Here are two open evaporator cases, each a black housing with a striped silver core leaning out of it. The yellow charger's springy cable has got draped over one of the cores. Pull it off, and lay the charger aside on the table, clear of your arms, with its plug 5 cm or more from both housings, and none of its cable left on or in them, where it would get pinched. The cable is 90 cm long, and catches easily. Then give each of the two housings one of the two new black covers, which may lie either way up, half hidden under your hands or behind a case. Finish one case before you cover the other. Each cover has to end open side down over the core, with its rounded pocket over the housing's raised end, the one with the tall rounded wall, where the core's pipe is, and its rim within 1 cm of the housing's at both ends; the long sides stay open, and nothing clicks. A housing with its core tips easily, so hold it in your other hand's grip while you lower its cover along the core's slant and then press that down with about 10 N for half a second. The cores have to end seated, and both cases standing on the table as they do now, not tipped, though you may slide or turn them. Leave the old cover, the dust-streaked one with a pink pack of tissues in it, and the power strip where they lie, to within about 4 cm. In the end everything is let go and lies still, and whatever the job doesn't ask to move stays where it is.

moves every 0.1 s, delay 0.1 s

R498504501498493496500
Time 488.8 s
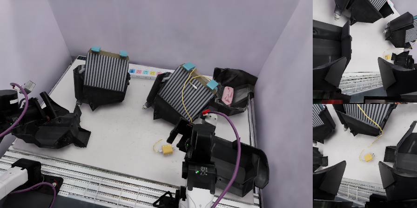C551 R525668351496549587589541481083 L408664374541552575580439498083

R496509503496486492500
R494513504494480488500
R492514504493475486500
R490512504495473485486
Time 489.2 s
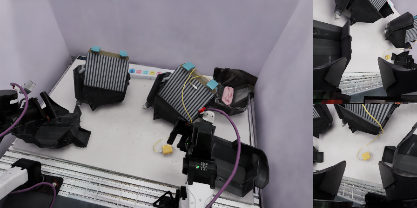C551 R525671351492554584593534487083 L408664374541552575580439498083

R490508503496472485486
R490504504498472485490
R490502505498471485500
R490501506498471485500
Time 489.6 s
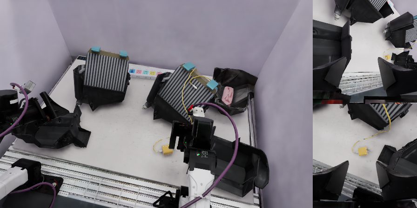C551 R524678352481564575597522506069 L408664374541552575580439498083

R489500506498470485500
R488501505498469485500
R489502504498470485500
R489502504498470486500
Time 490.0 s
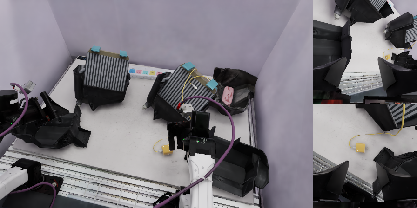C551 R522682353473572564595509529069 L408664374541552575580439498083

R489503504498470486500
R490503504498471486500
R490503505498471486500
R492503505497472486500
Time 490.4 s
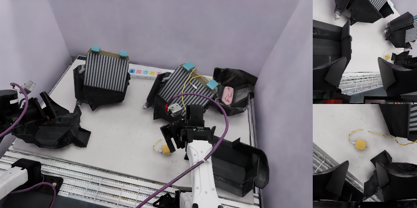C551 R519687354467581549583500556069 L408664374541552575580439498083

R493504505497472485500
R495505505497473485500
R495505504497473484500
R496505504496473484500
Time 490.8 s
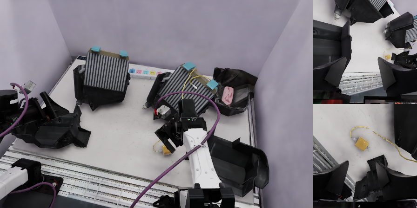C551 R518690355467587537568494573069 L408664374541552575580439498083

R496505504496473484500
R496506504495474485500
R497506504495474485500
R497506504495474485500
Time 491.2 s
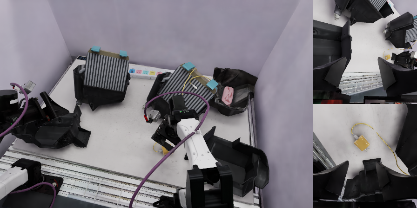C551 R516694356472593524547491588069 L408664374541552575580439498083

R497506504495473485500
R497506503495473485500
R497506503494473485500
R497506503494475485500
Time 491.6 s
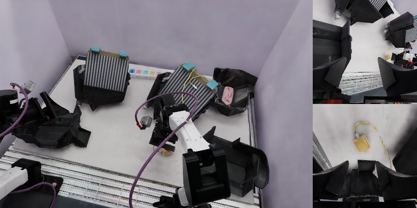C551 R515698357481597513523492597069 L408664374541552575580439498083

R498504503495477487500
R499502502496480488500
R500501501496482489500
R499501502495482490500
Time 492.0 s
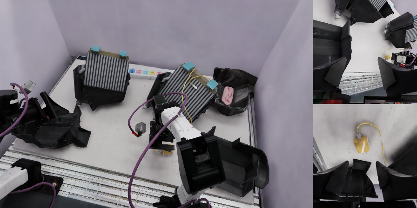C551 R514701358491599505502495600069 L408664374541552575580439498083

R498502501495482490500
R499500501496486492500
R499497499497491494500
R500495499498495497500
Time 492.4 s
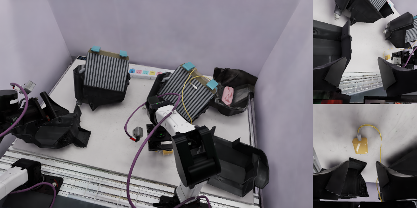C551 R514703359498600501488498599069 L408664374541552575580439498083

R500494499498497498500
R499494498498497498500
R499494498498497499500
R499495498498498499500
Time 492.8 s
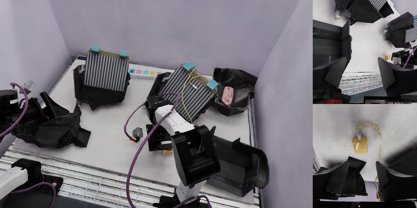C551 R514702360500600501485499599069 L408664374541552575580439498083

R500498497
R500500497
R500501498
hold
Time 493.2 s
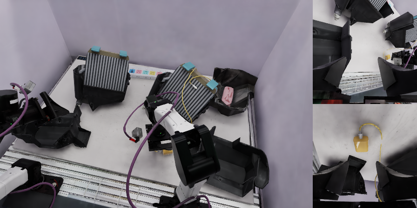C551 R514702359501600500484501599069 L408664374541552575580439498083

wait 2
R495510502502498501500
R491519504504497502500
R492528503503497501500
R495533501
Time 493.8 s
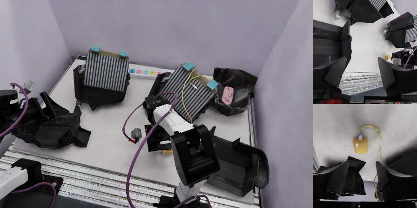C551 R512704359500600501482500598069 L408664374541552575580439498083

R498527502
R500523501
R500519500
R501519498
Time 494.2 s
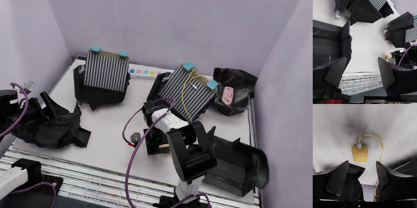C551 R512711359500600500481500598069 L408664374541552575580439498083

R501517497500500500500
R501516497
R502515496
R502515495499500500500
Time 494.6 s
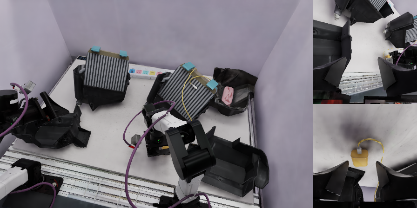C551 R512714359500600501481499598069 L408664374541552575580439498083

R503514494
R502512495
R502509496
R502507496499500500460
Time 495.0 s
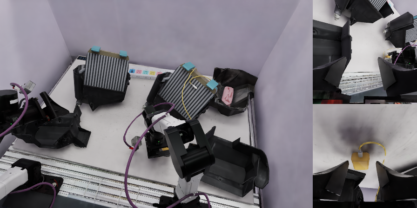C551 R512716358500600500481500598069 L408664374541552575580439498083

R502506496499500500460
R502506496499500500469
R502506496499501500486
R502506496499501500486
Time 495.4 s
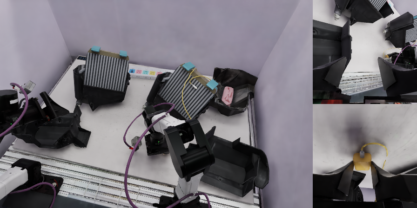C551 R512717359501600500481500598042 L408664374541552575580439498083

R502505496499501500486
R502505496
R502505496
R502505496
R502505496
R502505496
R502505496
R502505496
R502505496
R502505496
R502505496
R502505496
R502505496
R502505496
R502482496
R502458497
R500435500505501502490
R498415507512501505490
R497408509520502507490
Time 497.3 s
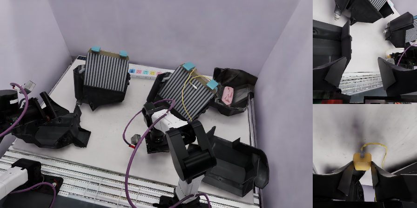C551 R512708359500600501481499598042 L408664374541552575580439498083

R499411506522502508490
R500416506522503507490
R499417507523503508490
R498416511525503508490
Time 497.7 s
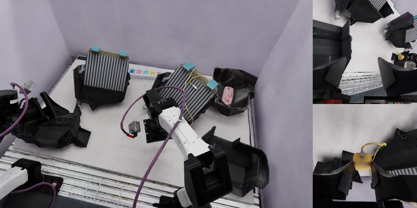C551 R511684362492597523482476595042 L408664374541552575580439498083

R497414511526504509490
R498413511527504510490
R498411512528504510490
R498411512528504511490
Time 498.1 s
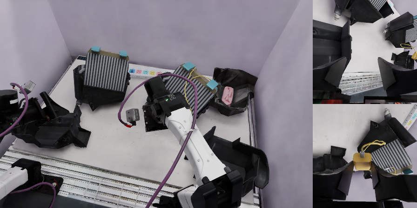C551 R509661366485588545485453587042 L408664374541552575580439498083

R498410512529504511490
R498409512529504512490
R498407511530504512490
R499428509524504510490
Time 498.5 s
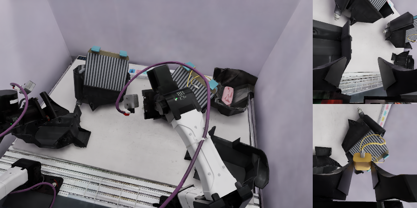C551 R508640369479574564490434574042 L408664374541552575580439498083

R498425510526504511490
R498421511527504512490
R497405513532504514490
R497418511527504512490
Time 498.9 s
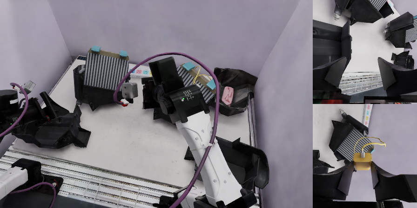C551 R508624372476561576495421561042 L408664374541552575580439498083

R497419512527503512490
R498419513527504512490
R498407515531504514490
R499419510527503512490
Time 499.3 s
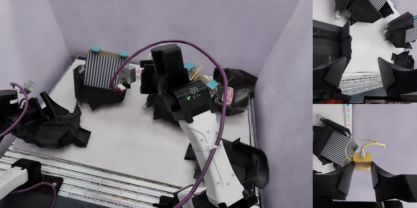C551 R506606375473543586502411545042 L408664374541552575580439498083

R500415507529503513490
R500411506530502512490
R501424504526502511490
R500418503528502511490
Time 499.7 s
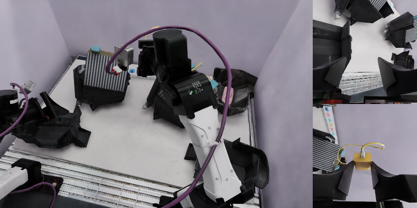C551 R505589380472524593509404528042 L408664374541552575580439498083

R501417501528502512490
R502427499525502511490
R492429494525498512490
R481436488524495512490
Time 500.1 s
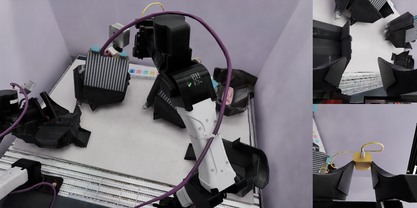C551 R503575383472508596515402512042 L408664374541552575580439498083

R469437483523491513490
R465438481523489514490
R467442480522489515490
R483448481519493514490
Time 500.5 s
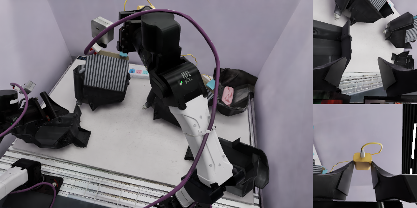C551 R490568382461496592519402503042 L408664374541552575580439498083

R482449481519493514490
R479453482518492514490
R469454481518490514490
R478462485515492512490
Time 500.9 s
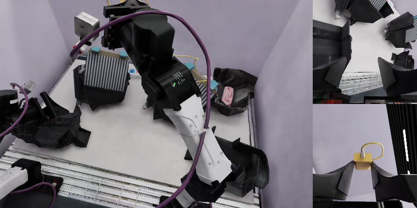C551 R481560379453483586526404495042 L408664374541552575580439498083

R478462484514492513490
R478462482514491514490
R471458476516488515490
R469457472516487516490
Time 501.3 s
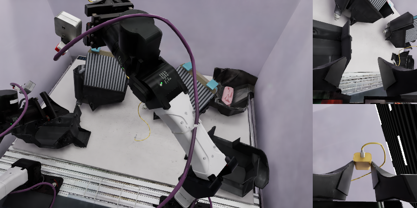C551 R470556376446474580532406491042 L408664374541552575580439498083

R471458470516487516490
R472458468516486517490
R474458465516486517490
R475459463515486518490
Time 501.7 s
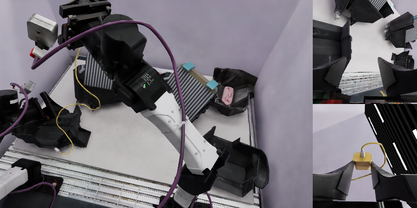C551 R457551370438463569541409488042 L408664374541552575580439498083

R477460461514486518490
R479462459514486518490
R482463457513486518490
R484463455513486519490
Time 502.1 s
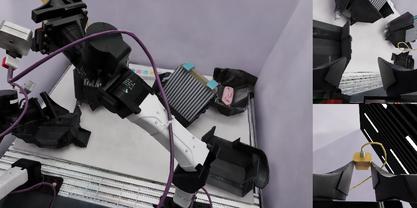C551 R444546361433452557551415487042 L408664374541552575580439498083

R486464454513486519490
R487465454512486519490
R490467456511487519490
R498469465509490516490
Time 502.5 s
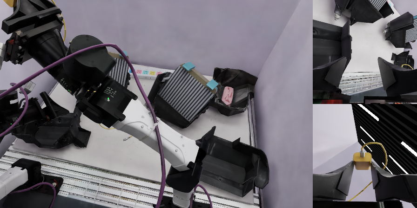C551 R434542350432441543561421489042 L408664374541552575580439498083

R504468468509491516490
R511466472508492516490
R515463471508493517490
R516465472508493516490
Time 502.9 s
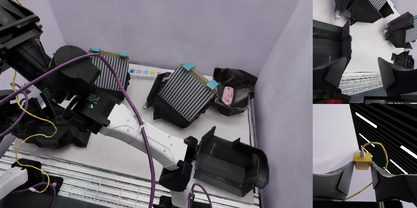C551 R426541343431436535565425491042 L408664374541552575580439498083

R516468476507494515490
R516472480506495513490
R517473482505496512490
R517473482505496512490
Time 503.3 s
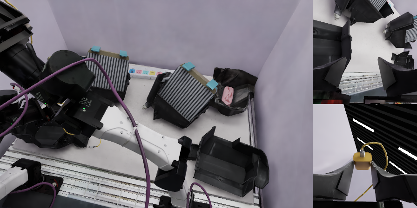C551 R423539339433431529570429492042 L408664374541552575580439498083

R518473482505496512490
R518474483505496512490
R518476485504496510490
R520477488503497510490
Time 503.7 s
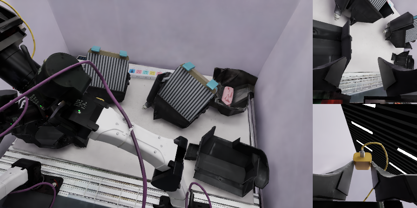C551 R422538336435429526572431493042 L408664374541552575580439498083

R521477490503498509490
R522478491503498509490
R522478491503498509490
R521480491503498508490
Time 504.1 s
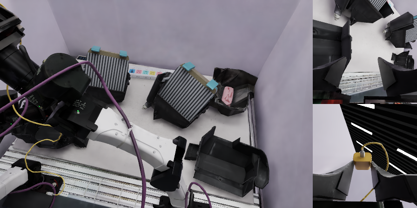C551 R422537336435428525573432493042 L408664374541552575580439498083

R520481492502499508490
R515486494501499506490
R510491496501499504490
R505496499
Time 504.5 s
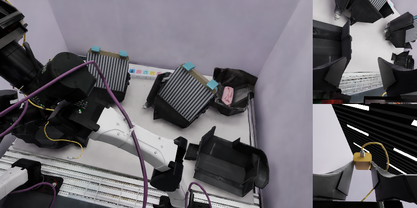C551 R426532334440423523577437492042 L408664374541552575580439498083

hold
hold
R500501502
R500501501
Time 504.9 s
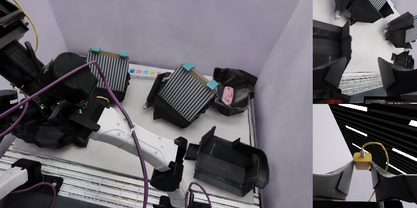C551 R427531333441422522578438492042 L408664374541552575580439498083

R500501501
R500501502
R500501501
hold
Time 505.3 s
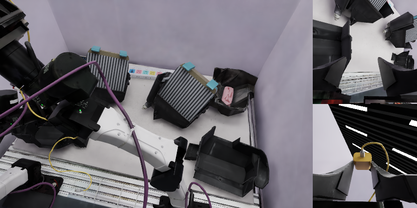C551 R427531333441422522578438492042 L408664374541552575580439498083

hold
hold
hold
hold
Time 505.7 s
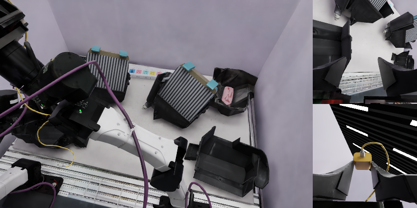C551 R426532333440423522578437492042 L408664374541552575580439498083

hold
hold
hold
R499502501
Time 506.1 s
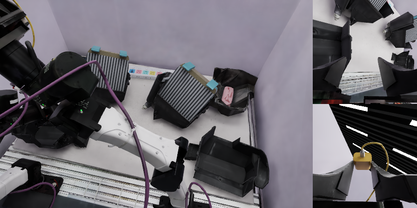C551 R427531333440423522578438492042 L408664374541552575580439498083

R498502501
R498502501
hold
hold
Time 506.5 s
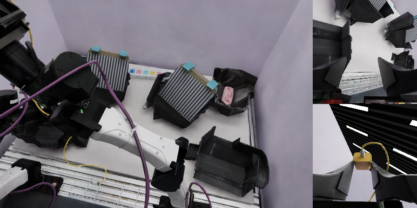C551 R427532333440423522578437492042 L408664374541552575580439498083

hold
hold
hold
hold
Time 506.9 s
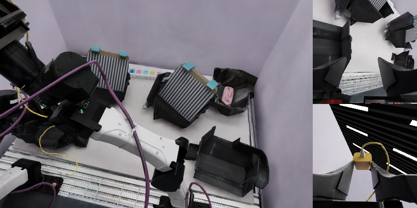C551 R427532333440423522578437492042 L408664374541552575580439498083

hold
hold
hold
hold
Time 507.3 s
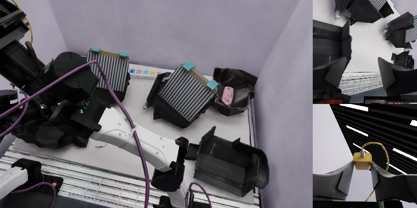C551 R427532333440423522577437492042 L408664374541552575580439498083

hold
hold
hold
hold
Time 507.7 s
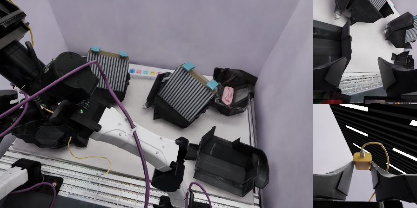C551 R427532333440423522578437492042 L408664374541552575580439498083

hold
hold
hold
hold
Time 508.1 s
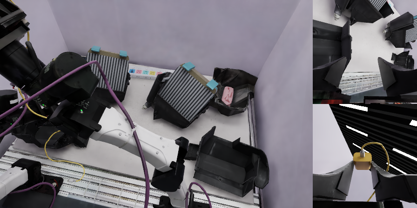C551 R427532333440423522578438492042 L408664374541552575580439498083

hold
hold
hold
R511505508497504497490
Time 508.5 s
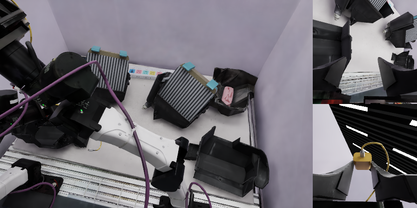C551 R427532333440423522578438492042 L408664374541552575580439498083

R523509516494507495490
R536511523492511493490
R541501521493511497490
R548498522492512498490
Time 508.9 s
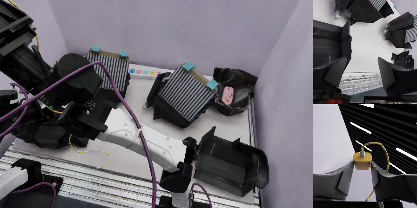C551 R429537337436429528572432491042 L408664374541552575580439498083

R545502523491512497490
R540513530489513492490
R529514527491511493490
R529515526490511492490
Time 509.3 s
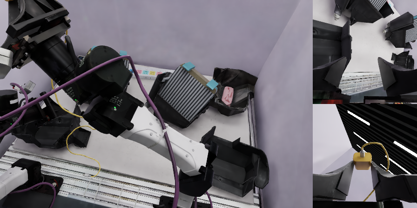C551 R444535342439431538571430488042 L408664374541552575580439498083

R529517526490511492490
R534519530488513490490
R530516525490511492490
R532515523490511493490
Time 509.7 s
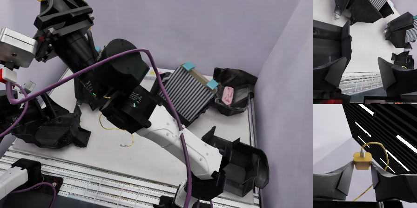C551 R453539350439439550564425486042 L408664374541552575580439498083

R532517523490510493490
R536520528489512491490
R528517523490510492490
R527521520489509492490
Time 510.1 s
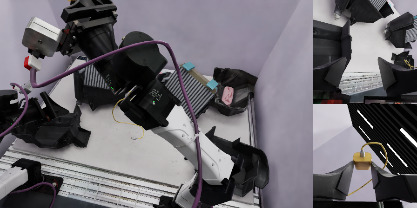C551 R463542356441447561558420486042 L408664374541552575580439498083

R527524519487509492490
R534525521487510492490
R536529519485510492490
R533533515484508492490
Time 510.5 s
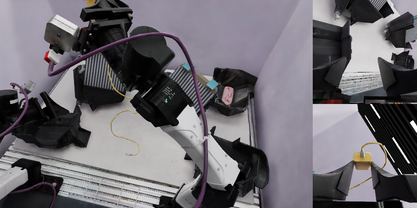C551 R471550363444460572550414490042 L408664374541552575580439498083

R526534511484506492490
R520541510483505492490
R515547508482504491490
R511548507482503491490
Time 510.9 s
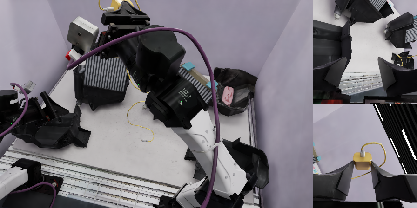C551 R479559367447475581543410500042 L408664374541552575580439498083

R507551505482502492490
R505551504482501493490
R503553502482501493490
R504551501482501493490
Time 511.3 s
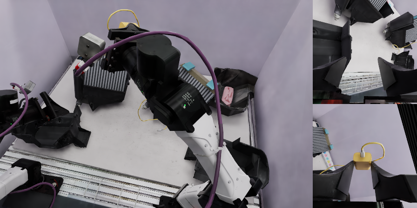C551 R481576368448497585534408517042 L408664374541552575580439498083

R503550500482501494490
R503550499482501494490
R503550499482501494490
R503551499482500494490
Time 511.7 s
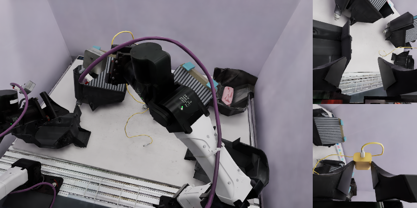C551 R482591368449516584528410533042 L408664374541552575580439498083

R503549498483500494490
R502549498482500494490
R501548497482500493490
R501545497483501493490
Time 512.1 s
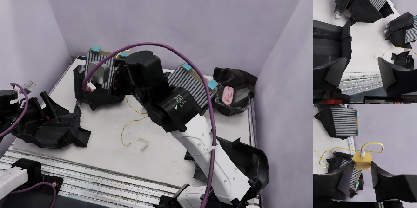C551 R482605368450532581522415547042 L408664374541552575580439498083

R500548499483501492490
R498553500481501491490
R497551501482500491490
R497552501481500490490
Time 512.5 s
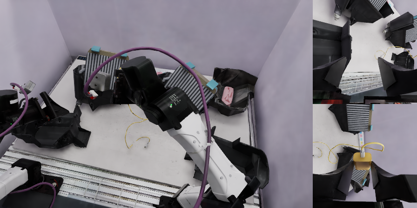C551 R482617367453547575517422560042 L408664374541552575580439498083

R497552500481500489490
R498548499483500490490
R498550499482501489490
R499552498481501489490
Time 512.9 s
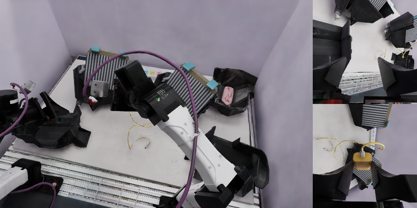C551 R481631366459563565509431572042 L408664374541552575580439498083

R499546499483501490490
R499549498482500489490
R499550497482500488490
R499545497483500489490
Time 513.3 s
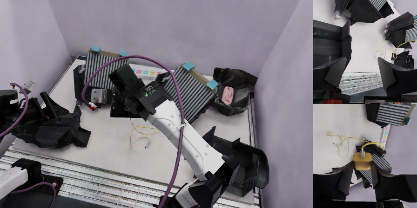C551 R480644366466576555503443582042 L408664374541552575580439498083

R500548496482500488490
R500550495481500488490
R501545495482500489490
R501548494481500488490
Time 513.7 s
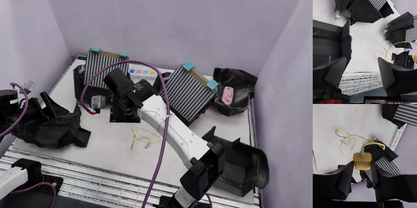C551 R479656366474587542498456590042 L408664374541552575580439498083

R502549494481500488490
R503545493482500488490
R503548492481500488490
R502548492481501488490
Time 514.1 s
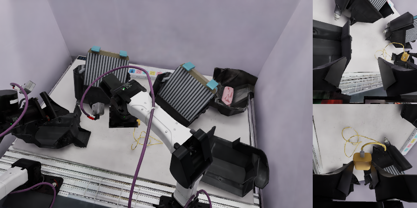C551 R478669366483594528494471595042 L408664374541552575580439498083

R502546491481501488490
R501548490482501488490
R499548489483500489490
R496548488484500490490
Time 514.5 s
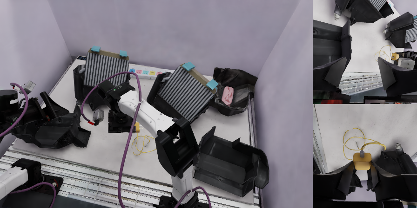C551 R476683366493599514492486599042 L408664374541552575580439498083

R497538488487500492490
R492538488490500495490
R486538486493499496490
R481542485494499497490
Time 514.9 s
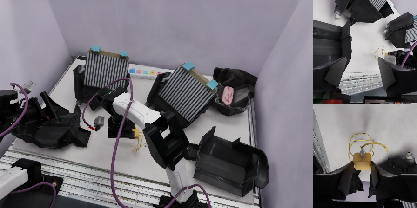C551 R475695364499600504493496600042 L408664374541552575580439498083

R484536487495499497490
R487535489495500498490
R491531491496500498490
R492529492497500498490
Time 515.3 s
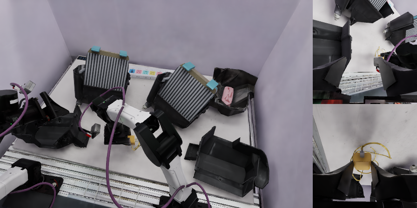C551 R470704363500600502493498600042 L408664374541552575580439498083

R494529490496499498490
R497526490496499498490
R499521491497499498490
R501518492497499497490
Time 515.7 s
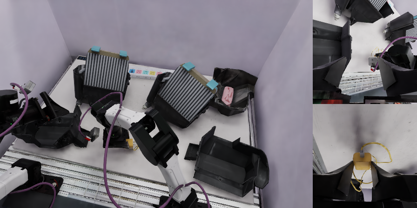C551 R468711362499600503493497600042 L408664374541552575580439498083

R501517492496499497490
R502517491496499497490
R503517491496499496490
R504517490496499496490
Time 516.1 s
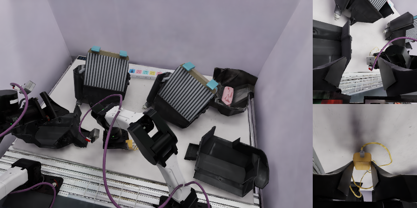C551 R467714363498600503493497600042 L408664374541552575580439498083

R504514491496499496490
R504511491496499496490
R505509490495499496490
R505508490495499496490
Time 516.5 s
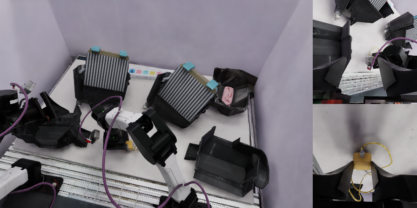C551 R466716363498600504493496600042 L408664374541552575580439498083

R506508490495499496490
R506507490495499496490
R505507490496499496490
R505505491496499496490
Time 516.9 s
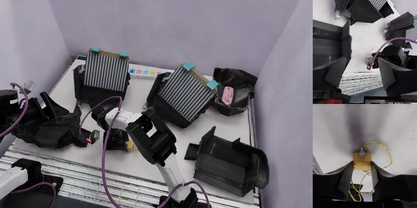C551 R466716362498600503493497600042 L408664374541552575580439498083

R505504493497499497490
R504504494497499498490
R503503496
R502503497
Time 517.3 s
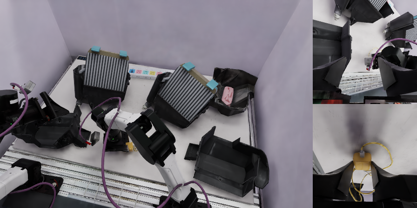C551 R467717361500600501492499600042 L408664374541552575580439498083

R502503498
R501503498
R501503498
R501503498
R501503498
R501503498
R501503498
R501503498
R501503499
R501503498
R501503498499500500518
R501503498499500500518
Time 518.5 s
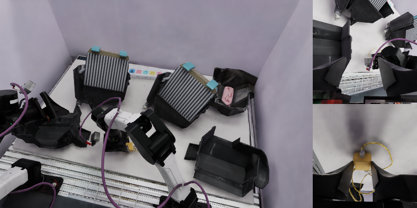C551 R467717361500600501492499600042 L408664374541552575580439498083

R501502499499500500516
R497493506503500501500
R500500500500500500500
hold
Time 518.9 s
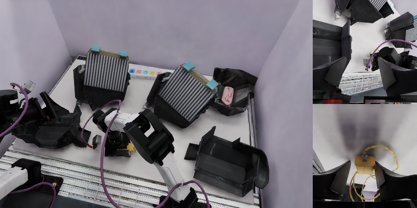C551 R469720358503600496492504600059 L408664374541552575580439498083

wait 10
R500478503 L513481506499499492500
R500456506 L527462513498499484500
R500432506 L535443514498497476465
R495413510503500502500 L537432513500494472465
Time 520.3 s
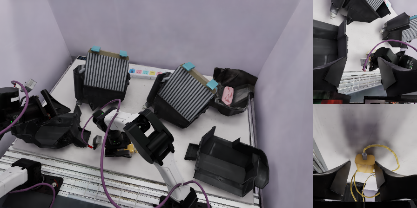C551 R469715357505600492492508599059 L413658376546551573574433500075

R497427509504500502500 L524448508501493478474
R504425504505501502500 L521446501502492477500
R510423501505502502500 L519442499503491475500
R511430501506504503500 L521438495505492474500
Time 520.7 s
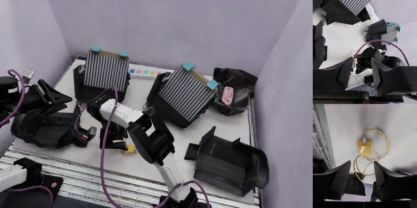C551 R468702358506599491492510599059 L420645376552542574560420503049

R512439502508506505500 L519435494507493474500
R515454500508507505500 L514441495507493476500
R524462498509512505488 L512443494508494477500
R531467497510517505488 L513443492508495476500
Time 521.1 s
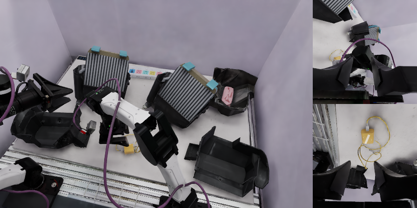C551 R470691357505600492494509599057 L426631373558528576542409501049

R533469497511519506491 L512446492509496478500
R532468503513522507500 L511444491509497476500
R530471508515523508500 L511442490509497475500
R525475510514521507500 L509447491508497477500
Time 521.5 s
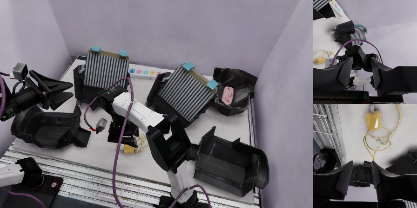C551 R481687353503600492510508599047 L432619369563513577526404495049

R527477511515522507500 L511447488508498475500
R528477513516523507500 L510447487508499473500
R524479512515520506500 L508454489506499476500
R527478514516523506500 L510459487504499475500
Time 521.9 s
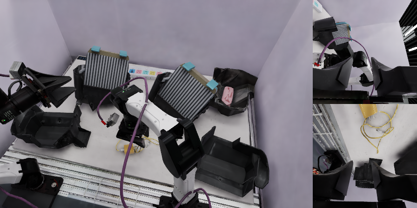C551 R490685352500600496529504596047 L437607363566494575505401488049

R528478514517524506500 L513464486502500474500
R534479513518528505500 L519470480501502472500
R537478513519530505500 L520475479499502470500
R536477513520530505500 L516484480496500470500
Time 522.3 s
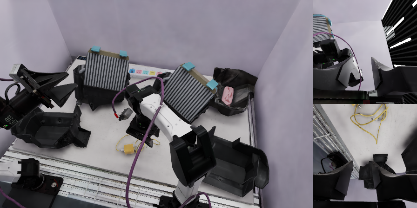C551 R500684352496600502552500585047 L443597355567475570480403485049

R536478512519530505500 L511489481494499470500
R536479510519531504500 L503496484491498471500
R536479508519531504500 L497502487490498472500
R536480505519531503500 L491512491488497474500
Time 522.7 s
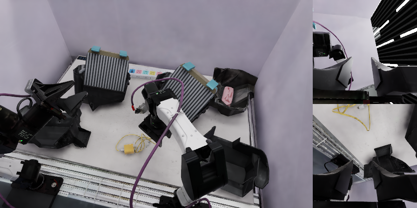C551 R509682351494599510572497570047 L448599348563466570460409491049

R537480503519531503500 L487520493487497475500
R536481501519531503500 L484526496487497477500
R536482499519531502500 L482529498487497479500
R535483496519531502500 L483518501490497484500
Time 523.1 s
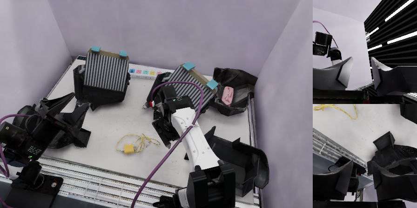C551 R518681348494598520588496547047 L448607345555462574443418500049

R534483493519531501500 L486507502494498489500
R533485490518531501500 L489498502497498493500
R532486488518531500500 L495500500
R530489485517531500500 L499503499
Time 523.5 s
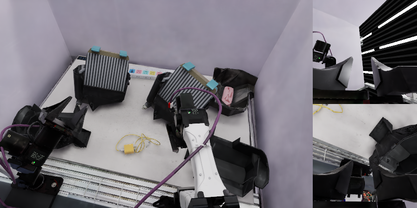C551 R527680341498596529598496520047 L444610346549461578434425504049

R528491482517531499500 L503506497
R525493480516530499500 L504507497501501504500
R521494481515527498500 L504506497501501504500
R519495483512524498500 L503504499
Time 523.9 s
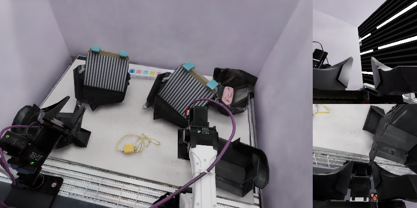C551 R533681333505592538599499489047 L444611345548461578433426504049

R515494492510517497500 L503503499
R514493494509515497500 L502502499
R512494496508513496500
R512493494509513496500
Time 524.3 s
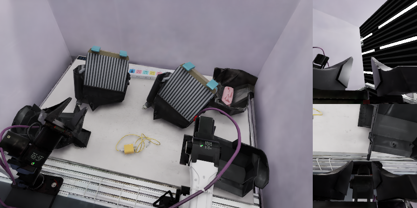C551 R535683329508591540598501478047 L444611345549462578435424504049

R511493495509512496500
R512492495509512496500
R512493496508511496500
R511493496508510496500
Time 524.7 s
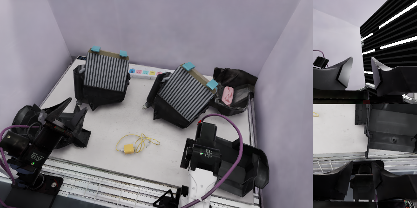C551 R536684326511590542595502470047 L444611345550462578435424504049

R510492497508509495500
R509491500508507495500
R508490503507506495500
R509490505507505495500
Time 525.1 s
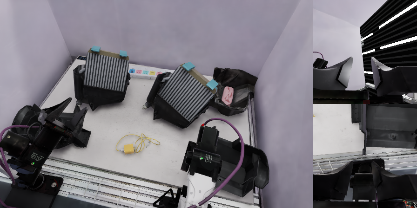C551 R536684324513590542594502466047 L444611345550462578435424504049

R509490505507505495500
R509490505507504495500
R508490505507504495500
R508491506506503496500
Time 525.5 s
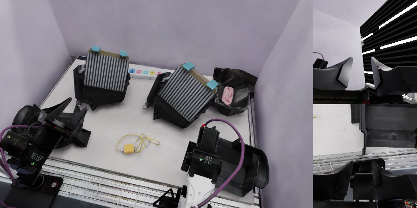C551 R537684323514589543593503464047 L444611345550462578435424504049

R506493506504502497500
R505494505503501498500
R503495504
R501495503
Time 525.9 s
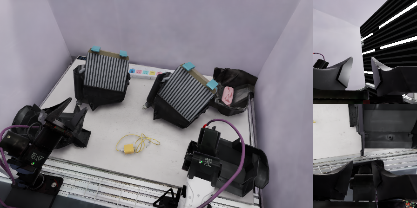C551 R538683324517588545592502462047 L444611345550462578435424504049

R501496502
R500497501
hold
hold
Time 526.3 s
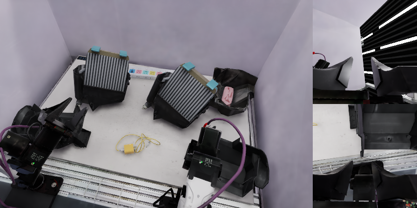C551 R539682325518586547592502461047 L444611345550462578435424504049

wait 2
R503508509501499499500
R506515518503499498500
R508524522503499498500
R509533521
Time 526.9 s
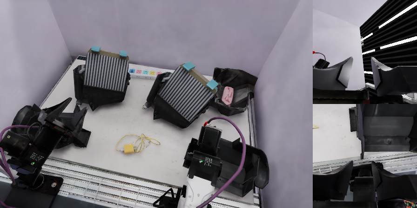C551 R539683327519585549592502461047 L444611345549462578435424504049

R508536517499499500500
R507536515498499500500
R505530511
R502525507498500501500
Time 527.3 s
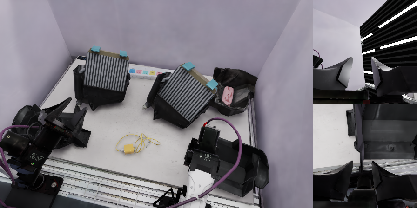C551 R541692332518586547592501462047 L444611345549462578435424504049

R501516504
R500511501
R499510499499500501460
R499510497499500501460
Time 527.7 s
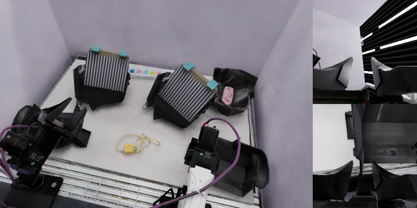C551 R542695334519586547593501462042 L444611345550462578435424504049

R498510496499500501464
R498510496498500501492
R498509496
R498509496
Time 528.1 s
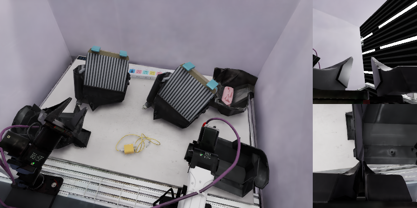C551 R542695334518586548593501463003 L444611345550462578435424504049

R499509496
R494497489496502499497
R489486482494503497497
R482472485496498495497
R476458490500494496497
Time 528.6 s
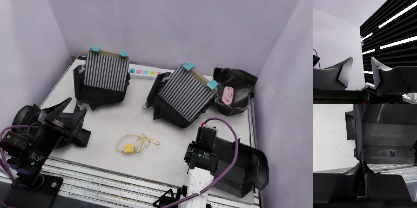C551 R541695333519587546593498464003 L444611345550462578435424504049

R485461497503495496497
R499469502505500495497
R507482501504505495497
R509487499503505495497
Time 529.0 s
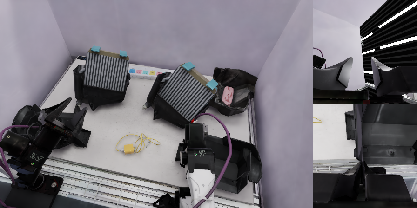C551 R533688331514588546596499473003 L444611345550462578435424504049

R508486502504504495497
R508485504505503495497
R507486505505502495497
R505489505504501496497
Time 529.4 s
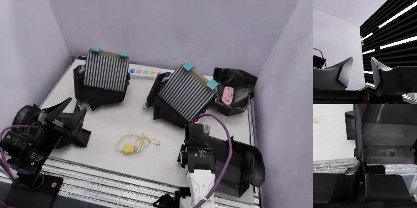C551 R535687330518587545595497469003 L444611345550462578435424504049

R502494503502500498497
R501498501
hold
hold
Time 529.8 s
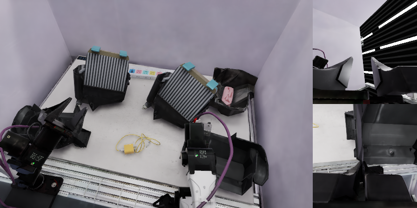C551 R536684331521586548595495468003 L444611345550462578435424504049

hold
R495486503501500505497 L494492506500498496500
R490472505502500510497 L487485512500496492500
R485460507503500514497 L481478518500494489500
R485470505502499513497 L482479517500495489500
R481474502500498515497 L479475518500495487500
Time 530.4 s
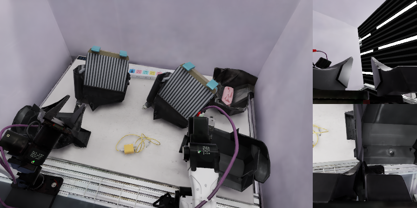C551 R535673334516584552594503466003 L442610348545460580432427501049

R479474500499498518497 L477470518501495485500
R477466502500499521497 L473465521501494483500
R480474503501499517497 L478469515501495486500
R477474503502497518497 L484476508500498489500
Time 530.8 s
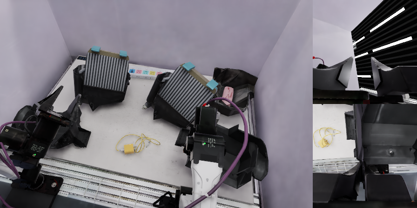C551 R532664335508584553593513465003 L438606353537456581426433497049

R474472503502497521497 L490483503500499493500
R475468504503498522497 L492486503500499495500
R475462508506499523497 L492487503500499495500
R472462508507498525497 L492487503500499495500
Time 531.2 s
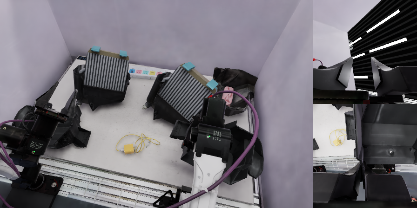C551 R529654336498583556590526465003 L436603353535454582423436497049

R472466506507497524497 L493489502500499496500
R472463509509496525497 L495493502
R471461510510496526497 L498497501
R473465509510496524497
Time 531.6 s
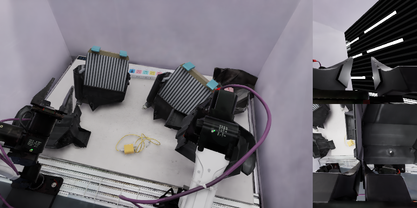C551 R526644338488577562584542465003 L435600354533453582421439497049

R473460512512495524497
R473457513514495525497
R476461512513495523497
R476457514516494523497
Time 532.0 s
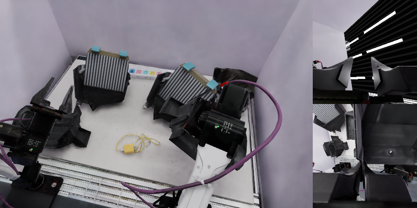C551 R522633341478568570576557468003 L434600354532453582421439496049

R476454515518493524497
R478458514517493521497
R479451517520492521497
R479447518523491520497
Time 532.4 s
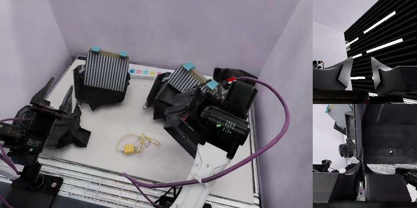C551 R520625344470557576567570474003 L434600354532453582421439496049

R481451516521491518497
R480447517523489517497
R479445518524488517497
R481453514521488514497
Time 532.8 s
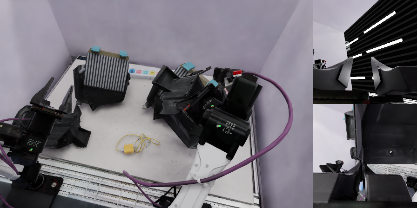C551 R518615349465542583557580484003 L434600354532453582421439496049

R478455513521487514497
R474458511521485513497
R470458510521484514497
R468455509522483514497
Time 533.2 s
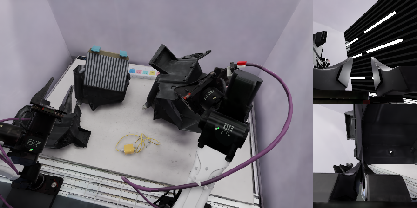C551 R515605354459525588549587498003 L434600354532453582421439496049

R467452507523484514497
R467452505524484515497
R467452501524485516497
R468452498524487517497
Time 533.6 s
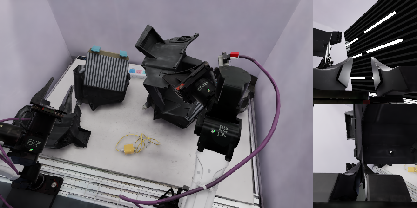C551 R507596357447504585535592517003 L434600354532453582421439496049

R469451493524487519497
R470451489524488520497
R473454485523488521497
R475455482522488522497
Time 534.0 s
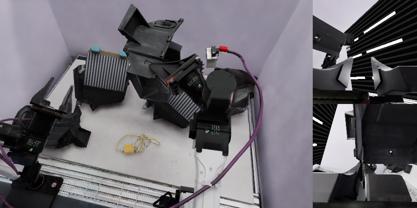C551 R497586358438482577516593534003 L434600354532453582421439496049

R478458478522488523497
R480460476521488524497
R481463475520487525497
R483465475519487526497
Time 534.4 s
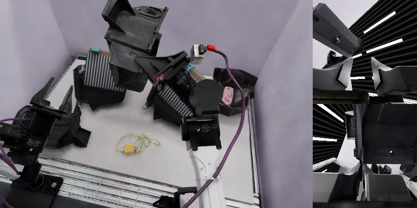C551 R488577354435458564489588547003 L434600354532453582421439496049

R482472479517488525497
R482479483516489524497
R483488490513492519497
R486494495512496514497
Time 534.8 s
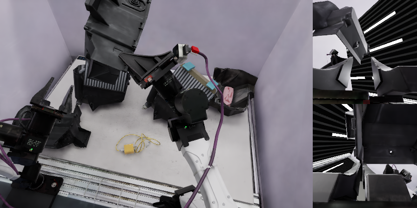C551 R480573351437442551469579552003 L434600354532453582421439496049

R491496497510499510497
R494498496509500508497
R495499494509500506497
R495500493509500505497
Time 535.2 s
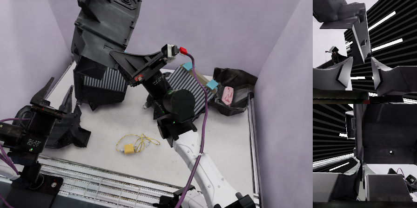C551 R476573352441435548461575554003 L434600354532453582421439496049

R494502494508499504497
R493503495507499503497
R493504495507499502497
R494504494507499502497
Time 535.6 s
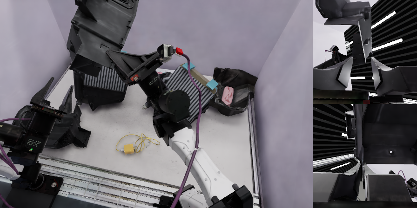C551 R473573353443432546459572556003 L434600354532453582421439496049

R497503492506499502497
R499502491506499502497
R500502490506499501497
R500502490506499501497
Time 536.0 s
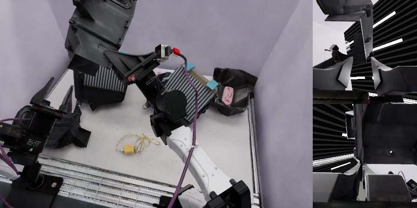C551 R472574354444431545458571557003 L434600354532453582421439496049

R500503491505499500497
R499502492504499500497
R500500493504499500497
R500498493503498500497
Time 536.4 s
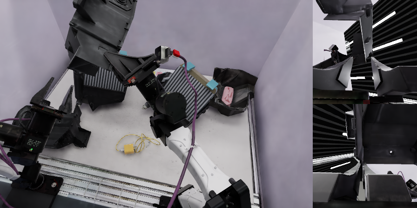C551 R472575353444430544458570558003 L434600354532453582421439496049

R501498494
R500500497
R499501499
hold
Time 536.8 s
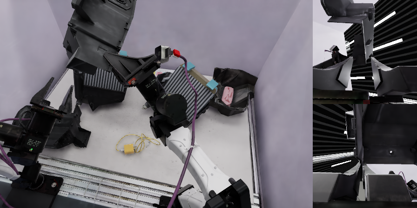C551 R472574352444428541457568560003 L434600354532453582421439496049

hold
hold
hold
hold
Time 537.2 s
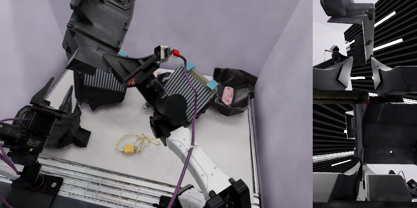C551 R472574351443428540457568560003 L434600354532453582421439496049

L506497507500502500500
L513493515500505500500
L515489522500505499500
L518491522500505499500
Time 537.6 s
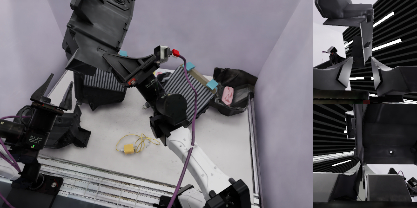C551 R472574352443429541457568559003 L434598357531452582419441495049

L517497515500506500500
L515498513499504500500
R501499499 L514500512499503501500
R501498499 L509497512
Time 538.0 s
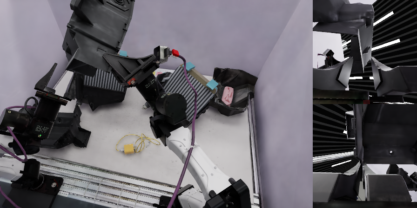C551 R472575352443429541457569558003 L437595363531450581418443497049

R501498499 L505497511
R501498499 L505499510499500500500
R501498499 L502498507
R501498499 L502496508
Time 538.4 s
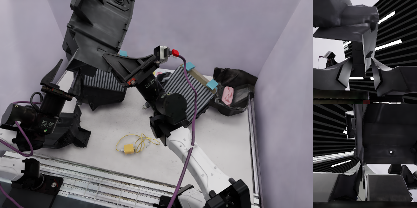C551 R472575352443429541457569558003 L439594366532451581419442497049

R501498499 L501496510499499500500
R501499499 L500496509
L501498506
L502502503499500500460
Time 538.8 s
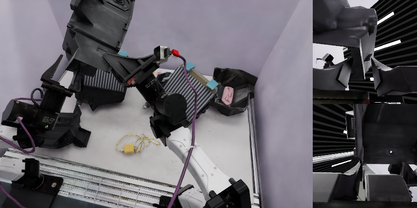C551 R472574352443429541457569558003 L439592369531451581418442496049

L502502502499500500460
L501502502499500500463
L500501502499499500491
L502503502
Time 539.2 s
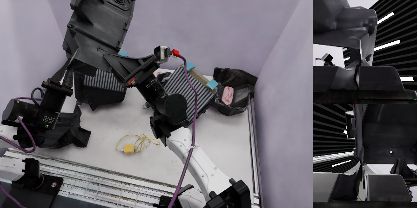C551 R472574352443429541457569559003 L439592369531450581418443497003

L502503502
L502504502
L501503502
L501503502
L500502501
L500502501
L500502501
L500503502
L500503502
L500502502
L500502501
L500502502
L500502501
L500502502
L500502501
L500502502
L500501501
R500500500500501500517
R500500500500501500517
R500500500500500500515
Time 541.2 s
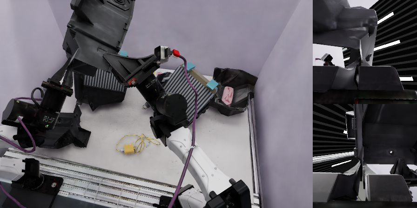C551 R472574352444428542457568559011 L439592369531451582418443497003

R498502499
R497502499 L501499498
R497502499 L501499498
R497502499 L501499498
R500505495501497499528
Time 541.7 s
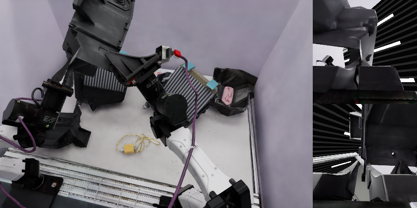C551 R473573352445428542457568560019 L439593370530452582418443496003

R502508491502496499528
R508518487501496498521 L500498498
R513528487499497498500 L495493496501503495498
R517533484498498497500 L492491496501502493498
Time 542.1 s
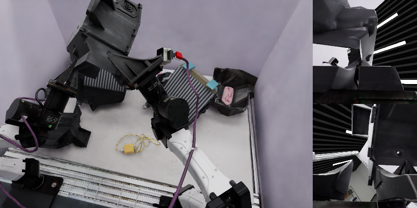C551 R474575349445426539456566561047 L442595370533455583423437496003

R519532483498498498500 L489489496501502491498
R518533488498500497500 L485487497501501489498
R516534494498502496500 L483486499500500489498
R512536505496504495500 L483486499500499488498
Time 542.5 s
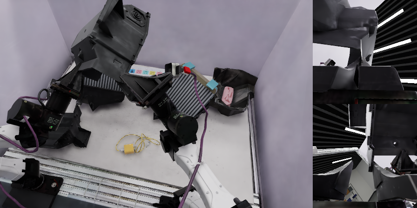C551 R480584343443427538457566562048 L444596369537455581425434498003

R507539514494506493500 L485488499500499490498
R501546526491508489500 L493487512499497498498
R496553535489510486500 L502489527497495507498
R494554538489512485500 L510490537495493514498
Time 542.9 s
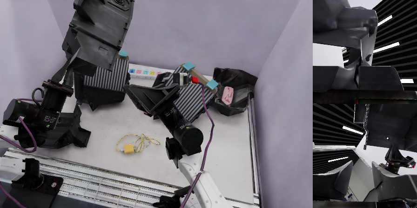C551 R484592342442429540463566565048 L438593371527453584417444495003

R493557540488513483500 L519495541494494520498
R494559542488515482500 L530505542492497525498
R495558542487514482500 L535514539491499527498
R496560543487515482500 L538520540490501530498
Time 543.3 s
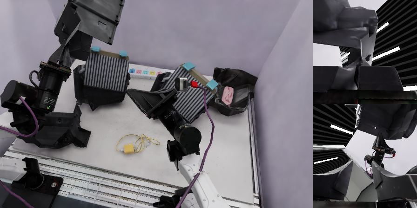C551 R483602348439437548478572566048 L435586384518458589422439487003

R496561544487516481500 L536521539490503531498
R496558541487515482500 L531518534491504527498
R495560545486516481500 L527519535490504527498
R495562547485518481500 L526521537489503528498
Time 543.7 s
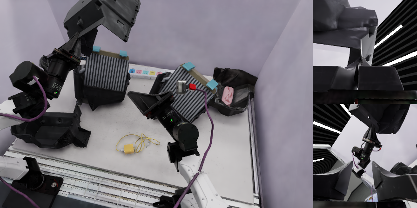C551 R482612355437447557496575566048 L439589396520470593436423489003

R496558544486516483500 L523519531491504525498
R495559545486517483500 L520521534490503526498
R492560545485517482500 L517524536489503526498
R492554540487516483500 L515519532490503524498
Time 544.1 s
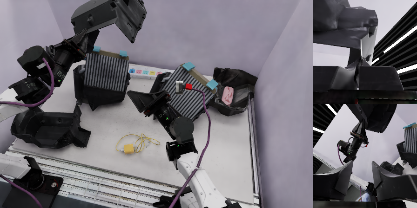C551 R481621364439458567514578561048 L442592407523483596451413496003

R492554541487517482500 L511519535490502523498
R492551542488518482500 L509521535489502524498
R493546539490516483500 L507518533490502522498
R492544539491516482500 L504519536490500522498
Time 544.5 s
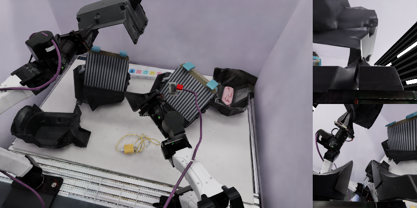C551 R477633373443472577531579552048 L443596420522496597467406503003

R492542539492517482500 L503521537489499522498
R491540537492516482500 L502519536490499522498
R490543538492516482500 L502521538490497522498
R492545538492517481500 L500524537490496522498
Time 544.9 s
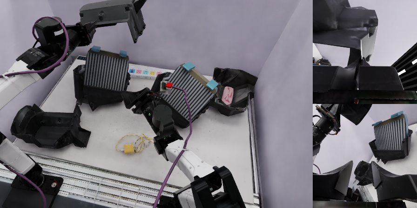C551 R473642382449483584547577544048 L442599433518507598482402510003

R493544536492517482500 L500524534490496521498
R493545535492516481500 L500528533491495522498
R494545535493517481500 L500531531491494523498
R495544534493516481500 L499531529491493522498
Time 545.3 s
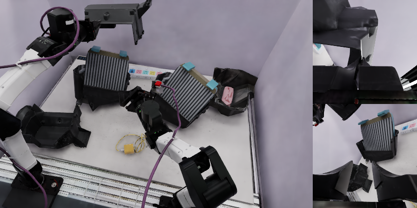C551 R469652392458494591562571533048 L444605444512517598497402518003

R495547534493516481500 L501534526491492523498
R496546534493516481500 L502537523491492523498
R497543533494515481500 L502538519492492523498
R497543533494515481500 L500528511493494518498
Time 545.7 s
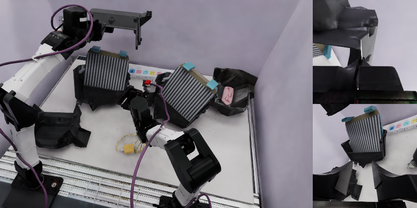C551 R466664402469503595575563522048 L445614454502525597511404525003

R499542531494515481500 L499518503495496513498
R500540529494514481500 L499506496497499509498
R502534520494511484500 L500497493499500506498
R503532516493510485500 L501495493500500505498
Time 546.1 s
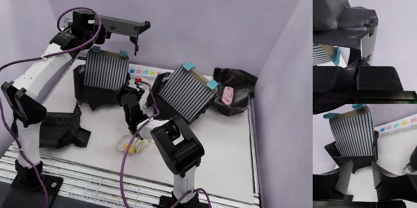C551 R464672411481508598584553512048 L445621457496530595519407530003

R504530513493509486500 L501495493500500505498
R502530513493508487500 L502497495500500504498
R502532511493507487500 L502500496500500504498
R503531508492506488500 L501502498
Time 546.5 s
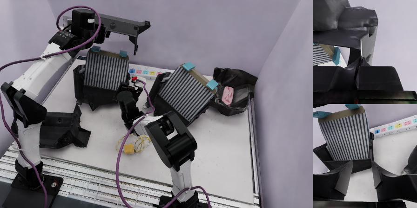C551 R464675416488510599588548505048 L445619456495529596522407530003

R502528507493506489500 L500503500
R502525506493505489500 L499502501
R501525505493505490500 L499502501
R501527505493505489500 L500502501
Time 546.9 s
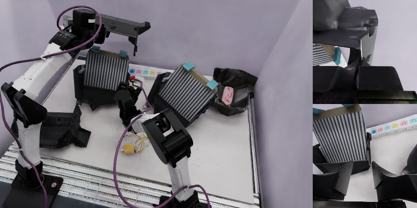C551 R464678419493512599590544501048 L445619455494529596524408529003

R501526503493504490500 L500502501
R502525501493503491500 L500502501
R502523498494502492500 L500502501
R503520498494502493500 L500502501
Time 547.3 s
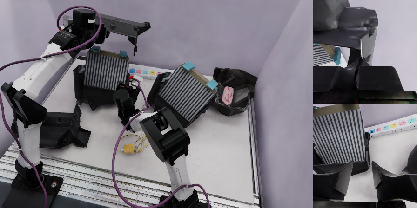C551 R464680421495513599591542499048 L445619455494529596524408529003

R502520498494502493500 L500502501
R502520498494502493500 L500502501
R502518498495502494500 L500502501
R501513498496501495500 L500502501
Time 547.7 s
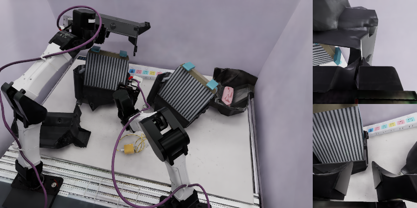C551 R464682421496516599592539497048 L445619455494529596524408529003

R501507499498501497500 L500502501
hold
hold
R499498501
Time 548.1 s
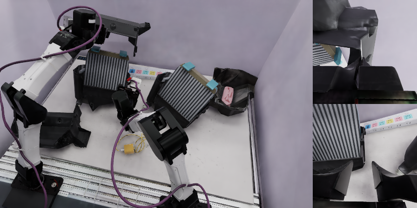C551 R465685420498519598594535495048 L445620455494529595524408530003

hold
hold
hold
hold
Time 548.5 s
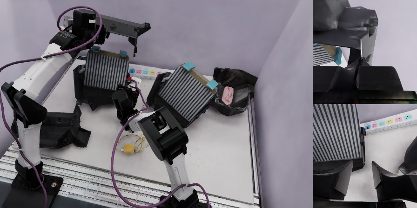C551 R464685420498519598594535495048 L445620455494529595524408530003

hold
R499501508499499500500
R498501514
R498502514499499499500
R500503514
R502504513
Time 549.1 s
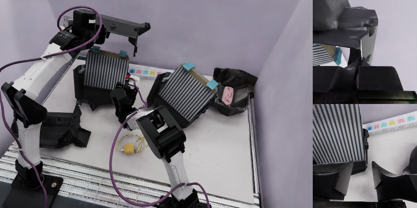C551 R462684423498518598593535496048 L445620455494529595524408530003

R503502514
R505501514
R505502511
R505502511
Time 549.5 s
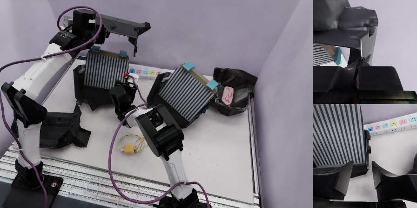C551 R461684427498518598594535496048 L445619456494529595524408530003

R506503511
R506504512
R507503509
R506503506
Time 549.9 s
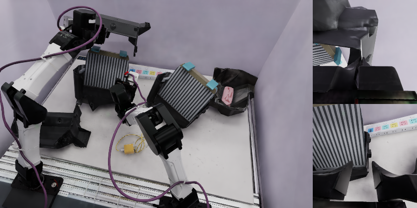C551 R462684429498518598594535496048 L445619456494529595524408530003

R506502504
R505501503
R505501503500500500460
R505501504500500500460
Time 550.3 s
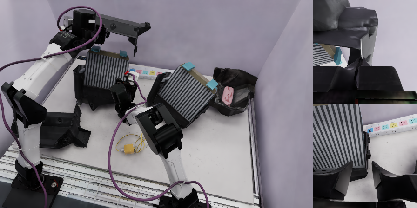C551 R462685429498519598594534495042 L445619456494529595524408530003

R505501503500500500463
R500500502500499501490
R497499500501499501495
R497499500501499501495
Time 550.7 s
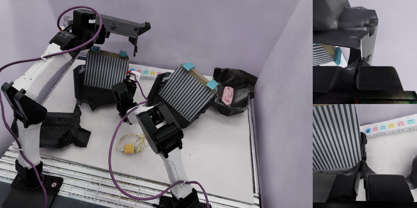C551 R464685430499519598594533494005 L445619455494529595524408530003

R497499500501499501495
R497499500
R498499500
R498499500
R498499500
R498499500
R498499500
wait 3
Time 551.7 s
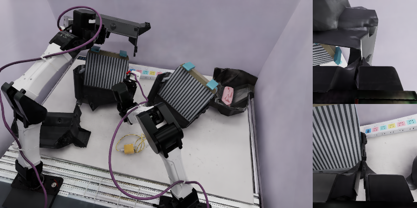C551 R464685430499519598594534495005 L445619455494529595524408530003

hold
hold
L496500494500497497498
L492500489499494495498
L489504486499494495498
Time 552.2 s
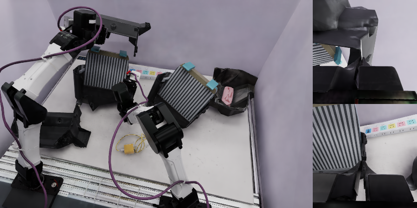C551 R464685430499519598594534495005 L446621456494530595524408531003

L486499483500494495498
L485496480501495496498
L486502480500495496498
L487511481500496497498
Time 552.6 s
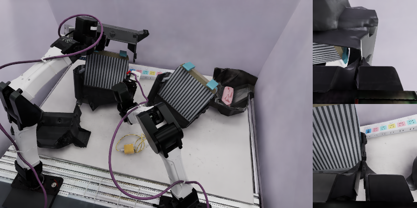C551 R464685430499519598594534495005 L443628453492535593521409536003

L486519481499496497498
L486527479497496498498
L487532481495497500498
L491527485496497500498
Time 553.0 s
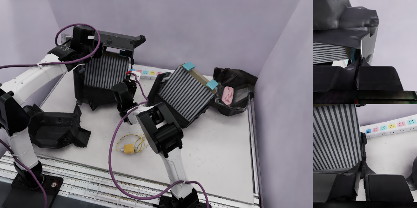C551 R464685430499519598594534495005 L439635448490537592518409538003

L495514489
L496505490
L497500490502499497498
L497498490502500497498
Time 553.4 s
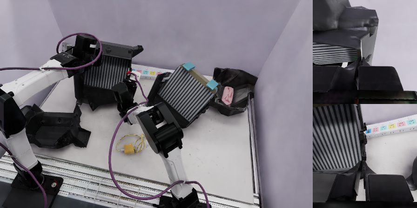C551 R464685430499519598594534495005 L437644446487541590519412543003

L498499491
L499497491501500498498
L498498491
L498501490499500500498
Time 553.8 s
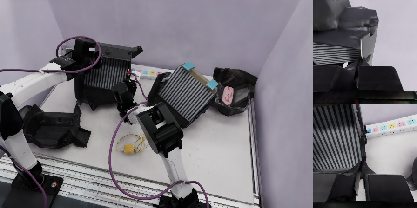C551 R464685430499519598594534495005 L436646445487540591518411542003

L498503490
L497503489
L498500490
L499496491
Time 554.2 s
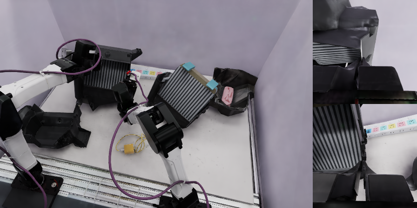C551 R464685430499519598594534495005 L436649444487540590518411542003

L499496492
L499495492
L499496492
L499495492
L499496492
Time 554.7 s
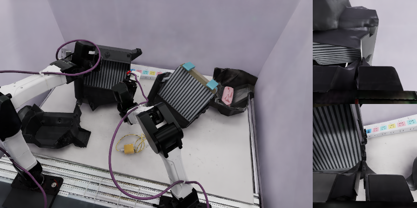C551 R464685430499519598594534495005 L435649444487541590518411542003

L500496494
L500497496
L501499498
hold
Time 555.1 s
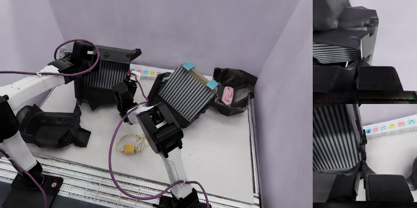C551 R464685430499519598594534495005 L435648442487541590518411543003

hold
L502502499
L503503498
L503503499
L503503499
L502503499500501500517
L502503499500501500517
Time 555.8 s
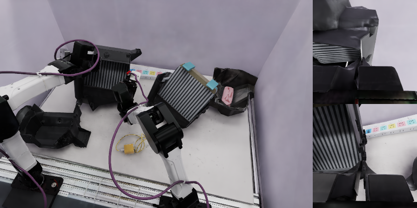C551 R464685430499519598594534495005 L435648442487541590518411543003

L502503499500501500515
L500508500
L498513502497500503500
L498513502496500503500
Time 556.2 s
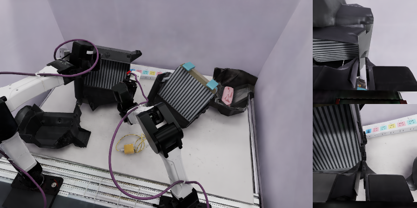C551 R464685430499519598594534495005 L436645441489538592516410540019

L498513502496500503500
L496512497496499503530
L494511492496498503530
L496506481496498503522
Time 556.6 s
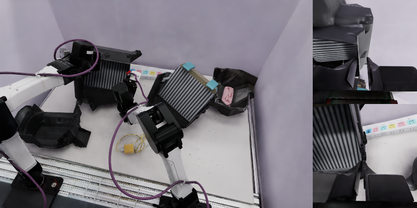C551 R464685430499519598594534495005 L436645441489538592516410540037

L497499470497498503500
L498488465499497503500
L495480466500496503500
L491481477500494506500
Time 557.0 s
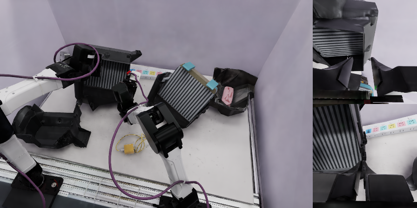C551 R464685430499519598594534495005 L438645434489540591517410541048

L489487486498493509500
L493481501497494510460
L497473511497496510460
L497476524495496511463
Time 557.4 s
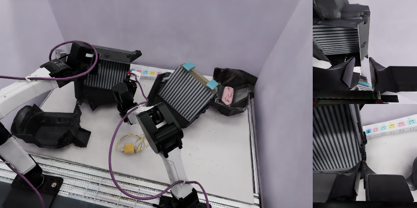C551 R464685430499519598594534495005 L438637430485538591518410540023

L493487531493496513492
L488496537493494513500
L484500541494492512500
L484503531495493510500
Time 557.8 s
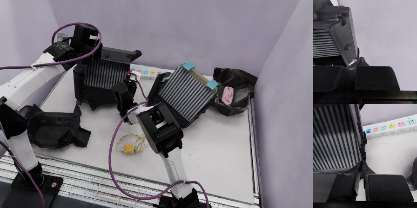C551 R464685430499519598594534495005 L441627440482537591520411540000

L484512531496492511500
L483521532496490513500
L482522536497488514500
L482531538497488514500
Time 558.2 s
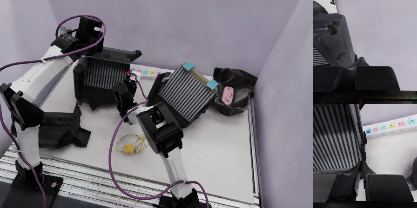C551 R464685430499519598594534495005 L440627450475536590522412541000

L482539534496489515500
L483533523496491513500
L486523517500493508500
L489515513503494504500
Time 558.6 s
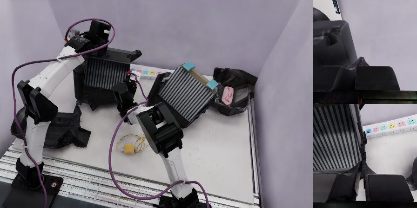C551 R464685430499519598594534495005 L438638459465536587527416546000

L488520505502495504500
L485523498499496505500
L483508495500497503500
L484504495499497504500
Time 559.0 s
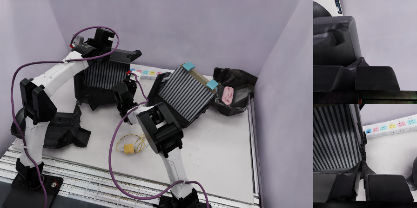C551 R464685431499518598594534495005 L439646461463534587527415545000

L484515494492498508500
L484527491486499512500
L484540489481500515500
L484552487477501517500
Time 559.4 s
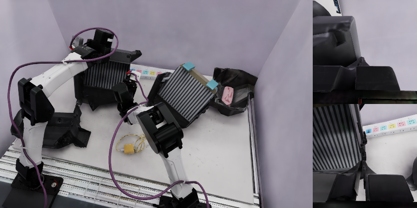C551 R464685431499519598594534495005 L439645461464533587526414544000

L484551487478501517500
L484550488479501516500
L484550489480501516500
L484549489480501516500
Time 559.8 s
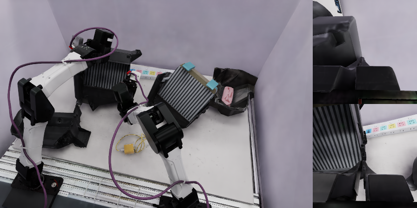C551 R464685431499519598594534495005 L439646461464534587527415545000

L484550489479501516500
L484550489479501516500
L484535491485499513500
L484522493489498511500
L484509496494497508500
L485496498499496505500
L486482502498496505500
L487468505498496505500
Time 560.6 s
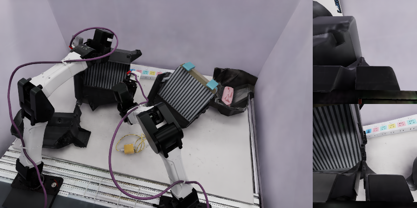C551 R464685431499519598594534495005 L438646461464535587527415545000

L487470504498496505500
L486485500498496505500
L485507494494497507500
L488510496495497506500
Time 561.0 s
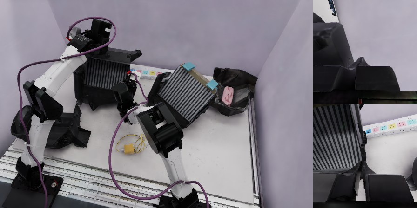C551 R464685431499519598594534495005 L438636463464533587527415544000

L489503498498497504500
L489498499499497502500
L491497500500497502500
L493497500
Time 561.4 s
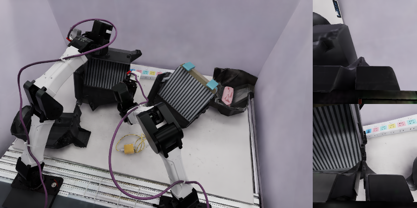C551 R464685431499519598594534495005 L437639462462535585530418548000

L497495500
L500496500
L501496500
L502497501
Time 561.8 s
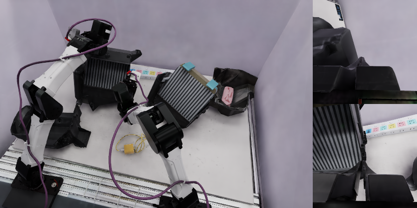C551 R464685431499519598594534495005 L435639462459535584531418549000

L502497500
L502497500
L502499500
hold
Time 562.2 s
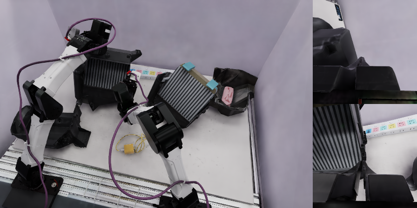C551 R464685431499519598594534495005 L435638462459534585530418548000

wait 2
L499491493498504506500
L496482485496509513500
L495479479494512518500
L492476474493514521500
L495474475493516520500
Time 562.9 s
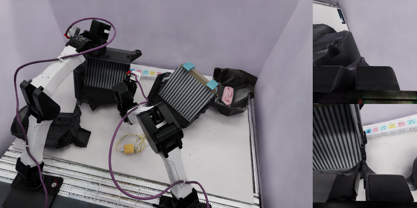C551 R464685431499519598594534495005 L433638460460534585543425551000

L499482478491517521500
L503495482489517522500
L506506485487517524500
L508512486486517525500
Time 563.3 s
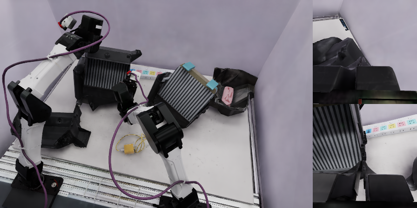C551 R464685431499519598594534495005 L431632454463532587562439549000

L510510486487517524500
L510506486488516524500
L510505487488516524500
L509502487489515524500
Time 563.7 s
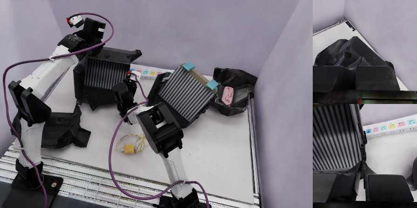C551 R464685431499519598594534495005 L432637452465535587580463547000

L508502488489514525500
L508501487489513526500
L507500487488512527500
L506502487487511527500
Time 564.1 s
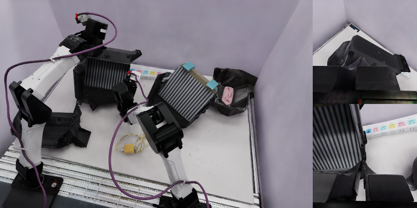C551 R464685431499519598594534495005 L434637450468535588591486539000

L504508488486510528500
L504513490487508524500
L504513493490507519500
L504518495493505513500
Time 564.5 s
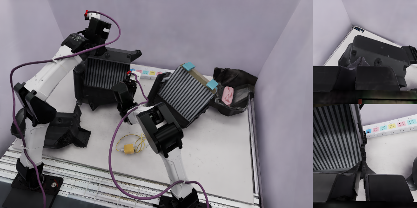C551 R464685431499519598594534495005 L435636447468535588595509531000

L502524496494503509500
L500534495494502507500
L498530492496502504500
L498512492
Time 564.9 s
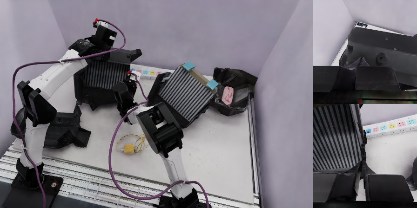C551 R464685431499519598594534495005 L435646447465538586593523528000

L498511492497502501500
L500522492491503504500
L500534490485504507500
L500548488480505509500
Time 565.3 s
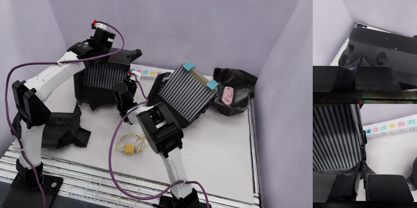C551 R464685431499519598594534495005 L434646447466536587594520528000

L499561485476506511500
L500559486477505510500
L499558486477505511500
L499558486477505511500
L499558486477505511500
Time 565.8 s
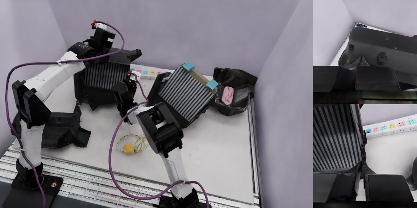C551 R464685431499519598594534495005 L434646446466537587594521528000

L500558486478505510500
L500558486478505510500
L500558486478505510500
L499558486478505510500
L499544488483504508500
L500530490488503506500
L500516493493502504500
L500503495497501501500
L502490495497501501500
L503476493496501502500
L503478494497501501500
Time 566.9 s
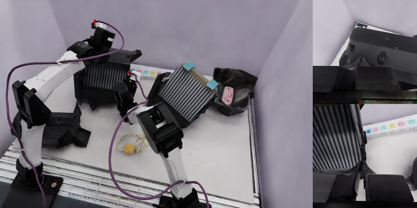C551 R464685431499519598594534495005 L434644446466537587594521528000

L502493493496501502500
L500514491492501505500
L502516493493502504500
L504513495495502503500
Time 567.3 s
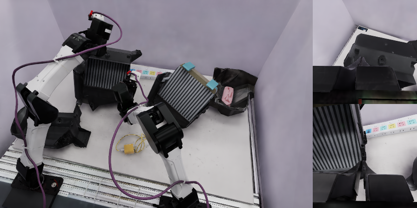C551 R464685431499519598594534495005 L434637446466536587594521528000

L505511497496502502500
L505509497497501501500
L504506498
L504505499
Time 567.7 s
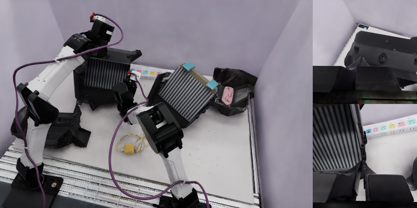C551 R464685431499519598594534495005 L434639445466538586593524527000

L503503501
L502501501
hold
L501498501
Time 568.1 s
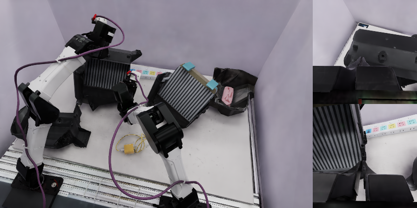C551 R464685431499519598594534495005 L435641445466539585593525526000

L501498501
L501498501
L501498500
L500498500
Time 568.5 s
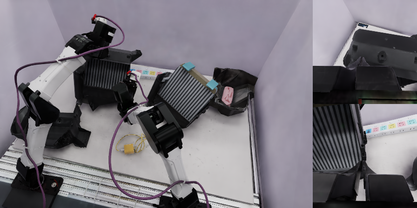C551 R464685431499519598594534495005 L435641445466539585593524526000

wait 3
R500500500500500500525
R500500500500500500525
R500500500500500500523
hold
hold
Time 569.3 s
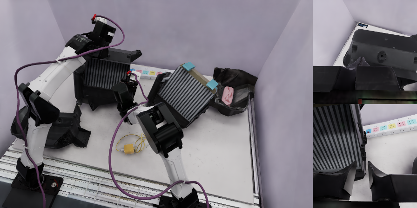C551 R464685431499519598594534495029 L435641445466539585594524526000

hold
hold
R500499496500500500514 L496492487498504500500
R501499492500501500514 L493486474496507500500
R501498489500501500510 L490480465495510500500
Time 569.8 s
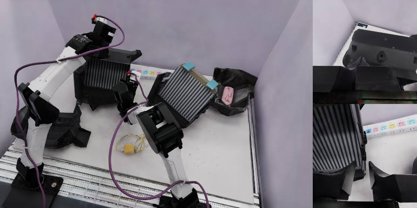C551 R464685430499519598594534495037 L435642444467540585594524525000

R501499480499500499500 L484477458495511497540
R502501474 L480484455492512497540
R503503472 L479497458490512498540
R504501475499501500500 L480510463488512498511
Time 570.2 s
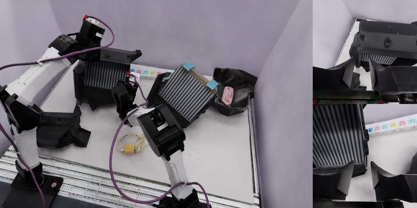C551 R463683425496519598594534497043 L431636432476546586596522515040

R506499478 L480523465485511500507
R508496480499501501500 L479529465484511500500
R508497486 L483520476488508500500
R509491486498498502500 L483520474489508499500
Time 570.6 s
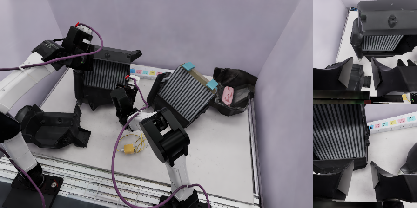C551 R463681419495519598594535498043 L426642420486557581598522502048

R511488485496495502500 L484520471489509499500
R513486481493492503500 L480527464487510499500
R511489486494493502500 L484518473491507499500
R514488486493492503500 L486516473492508499500
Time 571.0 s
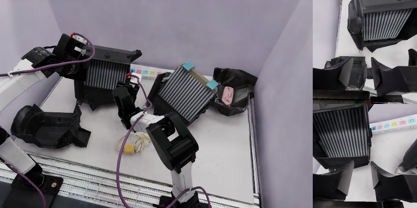C551 R464673414489518598592539503043 L421648411493566575598520492048

R515492485490491503500 L487519471491508499500
R516491481488488503500 L484528464489510500500
R513494484490490503500 L486520473492507500500
R512491483490489504500 L487518471493508500500
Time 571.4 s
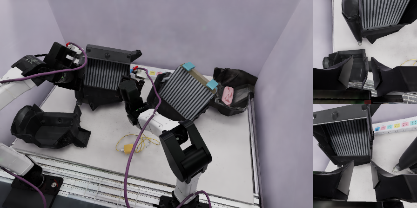C551 R468663411480521596590543509043 L418654402499572570597517484048

R510491483490488504500 L488518470493509500500
R512486481488486504500 L485526463490510500500
R509486486491489504500 L488519472492508500500
R507477486493488505500 L488517471493508500500
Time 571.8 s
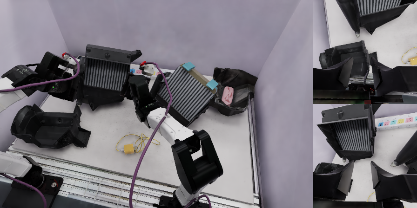C551 R472657405469527591586548515043 L414659392505576565596514475048

R506477484492487506500 L487520467493509501500
R510475482490486506500 L484527460491510502500
R509480486492489505500 L487520468493508501500
R507477484493488506500 L488518468493509501500
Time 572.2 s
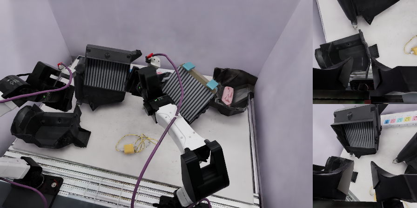C551 R476646401457529586581555522043 L410664382511578561594512467048

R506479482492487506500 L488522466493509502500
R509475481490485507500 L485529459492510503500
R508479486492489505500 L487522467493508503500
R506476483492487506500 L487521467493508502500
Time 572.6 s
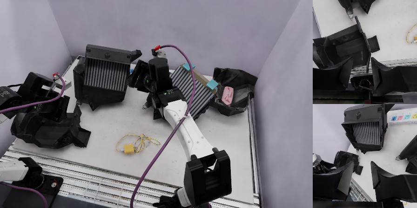C551 R478639397448530580576560526043 L407668374515580558592511462048

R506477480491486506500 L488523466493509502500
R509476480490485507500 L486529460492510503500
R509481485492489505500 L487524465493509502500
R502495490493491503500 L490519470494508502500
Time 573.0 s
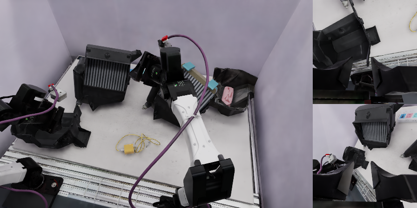C551 R482626391437529572568566533043 L402674363520581555589509455048

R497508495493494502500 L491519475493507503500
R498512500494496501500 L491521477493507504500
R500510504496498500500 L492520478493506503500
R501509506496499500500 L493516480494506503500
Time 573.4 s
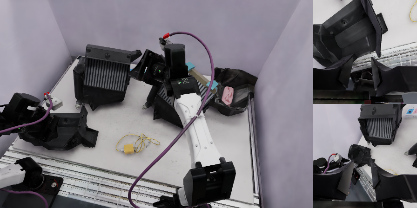C551 R481625388433530568565568534043 L400676358522581554588508452048

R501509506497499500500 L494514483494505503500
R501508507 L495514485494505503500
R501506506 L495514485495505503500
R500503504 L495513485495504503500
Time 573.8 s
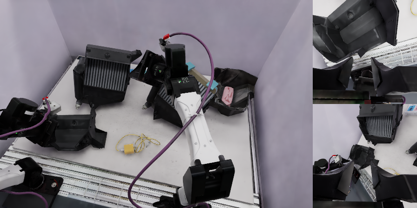C551 R482628389433532566565569532043 L399679355523582552586507450048

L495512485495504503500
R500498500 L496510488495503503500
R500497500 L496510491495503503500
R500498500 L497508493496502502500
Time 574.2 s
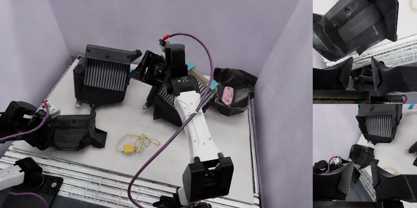C551 R482628390433533566565569532043 L398680353524583551585507448048

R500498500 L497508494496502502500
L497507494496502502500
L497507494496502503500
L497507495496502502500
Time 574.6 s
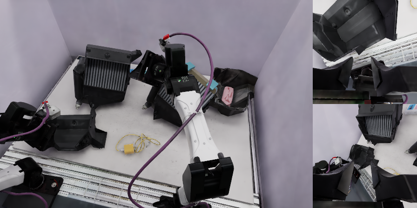C551 R482628390433533566565569532043 L398681352525583550584507447048

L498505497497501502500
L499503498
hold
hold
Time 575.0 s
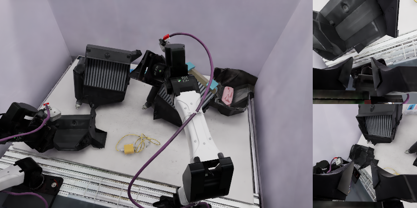C551 R482628390433533566565569532043 L398682351524585547584507446048

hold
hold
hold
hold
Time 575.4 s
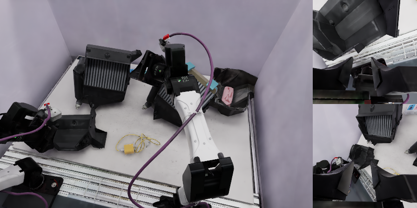C551 R482628390433533566565569532043 L397682351524585547584507446048

L512492506498498502500
L524485512496497504500
L530481515496497504500
L535479514498494503500
L537481509501492502500
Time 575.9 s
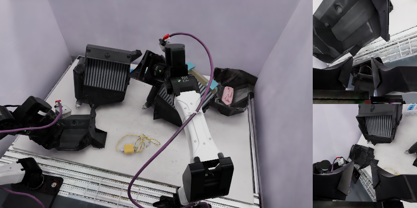C551 R482628390433532566565569532043 L405681352520590538581507442048

L539480504503492501500
L536482498505489498500
L528485493507486496500
L516489494507487496500
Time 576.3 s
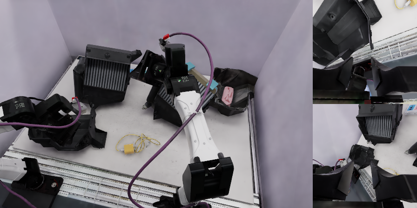C551 R482628390433532566565569532043 L418678352516592536581509443048

L511488499509488494500
L510491506510488492500
L506497504509492493500
L502502502508494494500
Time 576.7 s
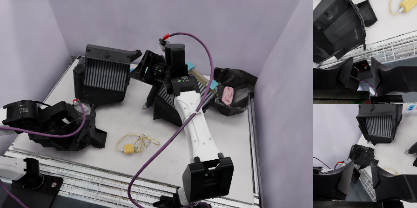C551 R482628390433532566565569532043 L422677349516590541586508449048

L497506501507496496500
L496506501506497497500
L497504502506498497500
L498504502505498497500
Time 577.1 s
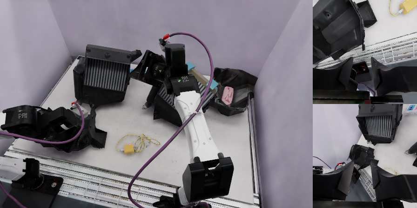C551 R482628390433532566565569532043 L421680348517588544587507450048

L498504501505498497500
L497504501505498497500
L498502502505498497500
L499499504505498497500
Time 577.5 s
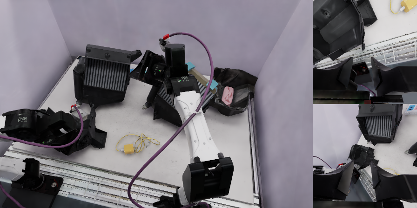C551 R482628390433532566565569532043 L420682347518588544586507450048

L500497505505498498500
L501497505505498498500
L500497505504498498500
L500497505504498498500
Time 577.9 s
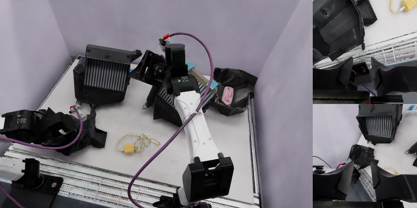C551 R482628390433532566565569532043 L420682347519587545586507450048

L499497504504498499500
L499498503503498499500
hold
hold
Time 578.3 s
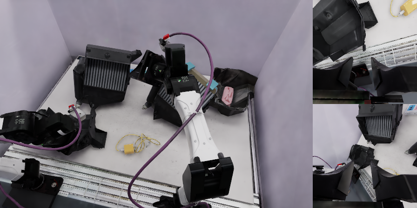C551 R482628390433532566565569532043 L420682348519585548587507452048

hold
hold
hold
L507507506500502498500
L514514513501503496500
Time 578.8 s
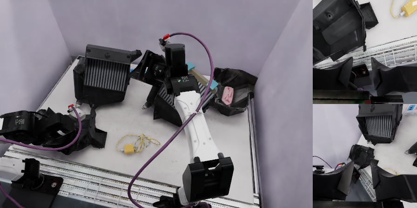C551 R482628390433532566565569532043 L420682348519585549588507452048

L516521518501503496500
L516523519500503496500
L515525518499503498500
L512526516498503499500
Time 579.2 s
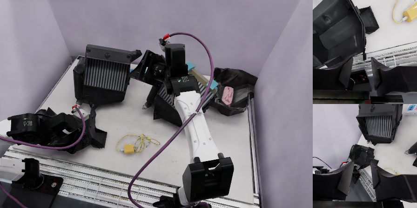C551 R482628390433532566565569532043 L422688353520584551588507453048

L509522512498503500500
L507517508498503499500
L507508504498504498500
L506504502498503498500
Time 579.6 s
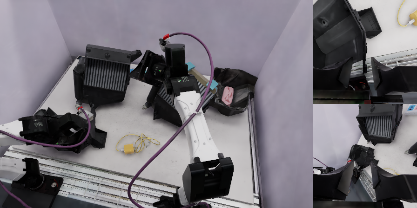C551 R482628390433532566565569532043 L423695356519584550588508454048

L505502501498503499460
L504502500498503500460
L503502499497503500463
L501502500498502501492
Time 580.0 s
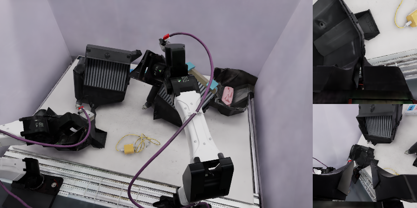C551 R482628390433532566565569532043 L424695356521584550588506453006

L499502501
L499502499
hold
hold
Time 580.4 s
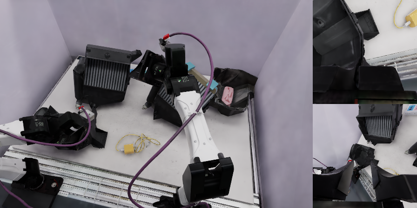C551 R482628390433532566565569532043 L425695357522584549588505452003

L496491498498501503498
L492483496498501505498
L496471497499501503498
L499464499
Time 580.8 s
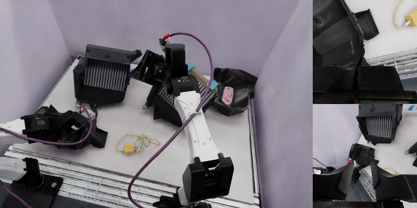C551 R482628390433532566565569532043 L424695357520586547587507451003

L501469501
L503476504503499498498
L501486503503498498498
L499490502503498498498
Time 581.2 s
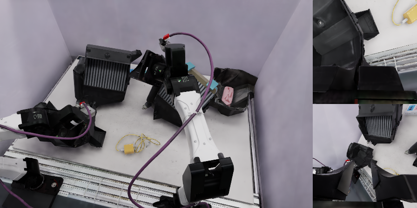C551 R482628390433532566565569532043 L424689356518587545586508450003

L501489503503498497498
L503489504504498497498
L503489504504498496498
L503489504504498496498
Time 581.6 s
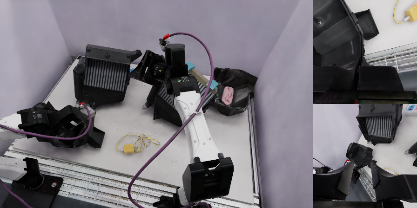C551 R482628390433532566565569532043 L424689356517588545586509450003

L502491504503498497498
L501495503503498499498
L500498503
L499501502
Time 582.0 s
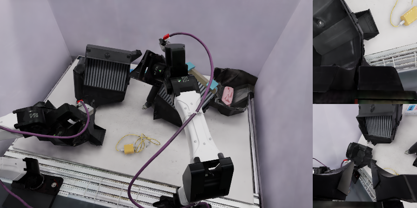C551 R482628390433532566565569532043 L424686357520586547587507451003

hold
hold
L500502500
L500502499
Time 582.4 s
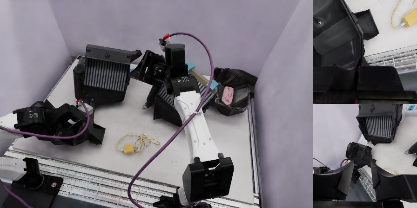C551 R482628390433532566565569532043 L424686357519585549587508452003

L500502499
hold
hold
hold
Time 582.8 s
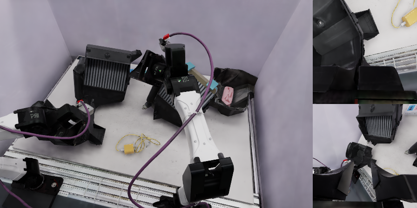C551 R482628390433532566565569532043 L424686357519586548587508452003

hold
R504506491496498502500 L504486501503503498498
R507511481493495503500 L509472502506507496498
R510517472490492505500 L513458503510509495498
R508516475490492504500 L511462504509509495498
R507520469488489505500 L508460502510511496498
R506523465487487506500 L505460500510513497498
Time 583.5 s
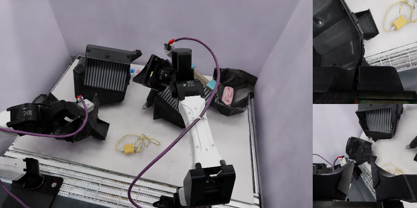C551 R485629385430533563562572531043 L429677357527581552584507446003

R507525464486487506500 L505461498510514497498
R504519471489489505500 L505457496511519496498
R499510480493491504500 L503458494511522496498
R497507487495493503500 L500462491510526498498
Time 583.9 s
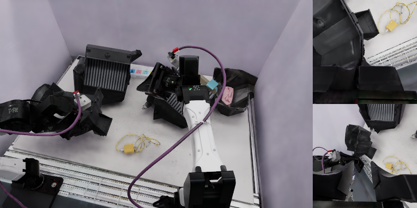C551 R488634378424535555557577529043 L430666356536576554577509437003

R497507490495495502500 L500466488508529498498
R498507492495497502500 L501474485506532498498
R499507493495497502500 L502480483505533499498
R499506494496498501500 L504485483505534498498
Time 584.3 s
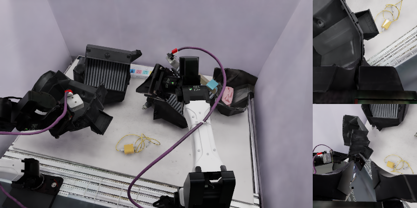C551 R487634376422535552555578530043 L428658353548572551561514422003

R500504496497498501500 L505486484505534496498
R500502498 L507488485505534494498
L509490484505535492498
L514492484505535491498
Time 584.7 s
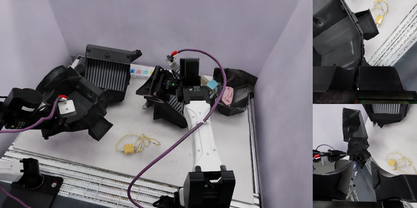C551 R487635375421535549553580529043 L425655349559570540540517410003

L519495483505535490498
R500501502 L519497488505529490498
R500501502 L518496492504523489498
L520495499507522485498
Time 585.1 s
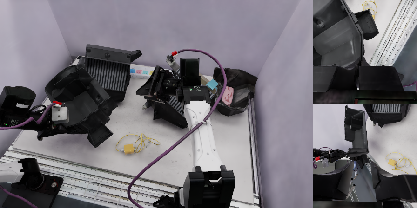C551 R487635375420535549553580529043 L424657346567569527520518404003

R500501502 L524492504509523481498
L529494516514524478498
L533492523517524477498
L535489525518522477498
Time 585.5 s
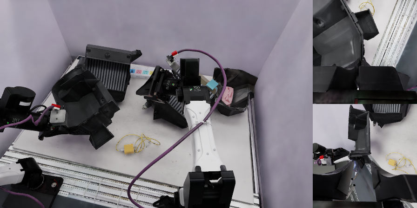C551 R487635375420535549553580529043 L424661349573565522513519403003

L535485522520521478498
L533483519519519481498
L530482517518516483498
L526482515516514485498
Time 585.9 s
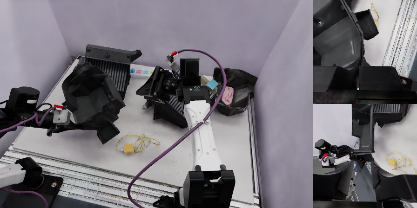C551 R487636375420536549553580528043 L428665356580556521507527404003

L523482513515512485498
L521483511514512486498
L519484509513511487498
L519482508513511487498
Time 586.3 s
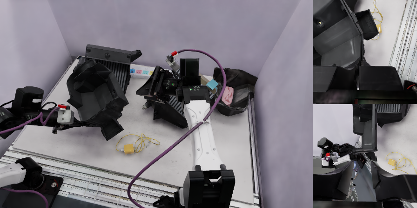C551 R487636375420536549553580528043 L430667360582553522505531405003

L519482508513511487498
L518482507511511488498
L517482504510511489498
L516481502509511489498
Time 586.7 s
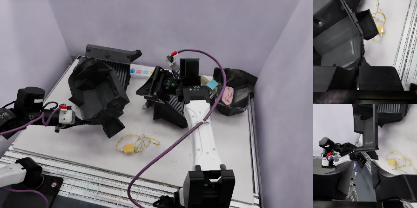C551 R487636375420536549553580528043 L431668362583551524505535406003

L515480499509510489498
L515480499509510489498
L514481499508510489498
L514481498508510489498
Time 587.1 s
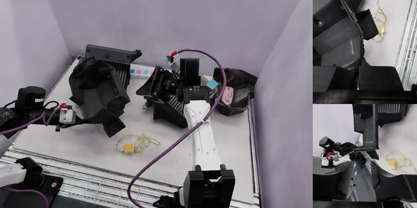C551 R487636375420536549553580528043 L432668363583551524505536407003

L513481498507510490498
L512481497507509491498
L511483497505507492498
L509487497504505494498
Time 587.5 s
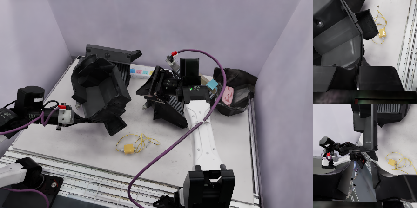C551 R487636375420536549553580528043 L433666363586546522502540408003

L506492497502504496498
L503498498
L501502498
L499504499
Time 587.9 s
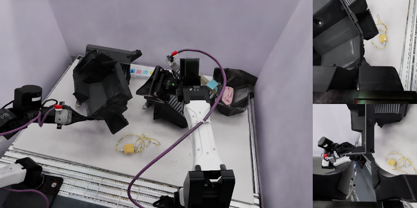C551 R487636375421536549553580528043 L435662363590540519500543410003

L499504500
L499504500
L499504500
L498504500
L499504500
L499503500
L499503500
L498502500
L498502501
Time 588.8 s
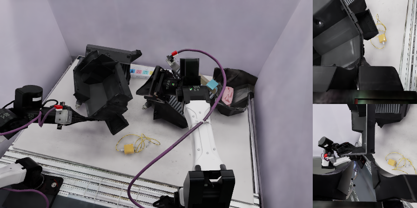C551 R487636375421536549553580528043 L435663362590540519500542409003

hold
hold
hold
hold
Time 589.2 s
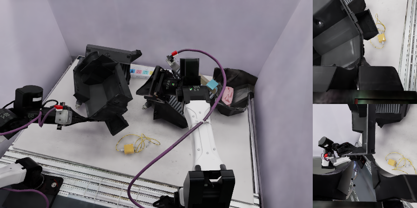C551 R487636375421536549553580528043 L435663362589541518500542409003

R494504509501503499500
R488509517502505499500
R482514522501505499500
R477521521499504499500
R477522521498503499500
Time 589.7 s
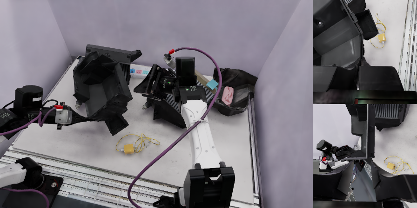C551 R483637380422535552555578529043 L435663363589541519500542409003

R479520518498503500500
R484514514
R486512511
R488511508
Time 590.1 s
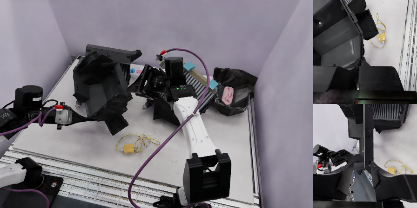C551 R478641384423536553556578528043 L435663363589541519500542409003

R488512506498500500500
R489513505
R490513504
R492509502
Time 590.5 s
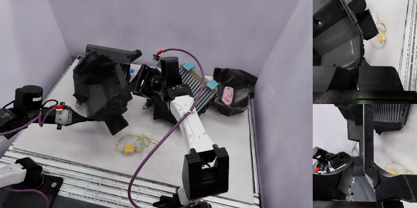C551 R475643387423536553556578527043 L435663363589541519500542409003

R492507501
R492508501
R491509501498499500500
R493509501
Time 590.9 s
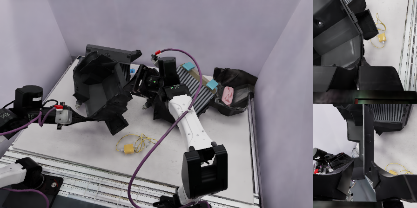C551 R473643387423536553556578528043 L435663363589541519500542409003

R495509500
R497506499498500500460
R497503498499500500460
R497503498499500500469
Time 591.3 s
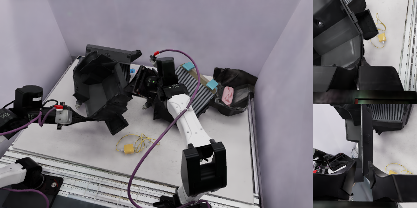C551 R473645388423537552556578527017 L435663363589541519500542409003

R497503497
R497503498
R497503498
R497503498
R497503498
R498503498
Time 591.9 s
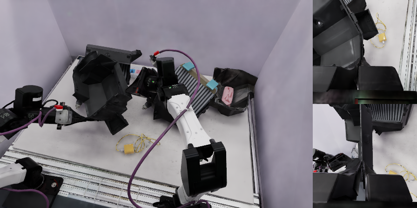C551 R473645388423537552556578527003 L435663363589541519500542409003

R498502498 L501498500
R499501498 L501497500
R499501498 L501497501
L502496501
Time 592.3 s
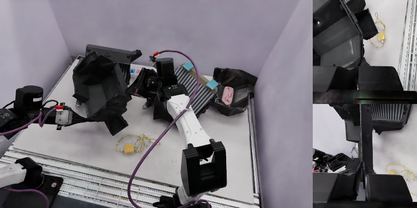C551 R472646388423537552556578526003 L434664362589542519500541409003

L502496501
L502496501
L501496502
L501496502
L501496502
L501496502
L501496502501499499517
L501496502501499499517
L501496501501500499515
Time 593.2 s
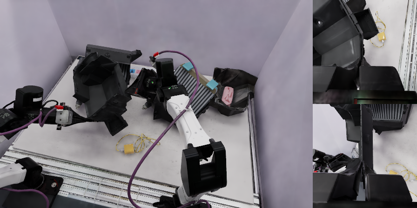C551 R472646388424538552556579525003 L434664363589542520501542409011

R502497499
R502496499502498500498 L500501497
R501496499502498500498 L500501497
R501496499502498500498 L500501497
R501496499502498500498 L495503491497504502529
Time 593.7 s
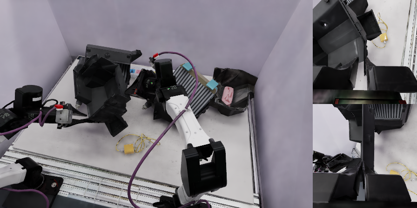C551 R472647388424539553557579523002 L435663364589541521501543410019

R501496499502498500498 L491504484496507503529
R501495500 L480499481495506502522
R501492503 L470501477493505503500
R502492504 L461500479493502504500
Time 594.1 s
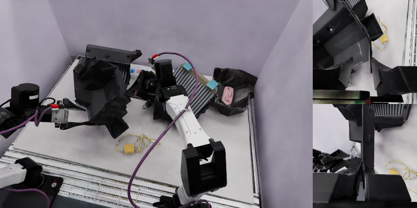C551 R471648386423540551557579524002 L433659363591538519499546411048

R501493503 L459501479492501505500
R500493503 L467507480490501505500
R499492503 L476515478485502504500
R506490491501499496498 L489522476483504503500
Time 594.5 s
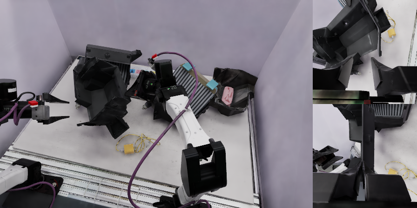C551 R472648386423540550557578525002 L421650365589536529504555417048

R513488479500498489498 L495524477482504502500
R521485468500497482498 L499523477483504501500
R528484459501497478498 L500521479484503500500
R524491467501499481498 L500520481484502500500
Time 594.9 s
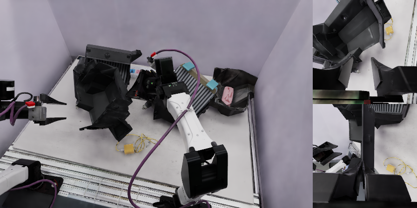C551 R474645382425546548562573528002 L419651363589538526502554416048

R528499467500499479498 L500519482484502500500
R531505467499498476498 L499519483485501500500
R528507475498499479498 L499518485486501501500
R531502473501498477498 L499515486489501501500
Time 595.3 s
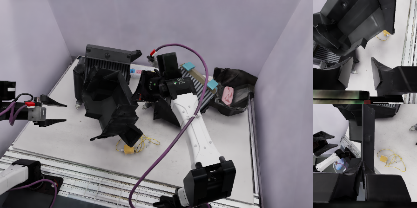C551 R480640372432556547572561533002 L419652362589539523501550413048

R535500471503497475498 L499513488491501501500
R540497471506496472498 L499510492493500501500
R543494471508496471498 L499507495495500501500
R544494475510496470498 L499504498
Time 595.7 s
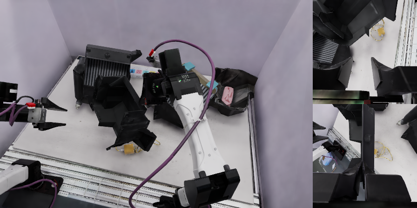C551 R489637365443566548582541541002 L419655359589541519500542409048

R544494479510495470498 L499501501
R545493485511495470498 L498500506501497501500
R544492490512495470498 L497499511502494502500
R544490495513496470498 L502500514503492502500
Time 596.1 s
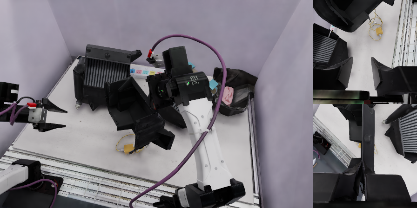C551 R497633360454571553585519549002 L419656358589542519500540408048

R544487498515496471498 L507501517503491502500
R543482503516497471498 L519502516502491501500
R543479507518497472498 L528502517501491500500
R541477510518499474498 L535498524501486497482
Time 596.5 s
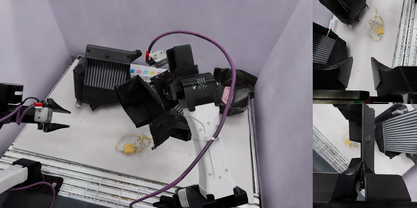C551 R506628359465571561582492556002 L423659359588544519501538408048

R539477512518499475498 L537492533502480494482
R533480512515501479498 L530486537503478492486
R530478514515501480498 L532484542503476491500
R529475516516501482498 L534484543503475491500
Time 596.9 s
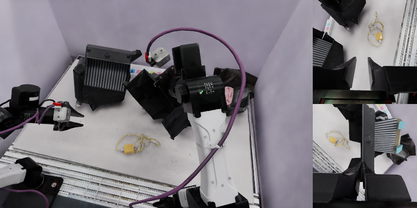C551 R513622360474567570576470557002 L434662362587544522506535406031

R529472518517502482498 L540484541504476491500
R529468520519502482498 L541486541504475491500
R527466520519503483498 L539486543505474492500
R527465520520503483498 L539484543506474492500
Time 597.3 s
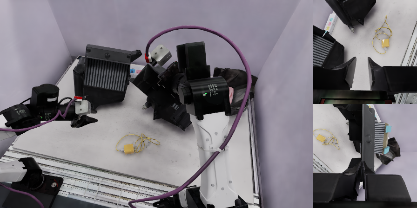C551 R518617363479562576570456556002 L446666369583546532519531407031

R524469518517504486498 L530477537507478491500
R524468518517504486498 L533470537509479489500
R524467519518504486498 L536466538509479488500
R526464520519504486498 L543469538509478489500
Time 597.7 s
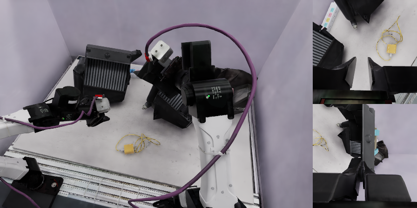C551 R522611366483554583563442551002 L457672377574550544533531411031

R523467518518504487498 L536471533508481490500
R523465519518504487498 L535470533508480489500
R522464519519503487498 L536468533507480487500
R524462521520504486498 L544466535507479486500
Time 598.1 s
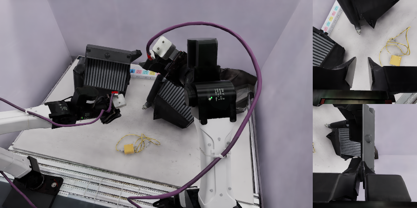C551 R525606369486546588558432545002 L466674382569551552541531414031

R521466519518504488498 L537469529507482487500
R519467520518503488498 L537469528506481486500
R519469522518502488498 L538467528506480484500
R522469524518502487498 L546464531506479483500
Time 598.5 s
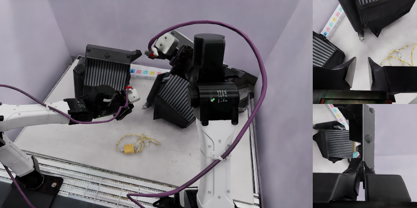C551 R530598372489535593552422535002 L476675389563550560552531420031

R520472522516503489498 L538466526505482484500
R521471524518502488498 L536469525505481485500
R523472528519501488498 L536470525504480485500
R527473531520501487498 L542470526504479485500
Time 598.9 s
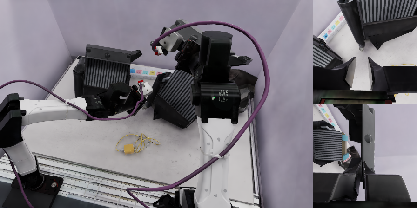C551 R534594377491526596546415527002 L488674396558546567563527427031

R532481534520500487498 L541478525503480489500
R533487536520499488498 L534485523503480492500
R531492534518498490498 L527487521503481495500
R529498530515498492498 L515484514504485495500
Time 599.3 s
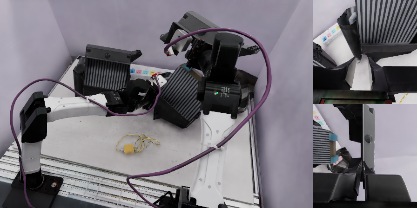C551 R543596385492517598540410519002 L502674403551544574573524436031

R526501526514498494498 L505482507504488495500
R526507524512498495498 L498478503505491495500
R523506520509499496498 L500474502505492493500
R520506515508500497498 L502473502505493493500
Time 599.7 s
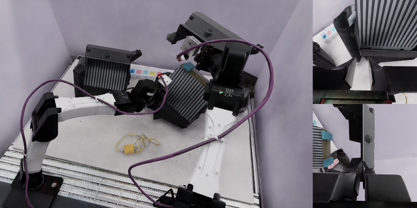C551 R551604392489512599539409516002 L504677405545546577576525440031

R517503513508501498498 L503473502506494493500
R517507513506501498498 L503474502505495493500
R518509511504502499498 L501480502504496494500
R517506509504503499498 L500485503503497496500
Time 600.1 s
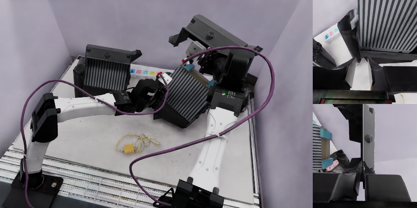C551 R553607394486510598539409515002 L505674405544543579579524443031

R516505509504503499498 L499487504503498496500
R515507509503503500498 L500489502502499497500
R516508509503504500498 L500492501
R516508509503504500498 L500495500
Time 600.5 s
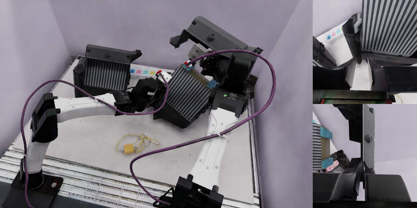C551 R554608395485509598539409515002 L505672406543540581581523446031

R517509510502504500498 L499496499
R516506509502504500498 L499496499
R515503508503504499498 L499496499
R513502507503505499498
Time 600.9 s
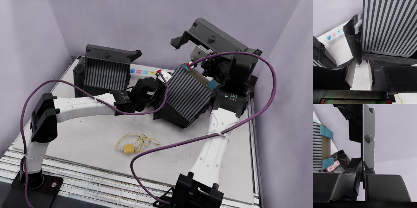C551 R556610396484509598540410515002 L505671406543539581581523446031

R512502506502505499498
R512501506502505499498 L500504500
R512501506502505499498 L501504500
R512501506502505499498 L501505500
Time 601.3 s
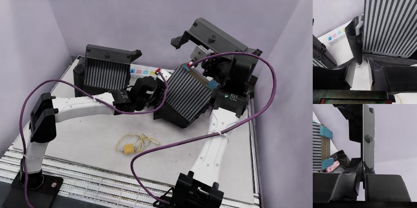C551 R556611396484509598540410514002 L505669406544538582581522446031

R510502504501504499498 L500504500
R508501502501504500498 L500504500
R505499500 L500504500
R502498499 L500504500
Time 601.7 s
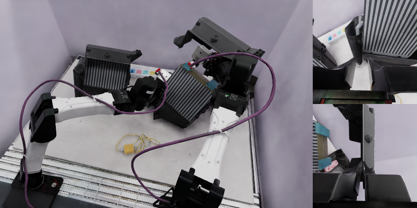C551 R558612398488508599540409512002 L505669406544538582581522446031

R500498499 L500504500
R499499499 L500504500
R498499499 L500504500
R498499499 L500503500
R498499499 L500503500
L500503500
R498499499 L500503500
L500503500
L500503500
L500503500
R499510498498496502498 L501500502
R498521498495494504498 L503496504
R502531497493494505498 L505496505
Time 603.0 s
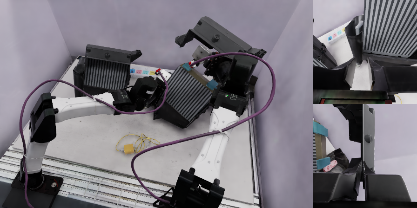C551 R559612397488508599541409512002 L505669406543539581581522446031

R503533498493495506498 L506497507
R501528498494495505498 L504504506
R499518499496496504498 L505511509
R497509500498496502498 L506513511
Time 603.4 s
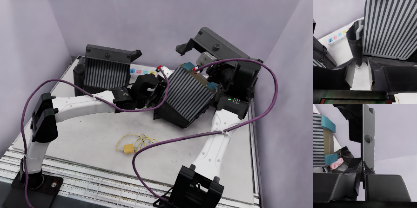C551 R561620397486513598545412518002 L506666407544537582581522446031

R496504500499496501498 L507511513
R496504500499497501498 L505510514
R497504500499497501498 L503508515
R497504501 L501506512
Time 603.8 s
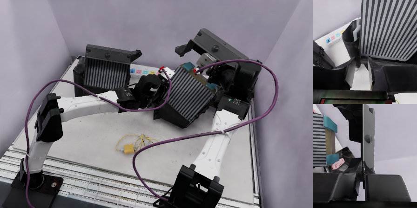C551 R561621396484513598545413519002 L508669409544538581581522445031

R498504501 L502505511
R498504501 L502506511
R500504501 L503506512
R501504501 L501507511
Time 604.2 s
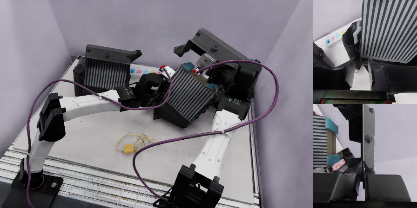C551 R560621396482513598545413520002 L509669411544538581581521445031

R501504501 L500507509
R501504501 L499506506
R501504501 L500504505
R501503501 L500504505500499500470
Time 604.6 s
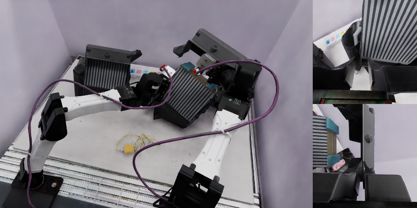C551 R560621396482513597545413520002 L510670412544538581581522446031

R501502500 L500504505500499500470
L500504505500499500481
L502504502
L501504502
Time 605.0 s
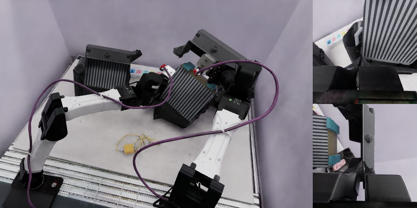C551 R560622397482514597545413521002 L509670412543538581581523446003

L501504502
L501504502
L501504502
L501504502
L501504501
L501504501
L501504501
L501504500
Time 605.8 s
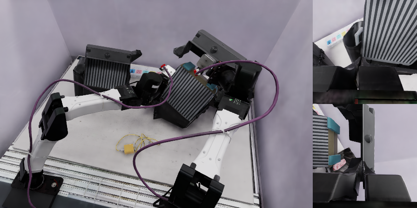C551 R560622397482514597545413521002 L509670413543538582581522446003

L501504500
L501504500
L501504500
L501504499
L501503499
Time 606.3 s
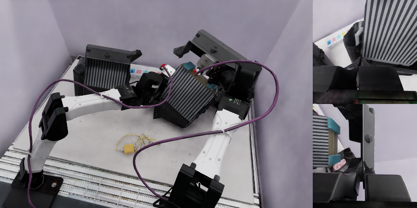C551 R560622397482514597546413521002 L509670413543538582582522446003

L501504499
L500504499
R495507499501502499498 L500504499
R491515498502504498498 L500504499
R487521497503504497498 L500504499
R484515496505503497498 L501503498
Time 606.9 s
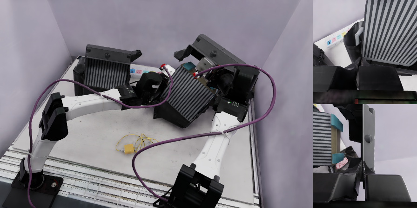C551 R560629396484517597547415522002 L509670413543538582582522447003

R482506497508501496498 L501503498
R482507496508501496498 L500504499
R479517496506500497498 L500503498
R476527496504499498498 L500504498
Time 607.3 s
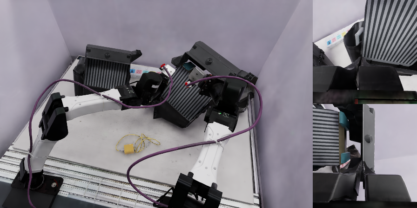C551 R556635394487513598545413518002 L509670413543537582582522447003

R475534496501498500498 L500504498
R475538497498497501498 L500504498
R478537498496497502498 L500503498
R483530498496498501498 L500504499
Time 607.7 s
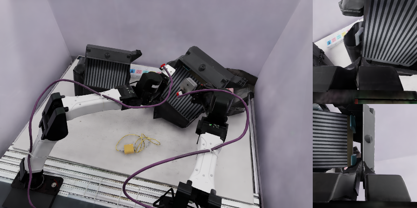C551 R550643393487510599544411515002 L509670413543537582582522447003

R486525498497499501498 L500504499
R490515498 L500504498
R491513498 L500504498
R492513498 L500504498
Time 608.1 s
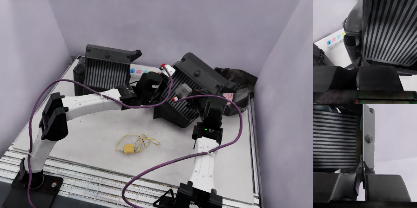C551 R547649392486511598545412516002 L509670413543537582582522447003

R491515498497499500498 L500504498
R491517498496499501498 L500503499
R491518498495498501498 L500503499
R490520498495498501498 L500503499
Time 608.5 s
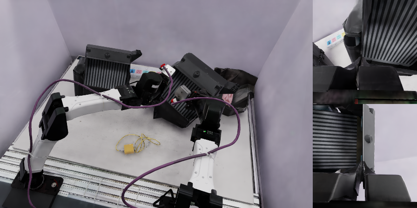C551 R547650392487510599544411515002 L509670413543537582582522447003

R491519498495498501498 L500503498
R491518498494498501498 L500503498
R491517498494498501498 L500503498
R491517498494498502498 L500503498
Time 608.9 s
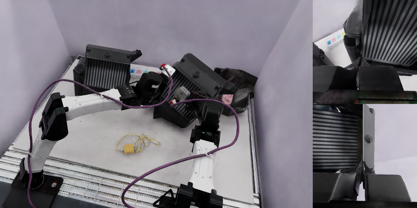C551 R547651392487509599544411514002 L509670413543537582582522447003

R492517498494498502498 L500504499
R492516498494498502498 L500503499
R493516498494498502498 L500503499
R493516498494497502498 L500503498
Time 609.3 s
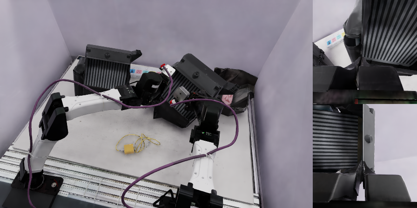C551 R546651392487509599544411514002 L509670413543537582582522447003

R494515499494497502498 L500503498
R494515499494497502498 L500503498
R494515499494497502498 L500503498
R495514499495497501498 L500503499
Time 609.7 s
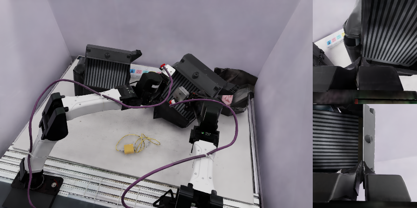C551 R546652392487510599544411515002 L509670413543537582582522447003

R497511499496498501498 L500504499
R500508499497500502498 L500503498
R500508499497500502498 L500503498
R500507499497500502498 L500503499
R500507500497500502498 L500503498
R500507500498500502498 L500503498
R500506500 L500503498
R500506500 L500503498
R500506500 L500503498
R500506500 L500504499
R500505500 L500503498
R500505500 L500503498
R500505500 L500503498
R500505500 L500503499
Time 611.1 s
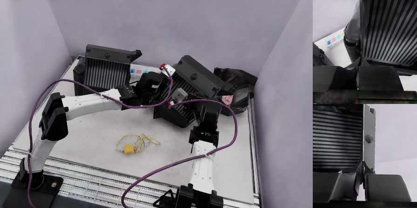C551 R544653392485512598543411517003 L509670413543537582582522447003

R500504500 L500503498
R505500501499503501497 L500504498
R505500501499503501497 L500503498
R505500501499503501497 L500503499
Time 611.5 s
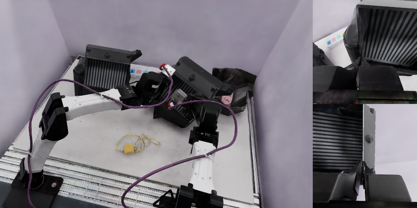C551 R543654391483512598543412519003 L509670413543537582582522447003

R504500500 L500503499
R504499500 L500503499
R504499500 L500503499
R504500500 L500503499
R503499500 L500503499
R503499500 L500503499
R503497498495501503497 L500503499
R503495495491500505497 L500503499
R505482494492500505497 L500503499
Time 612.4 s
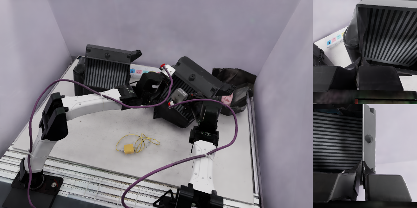C551 R543654392483514597545413521003 L509670413543537582582522447003

R505471492496499504497 L500503499
R505475493 L500503498
R503479494 L500502498
R501483496504498497497 L500502498
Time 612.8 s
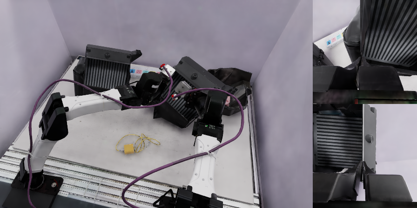C551 R545650390483522596551419528003 L509670414543537582582522447003

R500484497505498496497 L500502498
R500484497505498496497 L500502498
R500484497505498496497 L500502498
R500484498505498496497 L500502499
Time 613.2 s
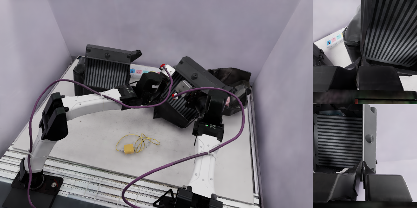C551 R545650390483522596552419528003 L509670414543537582582522447003

R500484498505498496497 L500502499
R499485499506498496497 L500502499
R499485500506499496497 L500502499
R499488501505499497497 L500502499
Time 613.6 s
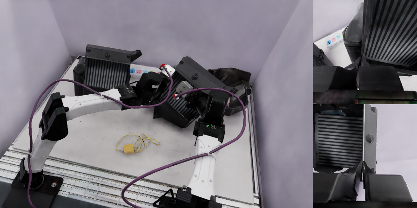C551 R545650389482523596551419529003 L509670414543537582582522447003

R499489502505499498497 L500502499
R499489503504499498497 L500502499
R499490503504499498497 L500502499
R499490503504499498497 L499502499
R499490503504499498497 L499502500
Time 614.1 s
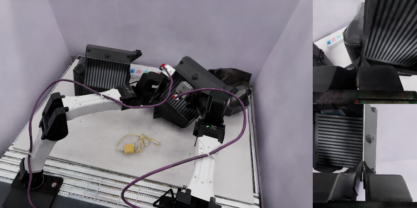C551 R545649389482523596550418528003 L509670414543537582582522447003

R499490502504499498497 L499502500
R499490502504499498497 L499502500
R499491502504499498497 L500502499
R499491502504499498497 L500502499
R499492502503499498497 L500502499
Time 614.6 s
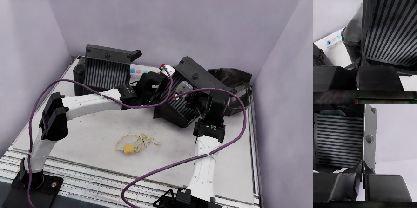C551 R545649389483522596550418528003 L509670414543537582582522447003

R499493502503499498497 L499502500
R499493502503499499497 L499502500
R499493502503499499497 L499502500
R499494501 L500502499
R499496501 L500502499
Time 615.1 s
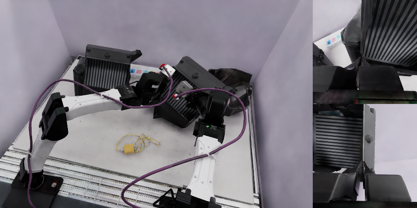C551 R545648389483521596550417527002 L509670414543537582582522447003

R499498500 L500502499
R499498500 L499502500
R499498500 L499502500
R499498500 L499502500
R499498500 L500502499
R499498500 L500502499
R499498500 L500502499
L499502500
L499502500
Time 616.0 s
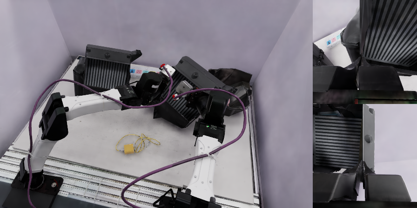C551 R545648389482520596550417527002 L509670414543537582582522447003

L499502500
L500502499
L500502499
R501499505500502499498
R500500509500502498498 L499502500
R500502510501503497498 L499502500
R501503511502503497498
R503505510503504496498 L499502499
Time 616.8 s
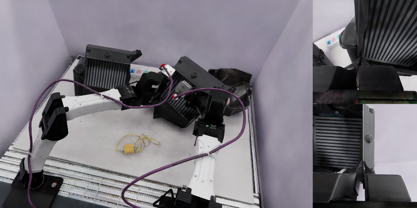C551 R544648390481520596549417527002 L509670414543537582582522447003

R504507509505505496498
R503510509506505495498 L499502500
R503512508506505494498
R503509507505504495498
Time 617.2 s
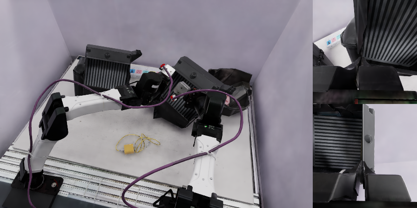C551 R544650391482519597547416525002 L509670414543537582582522447003

R503509506503504496498
R502510505502504497498 L500502499
R501513504502504498498
R501515504501504498498
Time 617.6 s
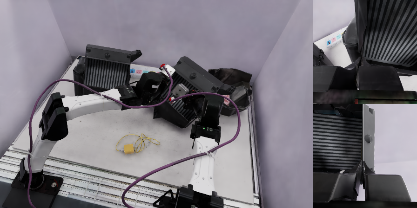C551 R544651392484517597545414523002 L509670414543537582582522447003

R501515504501503498498
R501514503500503499498
R501513503
R501513503499503500498
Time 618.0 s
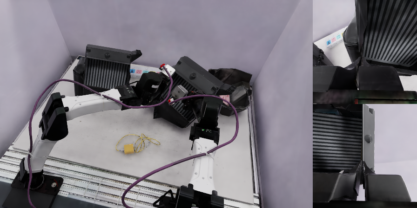C551 R544652392484515598544413521002 L509670414544537582582521447003

R501513503498503500498
R501513503498503500498
R501512503498502500498
R502511502
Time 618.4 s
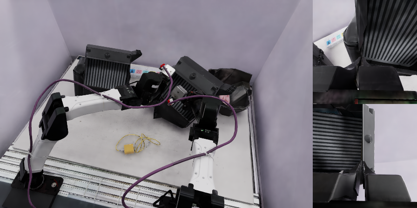C551 R544652392485515598544412520002 L509670414544537582582521447003

R502509501
R502505499
R501504499
R501504499
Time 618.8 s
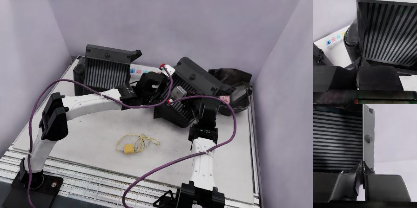C551 R544654393486515598544412520002 L509670414544537582582521447003

R501504499
R501504499
R501504499
R501503499
R501503499
R501503499
R501503499
R501503499
R501503499
R501503499
R501504498499500501498
R501505496499498502498
R501505497499498501517
R499505497499498501517
R498504497499498501515
R499504497
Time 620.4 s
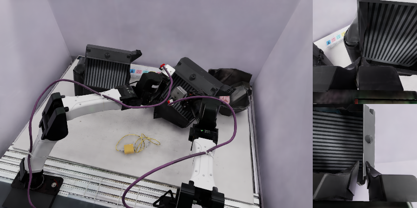C551 R544654393485515598544413521018 L509670414544537582582521447003

R499504497
R500503498
R500503498
R498503493499498500529
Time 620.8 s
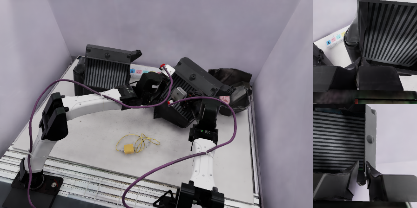C551 R543655393484516597544413521018 L509670414544537582582521447003

R496505489497497500529
R497504477497497500521
R499502469497497501500
R503502462497499501500
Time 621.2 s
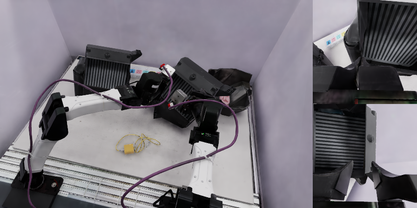C551 R543654387482515597544413521047 L509670414544537582582521447003

R505501461
R504502470496499501500
R504505479495498502500
R502505494490495504500
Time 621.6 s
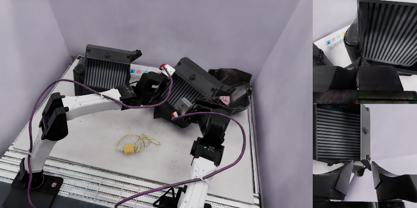C551 R546650377484512598543411518047 L509670414544537582582521447003

R502502504487492505500
R503488515484490507460
R503478524482489509460
R502477527480490510464
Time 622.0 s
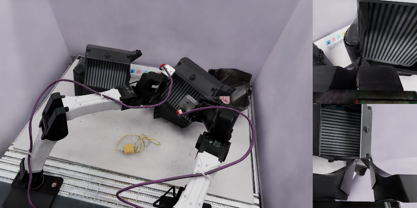C551 R548647378479520596545415528021 L509670414544537582582521447003

R500479527479491511492
R498489523477492511500
R496495520475492512500
R497501521476492511500
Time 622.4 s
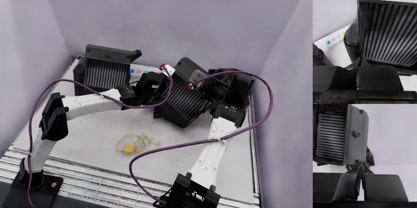C551 R552637389471533590549424544000 L509670414544537582582521447003

R496505523477491511500
R496509524479489511500
R497511524481488511500
R500518523482488512500
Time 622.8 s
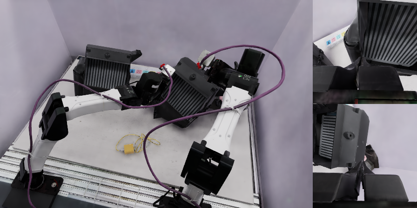C551 R556635399463546581551437559000 L509670414544537582582521447003

R502523521482489513500
R504525522487491511500
R506524523491492509500
R499526514493494508500
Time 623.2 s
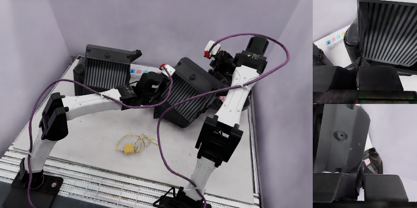C551 R560640409453552571550449570000 L509670414544537582582521447003

R494525508496496507500
R484528498495496506500
R479530494495496506500
R481513495499497504500
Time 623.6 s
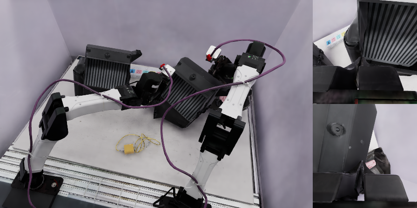C551 R561652412449555566551457575000 L509670414544537582582521447003

R484497497502497502500
R481505492494498505500
R479516488487498508500
R475528484481498510500
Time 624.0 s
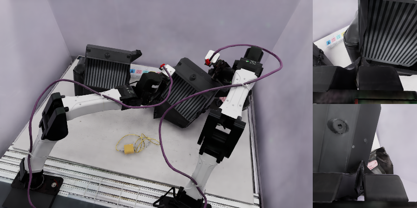C551 R561654412449554567551456574000 L509670414544537582582521447003

R472539479475499512500
R472538480476499512500
R473538480476499512500
R473537480477498512500
R473537480477498512500
R473537480477499512500
R473537480477498512500
R476525485483498510500
R480513489489498508500
R487491493495498505500
R495469497500497503500
R494470497500497503500
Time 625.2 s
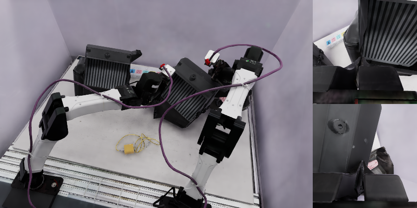C551 R561653411449555566551457575000 L509670414544537582582521447003

R494480498500497503500
R489502493496497506500
R491510494494498506500
R492508496496498505500
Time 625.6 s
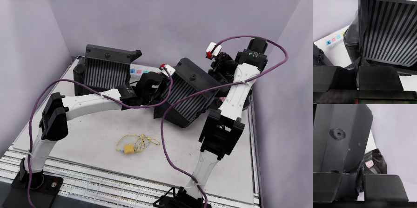C551 R561645411449553568549453574000 L509670414544537582582521447003

R492508497496498505500
R494508498497498505500
R495507499497498504500
R497505500498499502500
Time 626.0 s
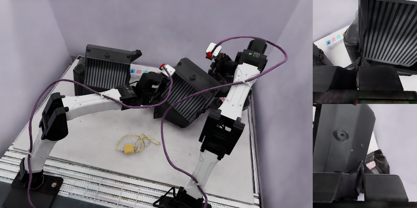C551 R559646411447553566550457575000 L509670414544537582582521447003

R498502500
R499497500
R500495500
R500496500
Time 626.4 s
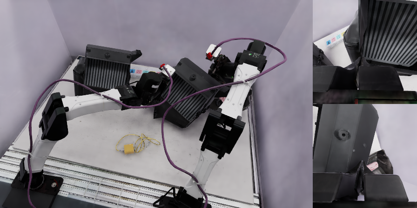C551 R559648410445554564550460577000 L509670414544537582582521447003

R500495500
R500496500
R501496500
R501496500
R501496500
R501496500
R500496500 L499501500500501501517
R500496500 L499501500500501501517
R500496500 L499501500500501501515
R501497499 L498487502503499499500
R500497499 L497488501
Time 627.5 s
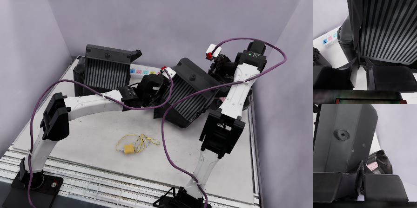C551 R559648411445553564550459576000 L510674413545540580581521445019

R500497499 L497488501
R500498499 L496488502
R504494486503501503500 L495486500502498500508
R508490474506502507500 L494485497502498499508
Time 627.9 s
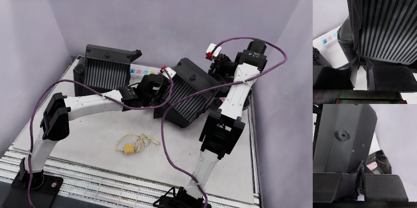C551 R559647410446553565550458576000 L510674413545540580581521445019

R510485462509502511500 L494483494502498498506
R514485458512504512540 L489480488502498498509
R513490460513505513540 L485478480502498499508
R506498474509503511535 L486478481501498499506
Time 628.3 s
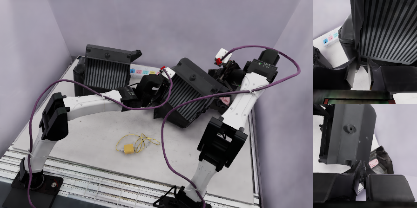C551 R563643398447545572558458570021 L509673412544539580581520445031

R506505482508505511500 L485475473501499499500
R508509486508508512500 L484474468502500499500
R506520483506510514500 L482462464504500496500
R507518482506510512500 L483443462506501492500
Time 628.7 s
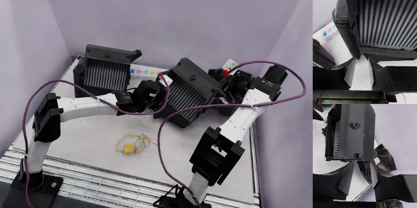C551 R564646389449535578566458562041 L503679404542548577577526442034

R505511489507507509500 L488435469507500489500
R501515490508505508500 L493442482507498488500
R499523488509504509500 L498455494506497489500
R498530486509503508500 L500468501505496491500
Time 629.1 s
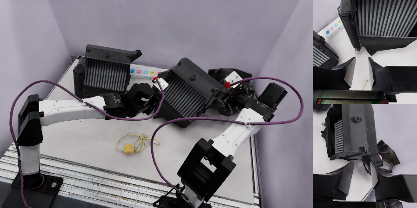C551 R564652383454526585575460552041 L499669394545547576575526439034

R500527489510501506500 L501473502505496491500
R503518494509499504500 L502471502505496491500
R505515498507499503500 L503470502505496490500
R505515499505499503500 L504470502505497490500
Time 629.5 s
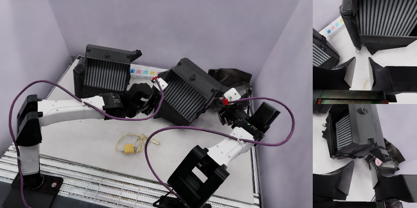C551 R563659379455518588578460548041 L498670394543547577575527440034

R504517498503499504500 L505472501505498490500
R503517498501499504500 L504475501504499492500
R504516498501499504500 L503483501502500494500
R503517498500499504500 L502493501
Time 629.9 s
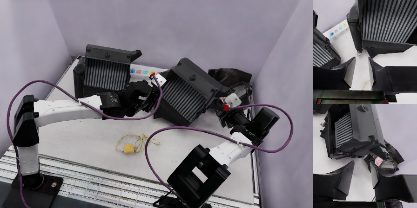C551 R564661379455514588578457546041 L498663394545541580579524443034

R503521498499500505500 L502501501
R503522498498500506500 L502504500
R504521498498500506500 L502504500
R504519499497500506500 L502504500
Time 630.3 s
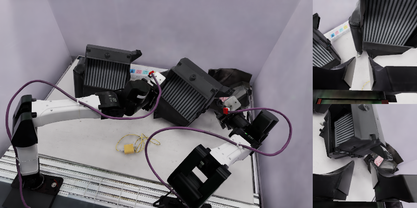C551 R564663378455512588577456545041 L499662394545539580579523444034

R503517500497500506500 L501504500
R502517500496500506500 L501504500
R502516500496500506500 L501505500
R502517499496500507500 L501505500
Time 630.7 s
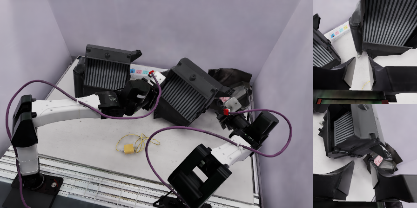C551 R565663378455511589577455545041 L499661394546539580580522444034

R501515499496500506500 L500505500
R500511499497500504500 L500506500
R500503499 L500506500
L500505501
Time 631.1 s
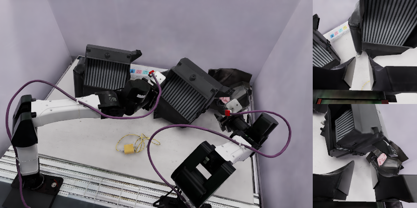C551 R565667378454512588579460546041 L499661394546539579579522443034

L500505501
L500504501
L500502501
R501498501
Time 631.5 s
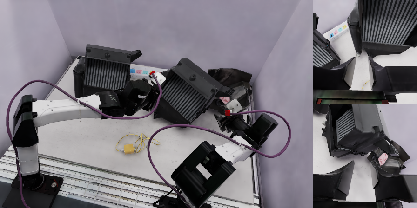C551 R565668378454512588580462547041 L499662394546540579579523443034

R501498501
R501497501
R501497501
R501497501
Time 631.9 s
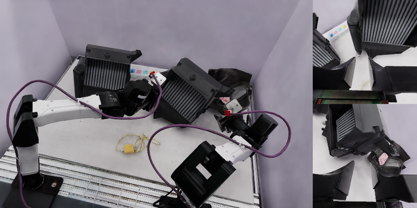C551 R565668377454512588580462547041 L499662394546540579579523443034

R501497501
R501497501
R501497501
R501498501
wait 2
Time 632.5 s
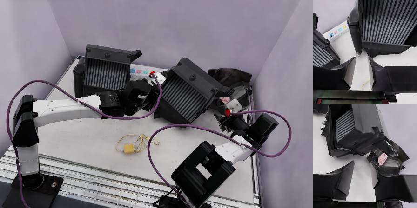C551 R565667378454512588579461547041 L499662394546540579579523443034

hold
hold
hold
hold
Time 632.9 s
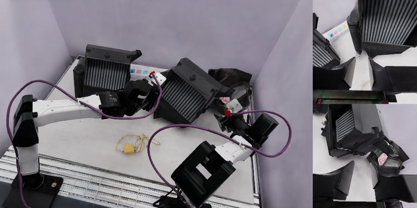C551 R565667378454512588579461547041 L499662394546540579579523443034

done
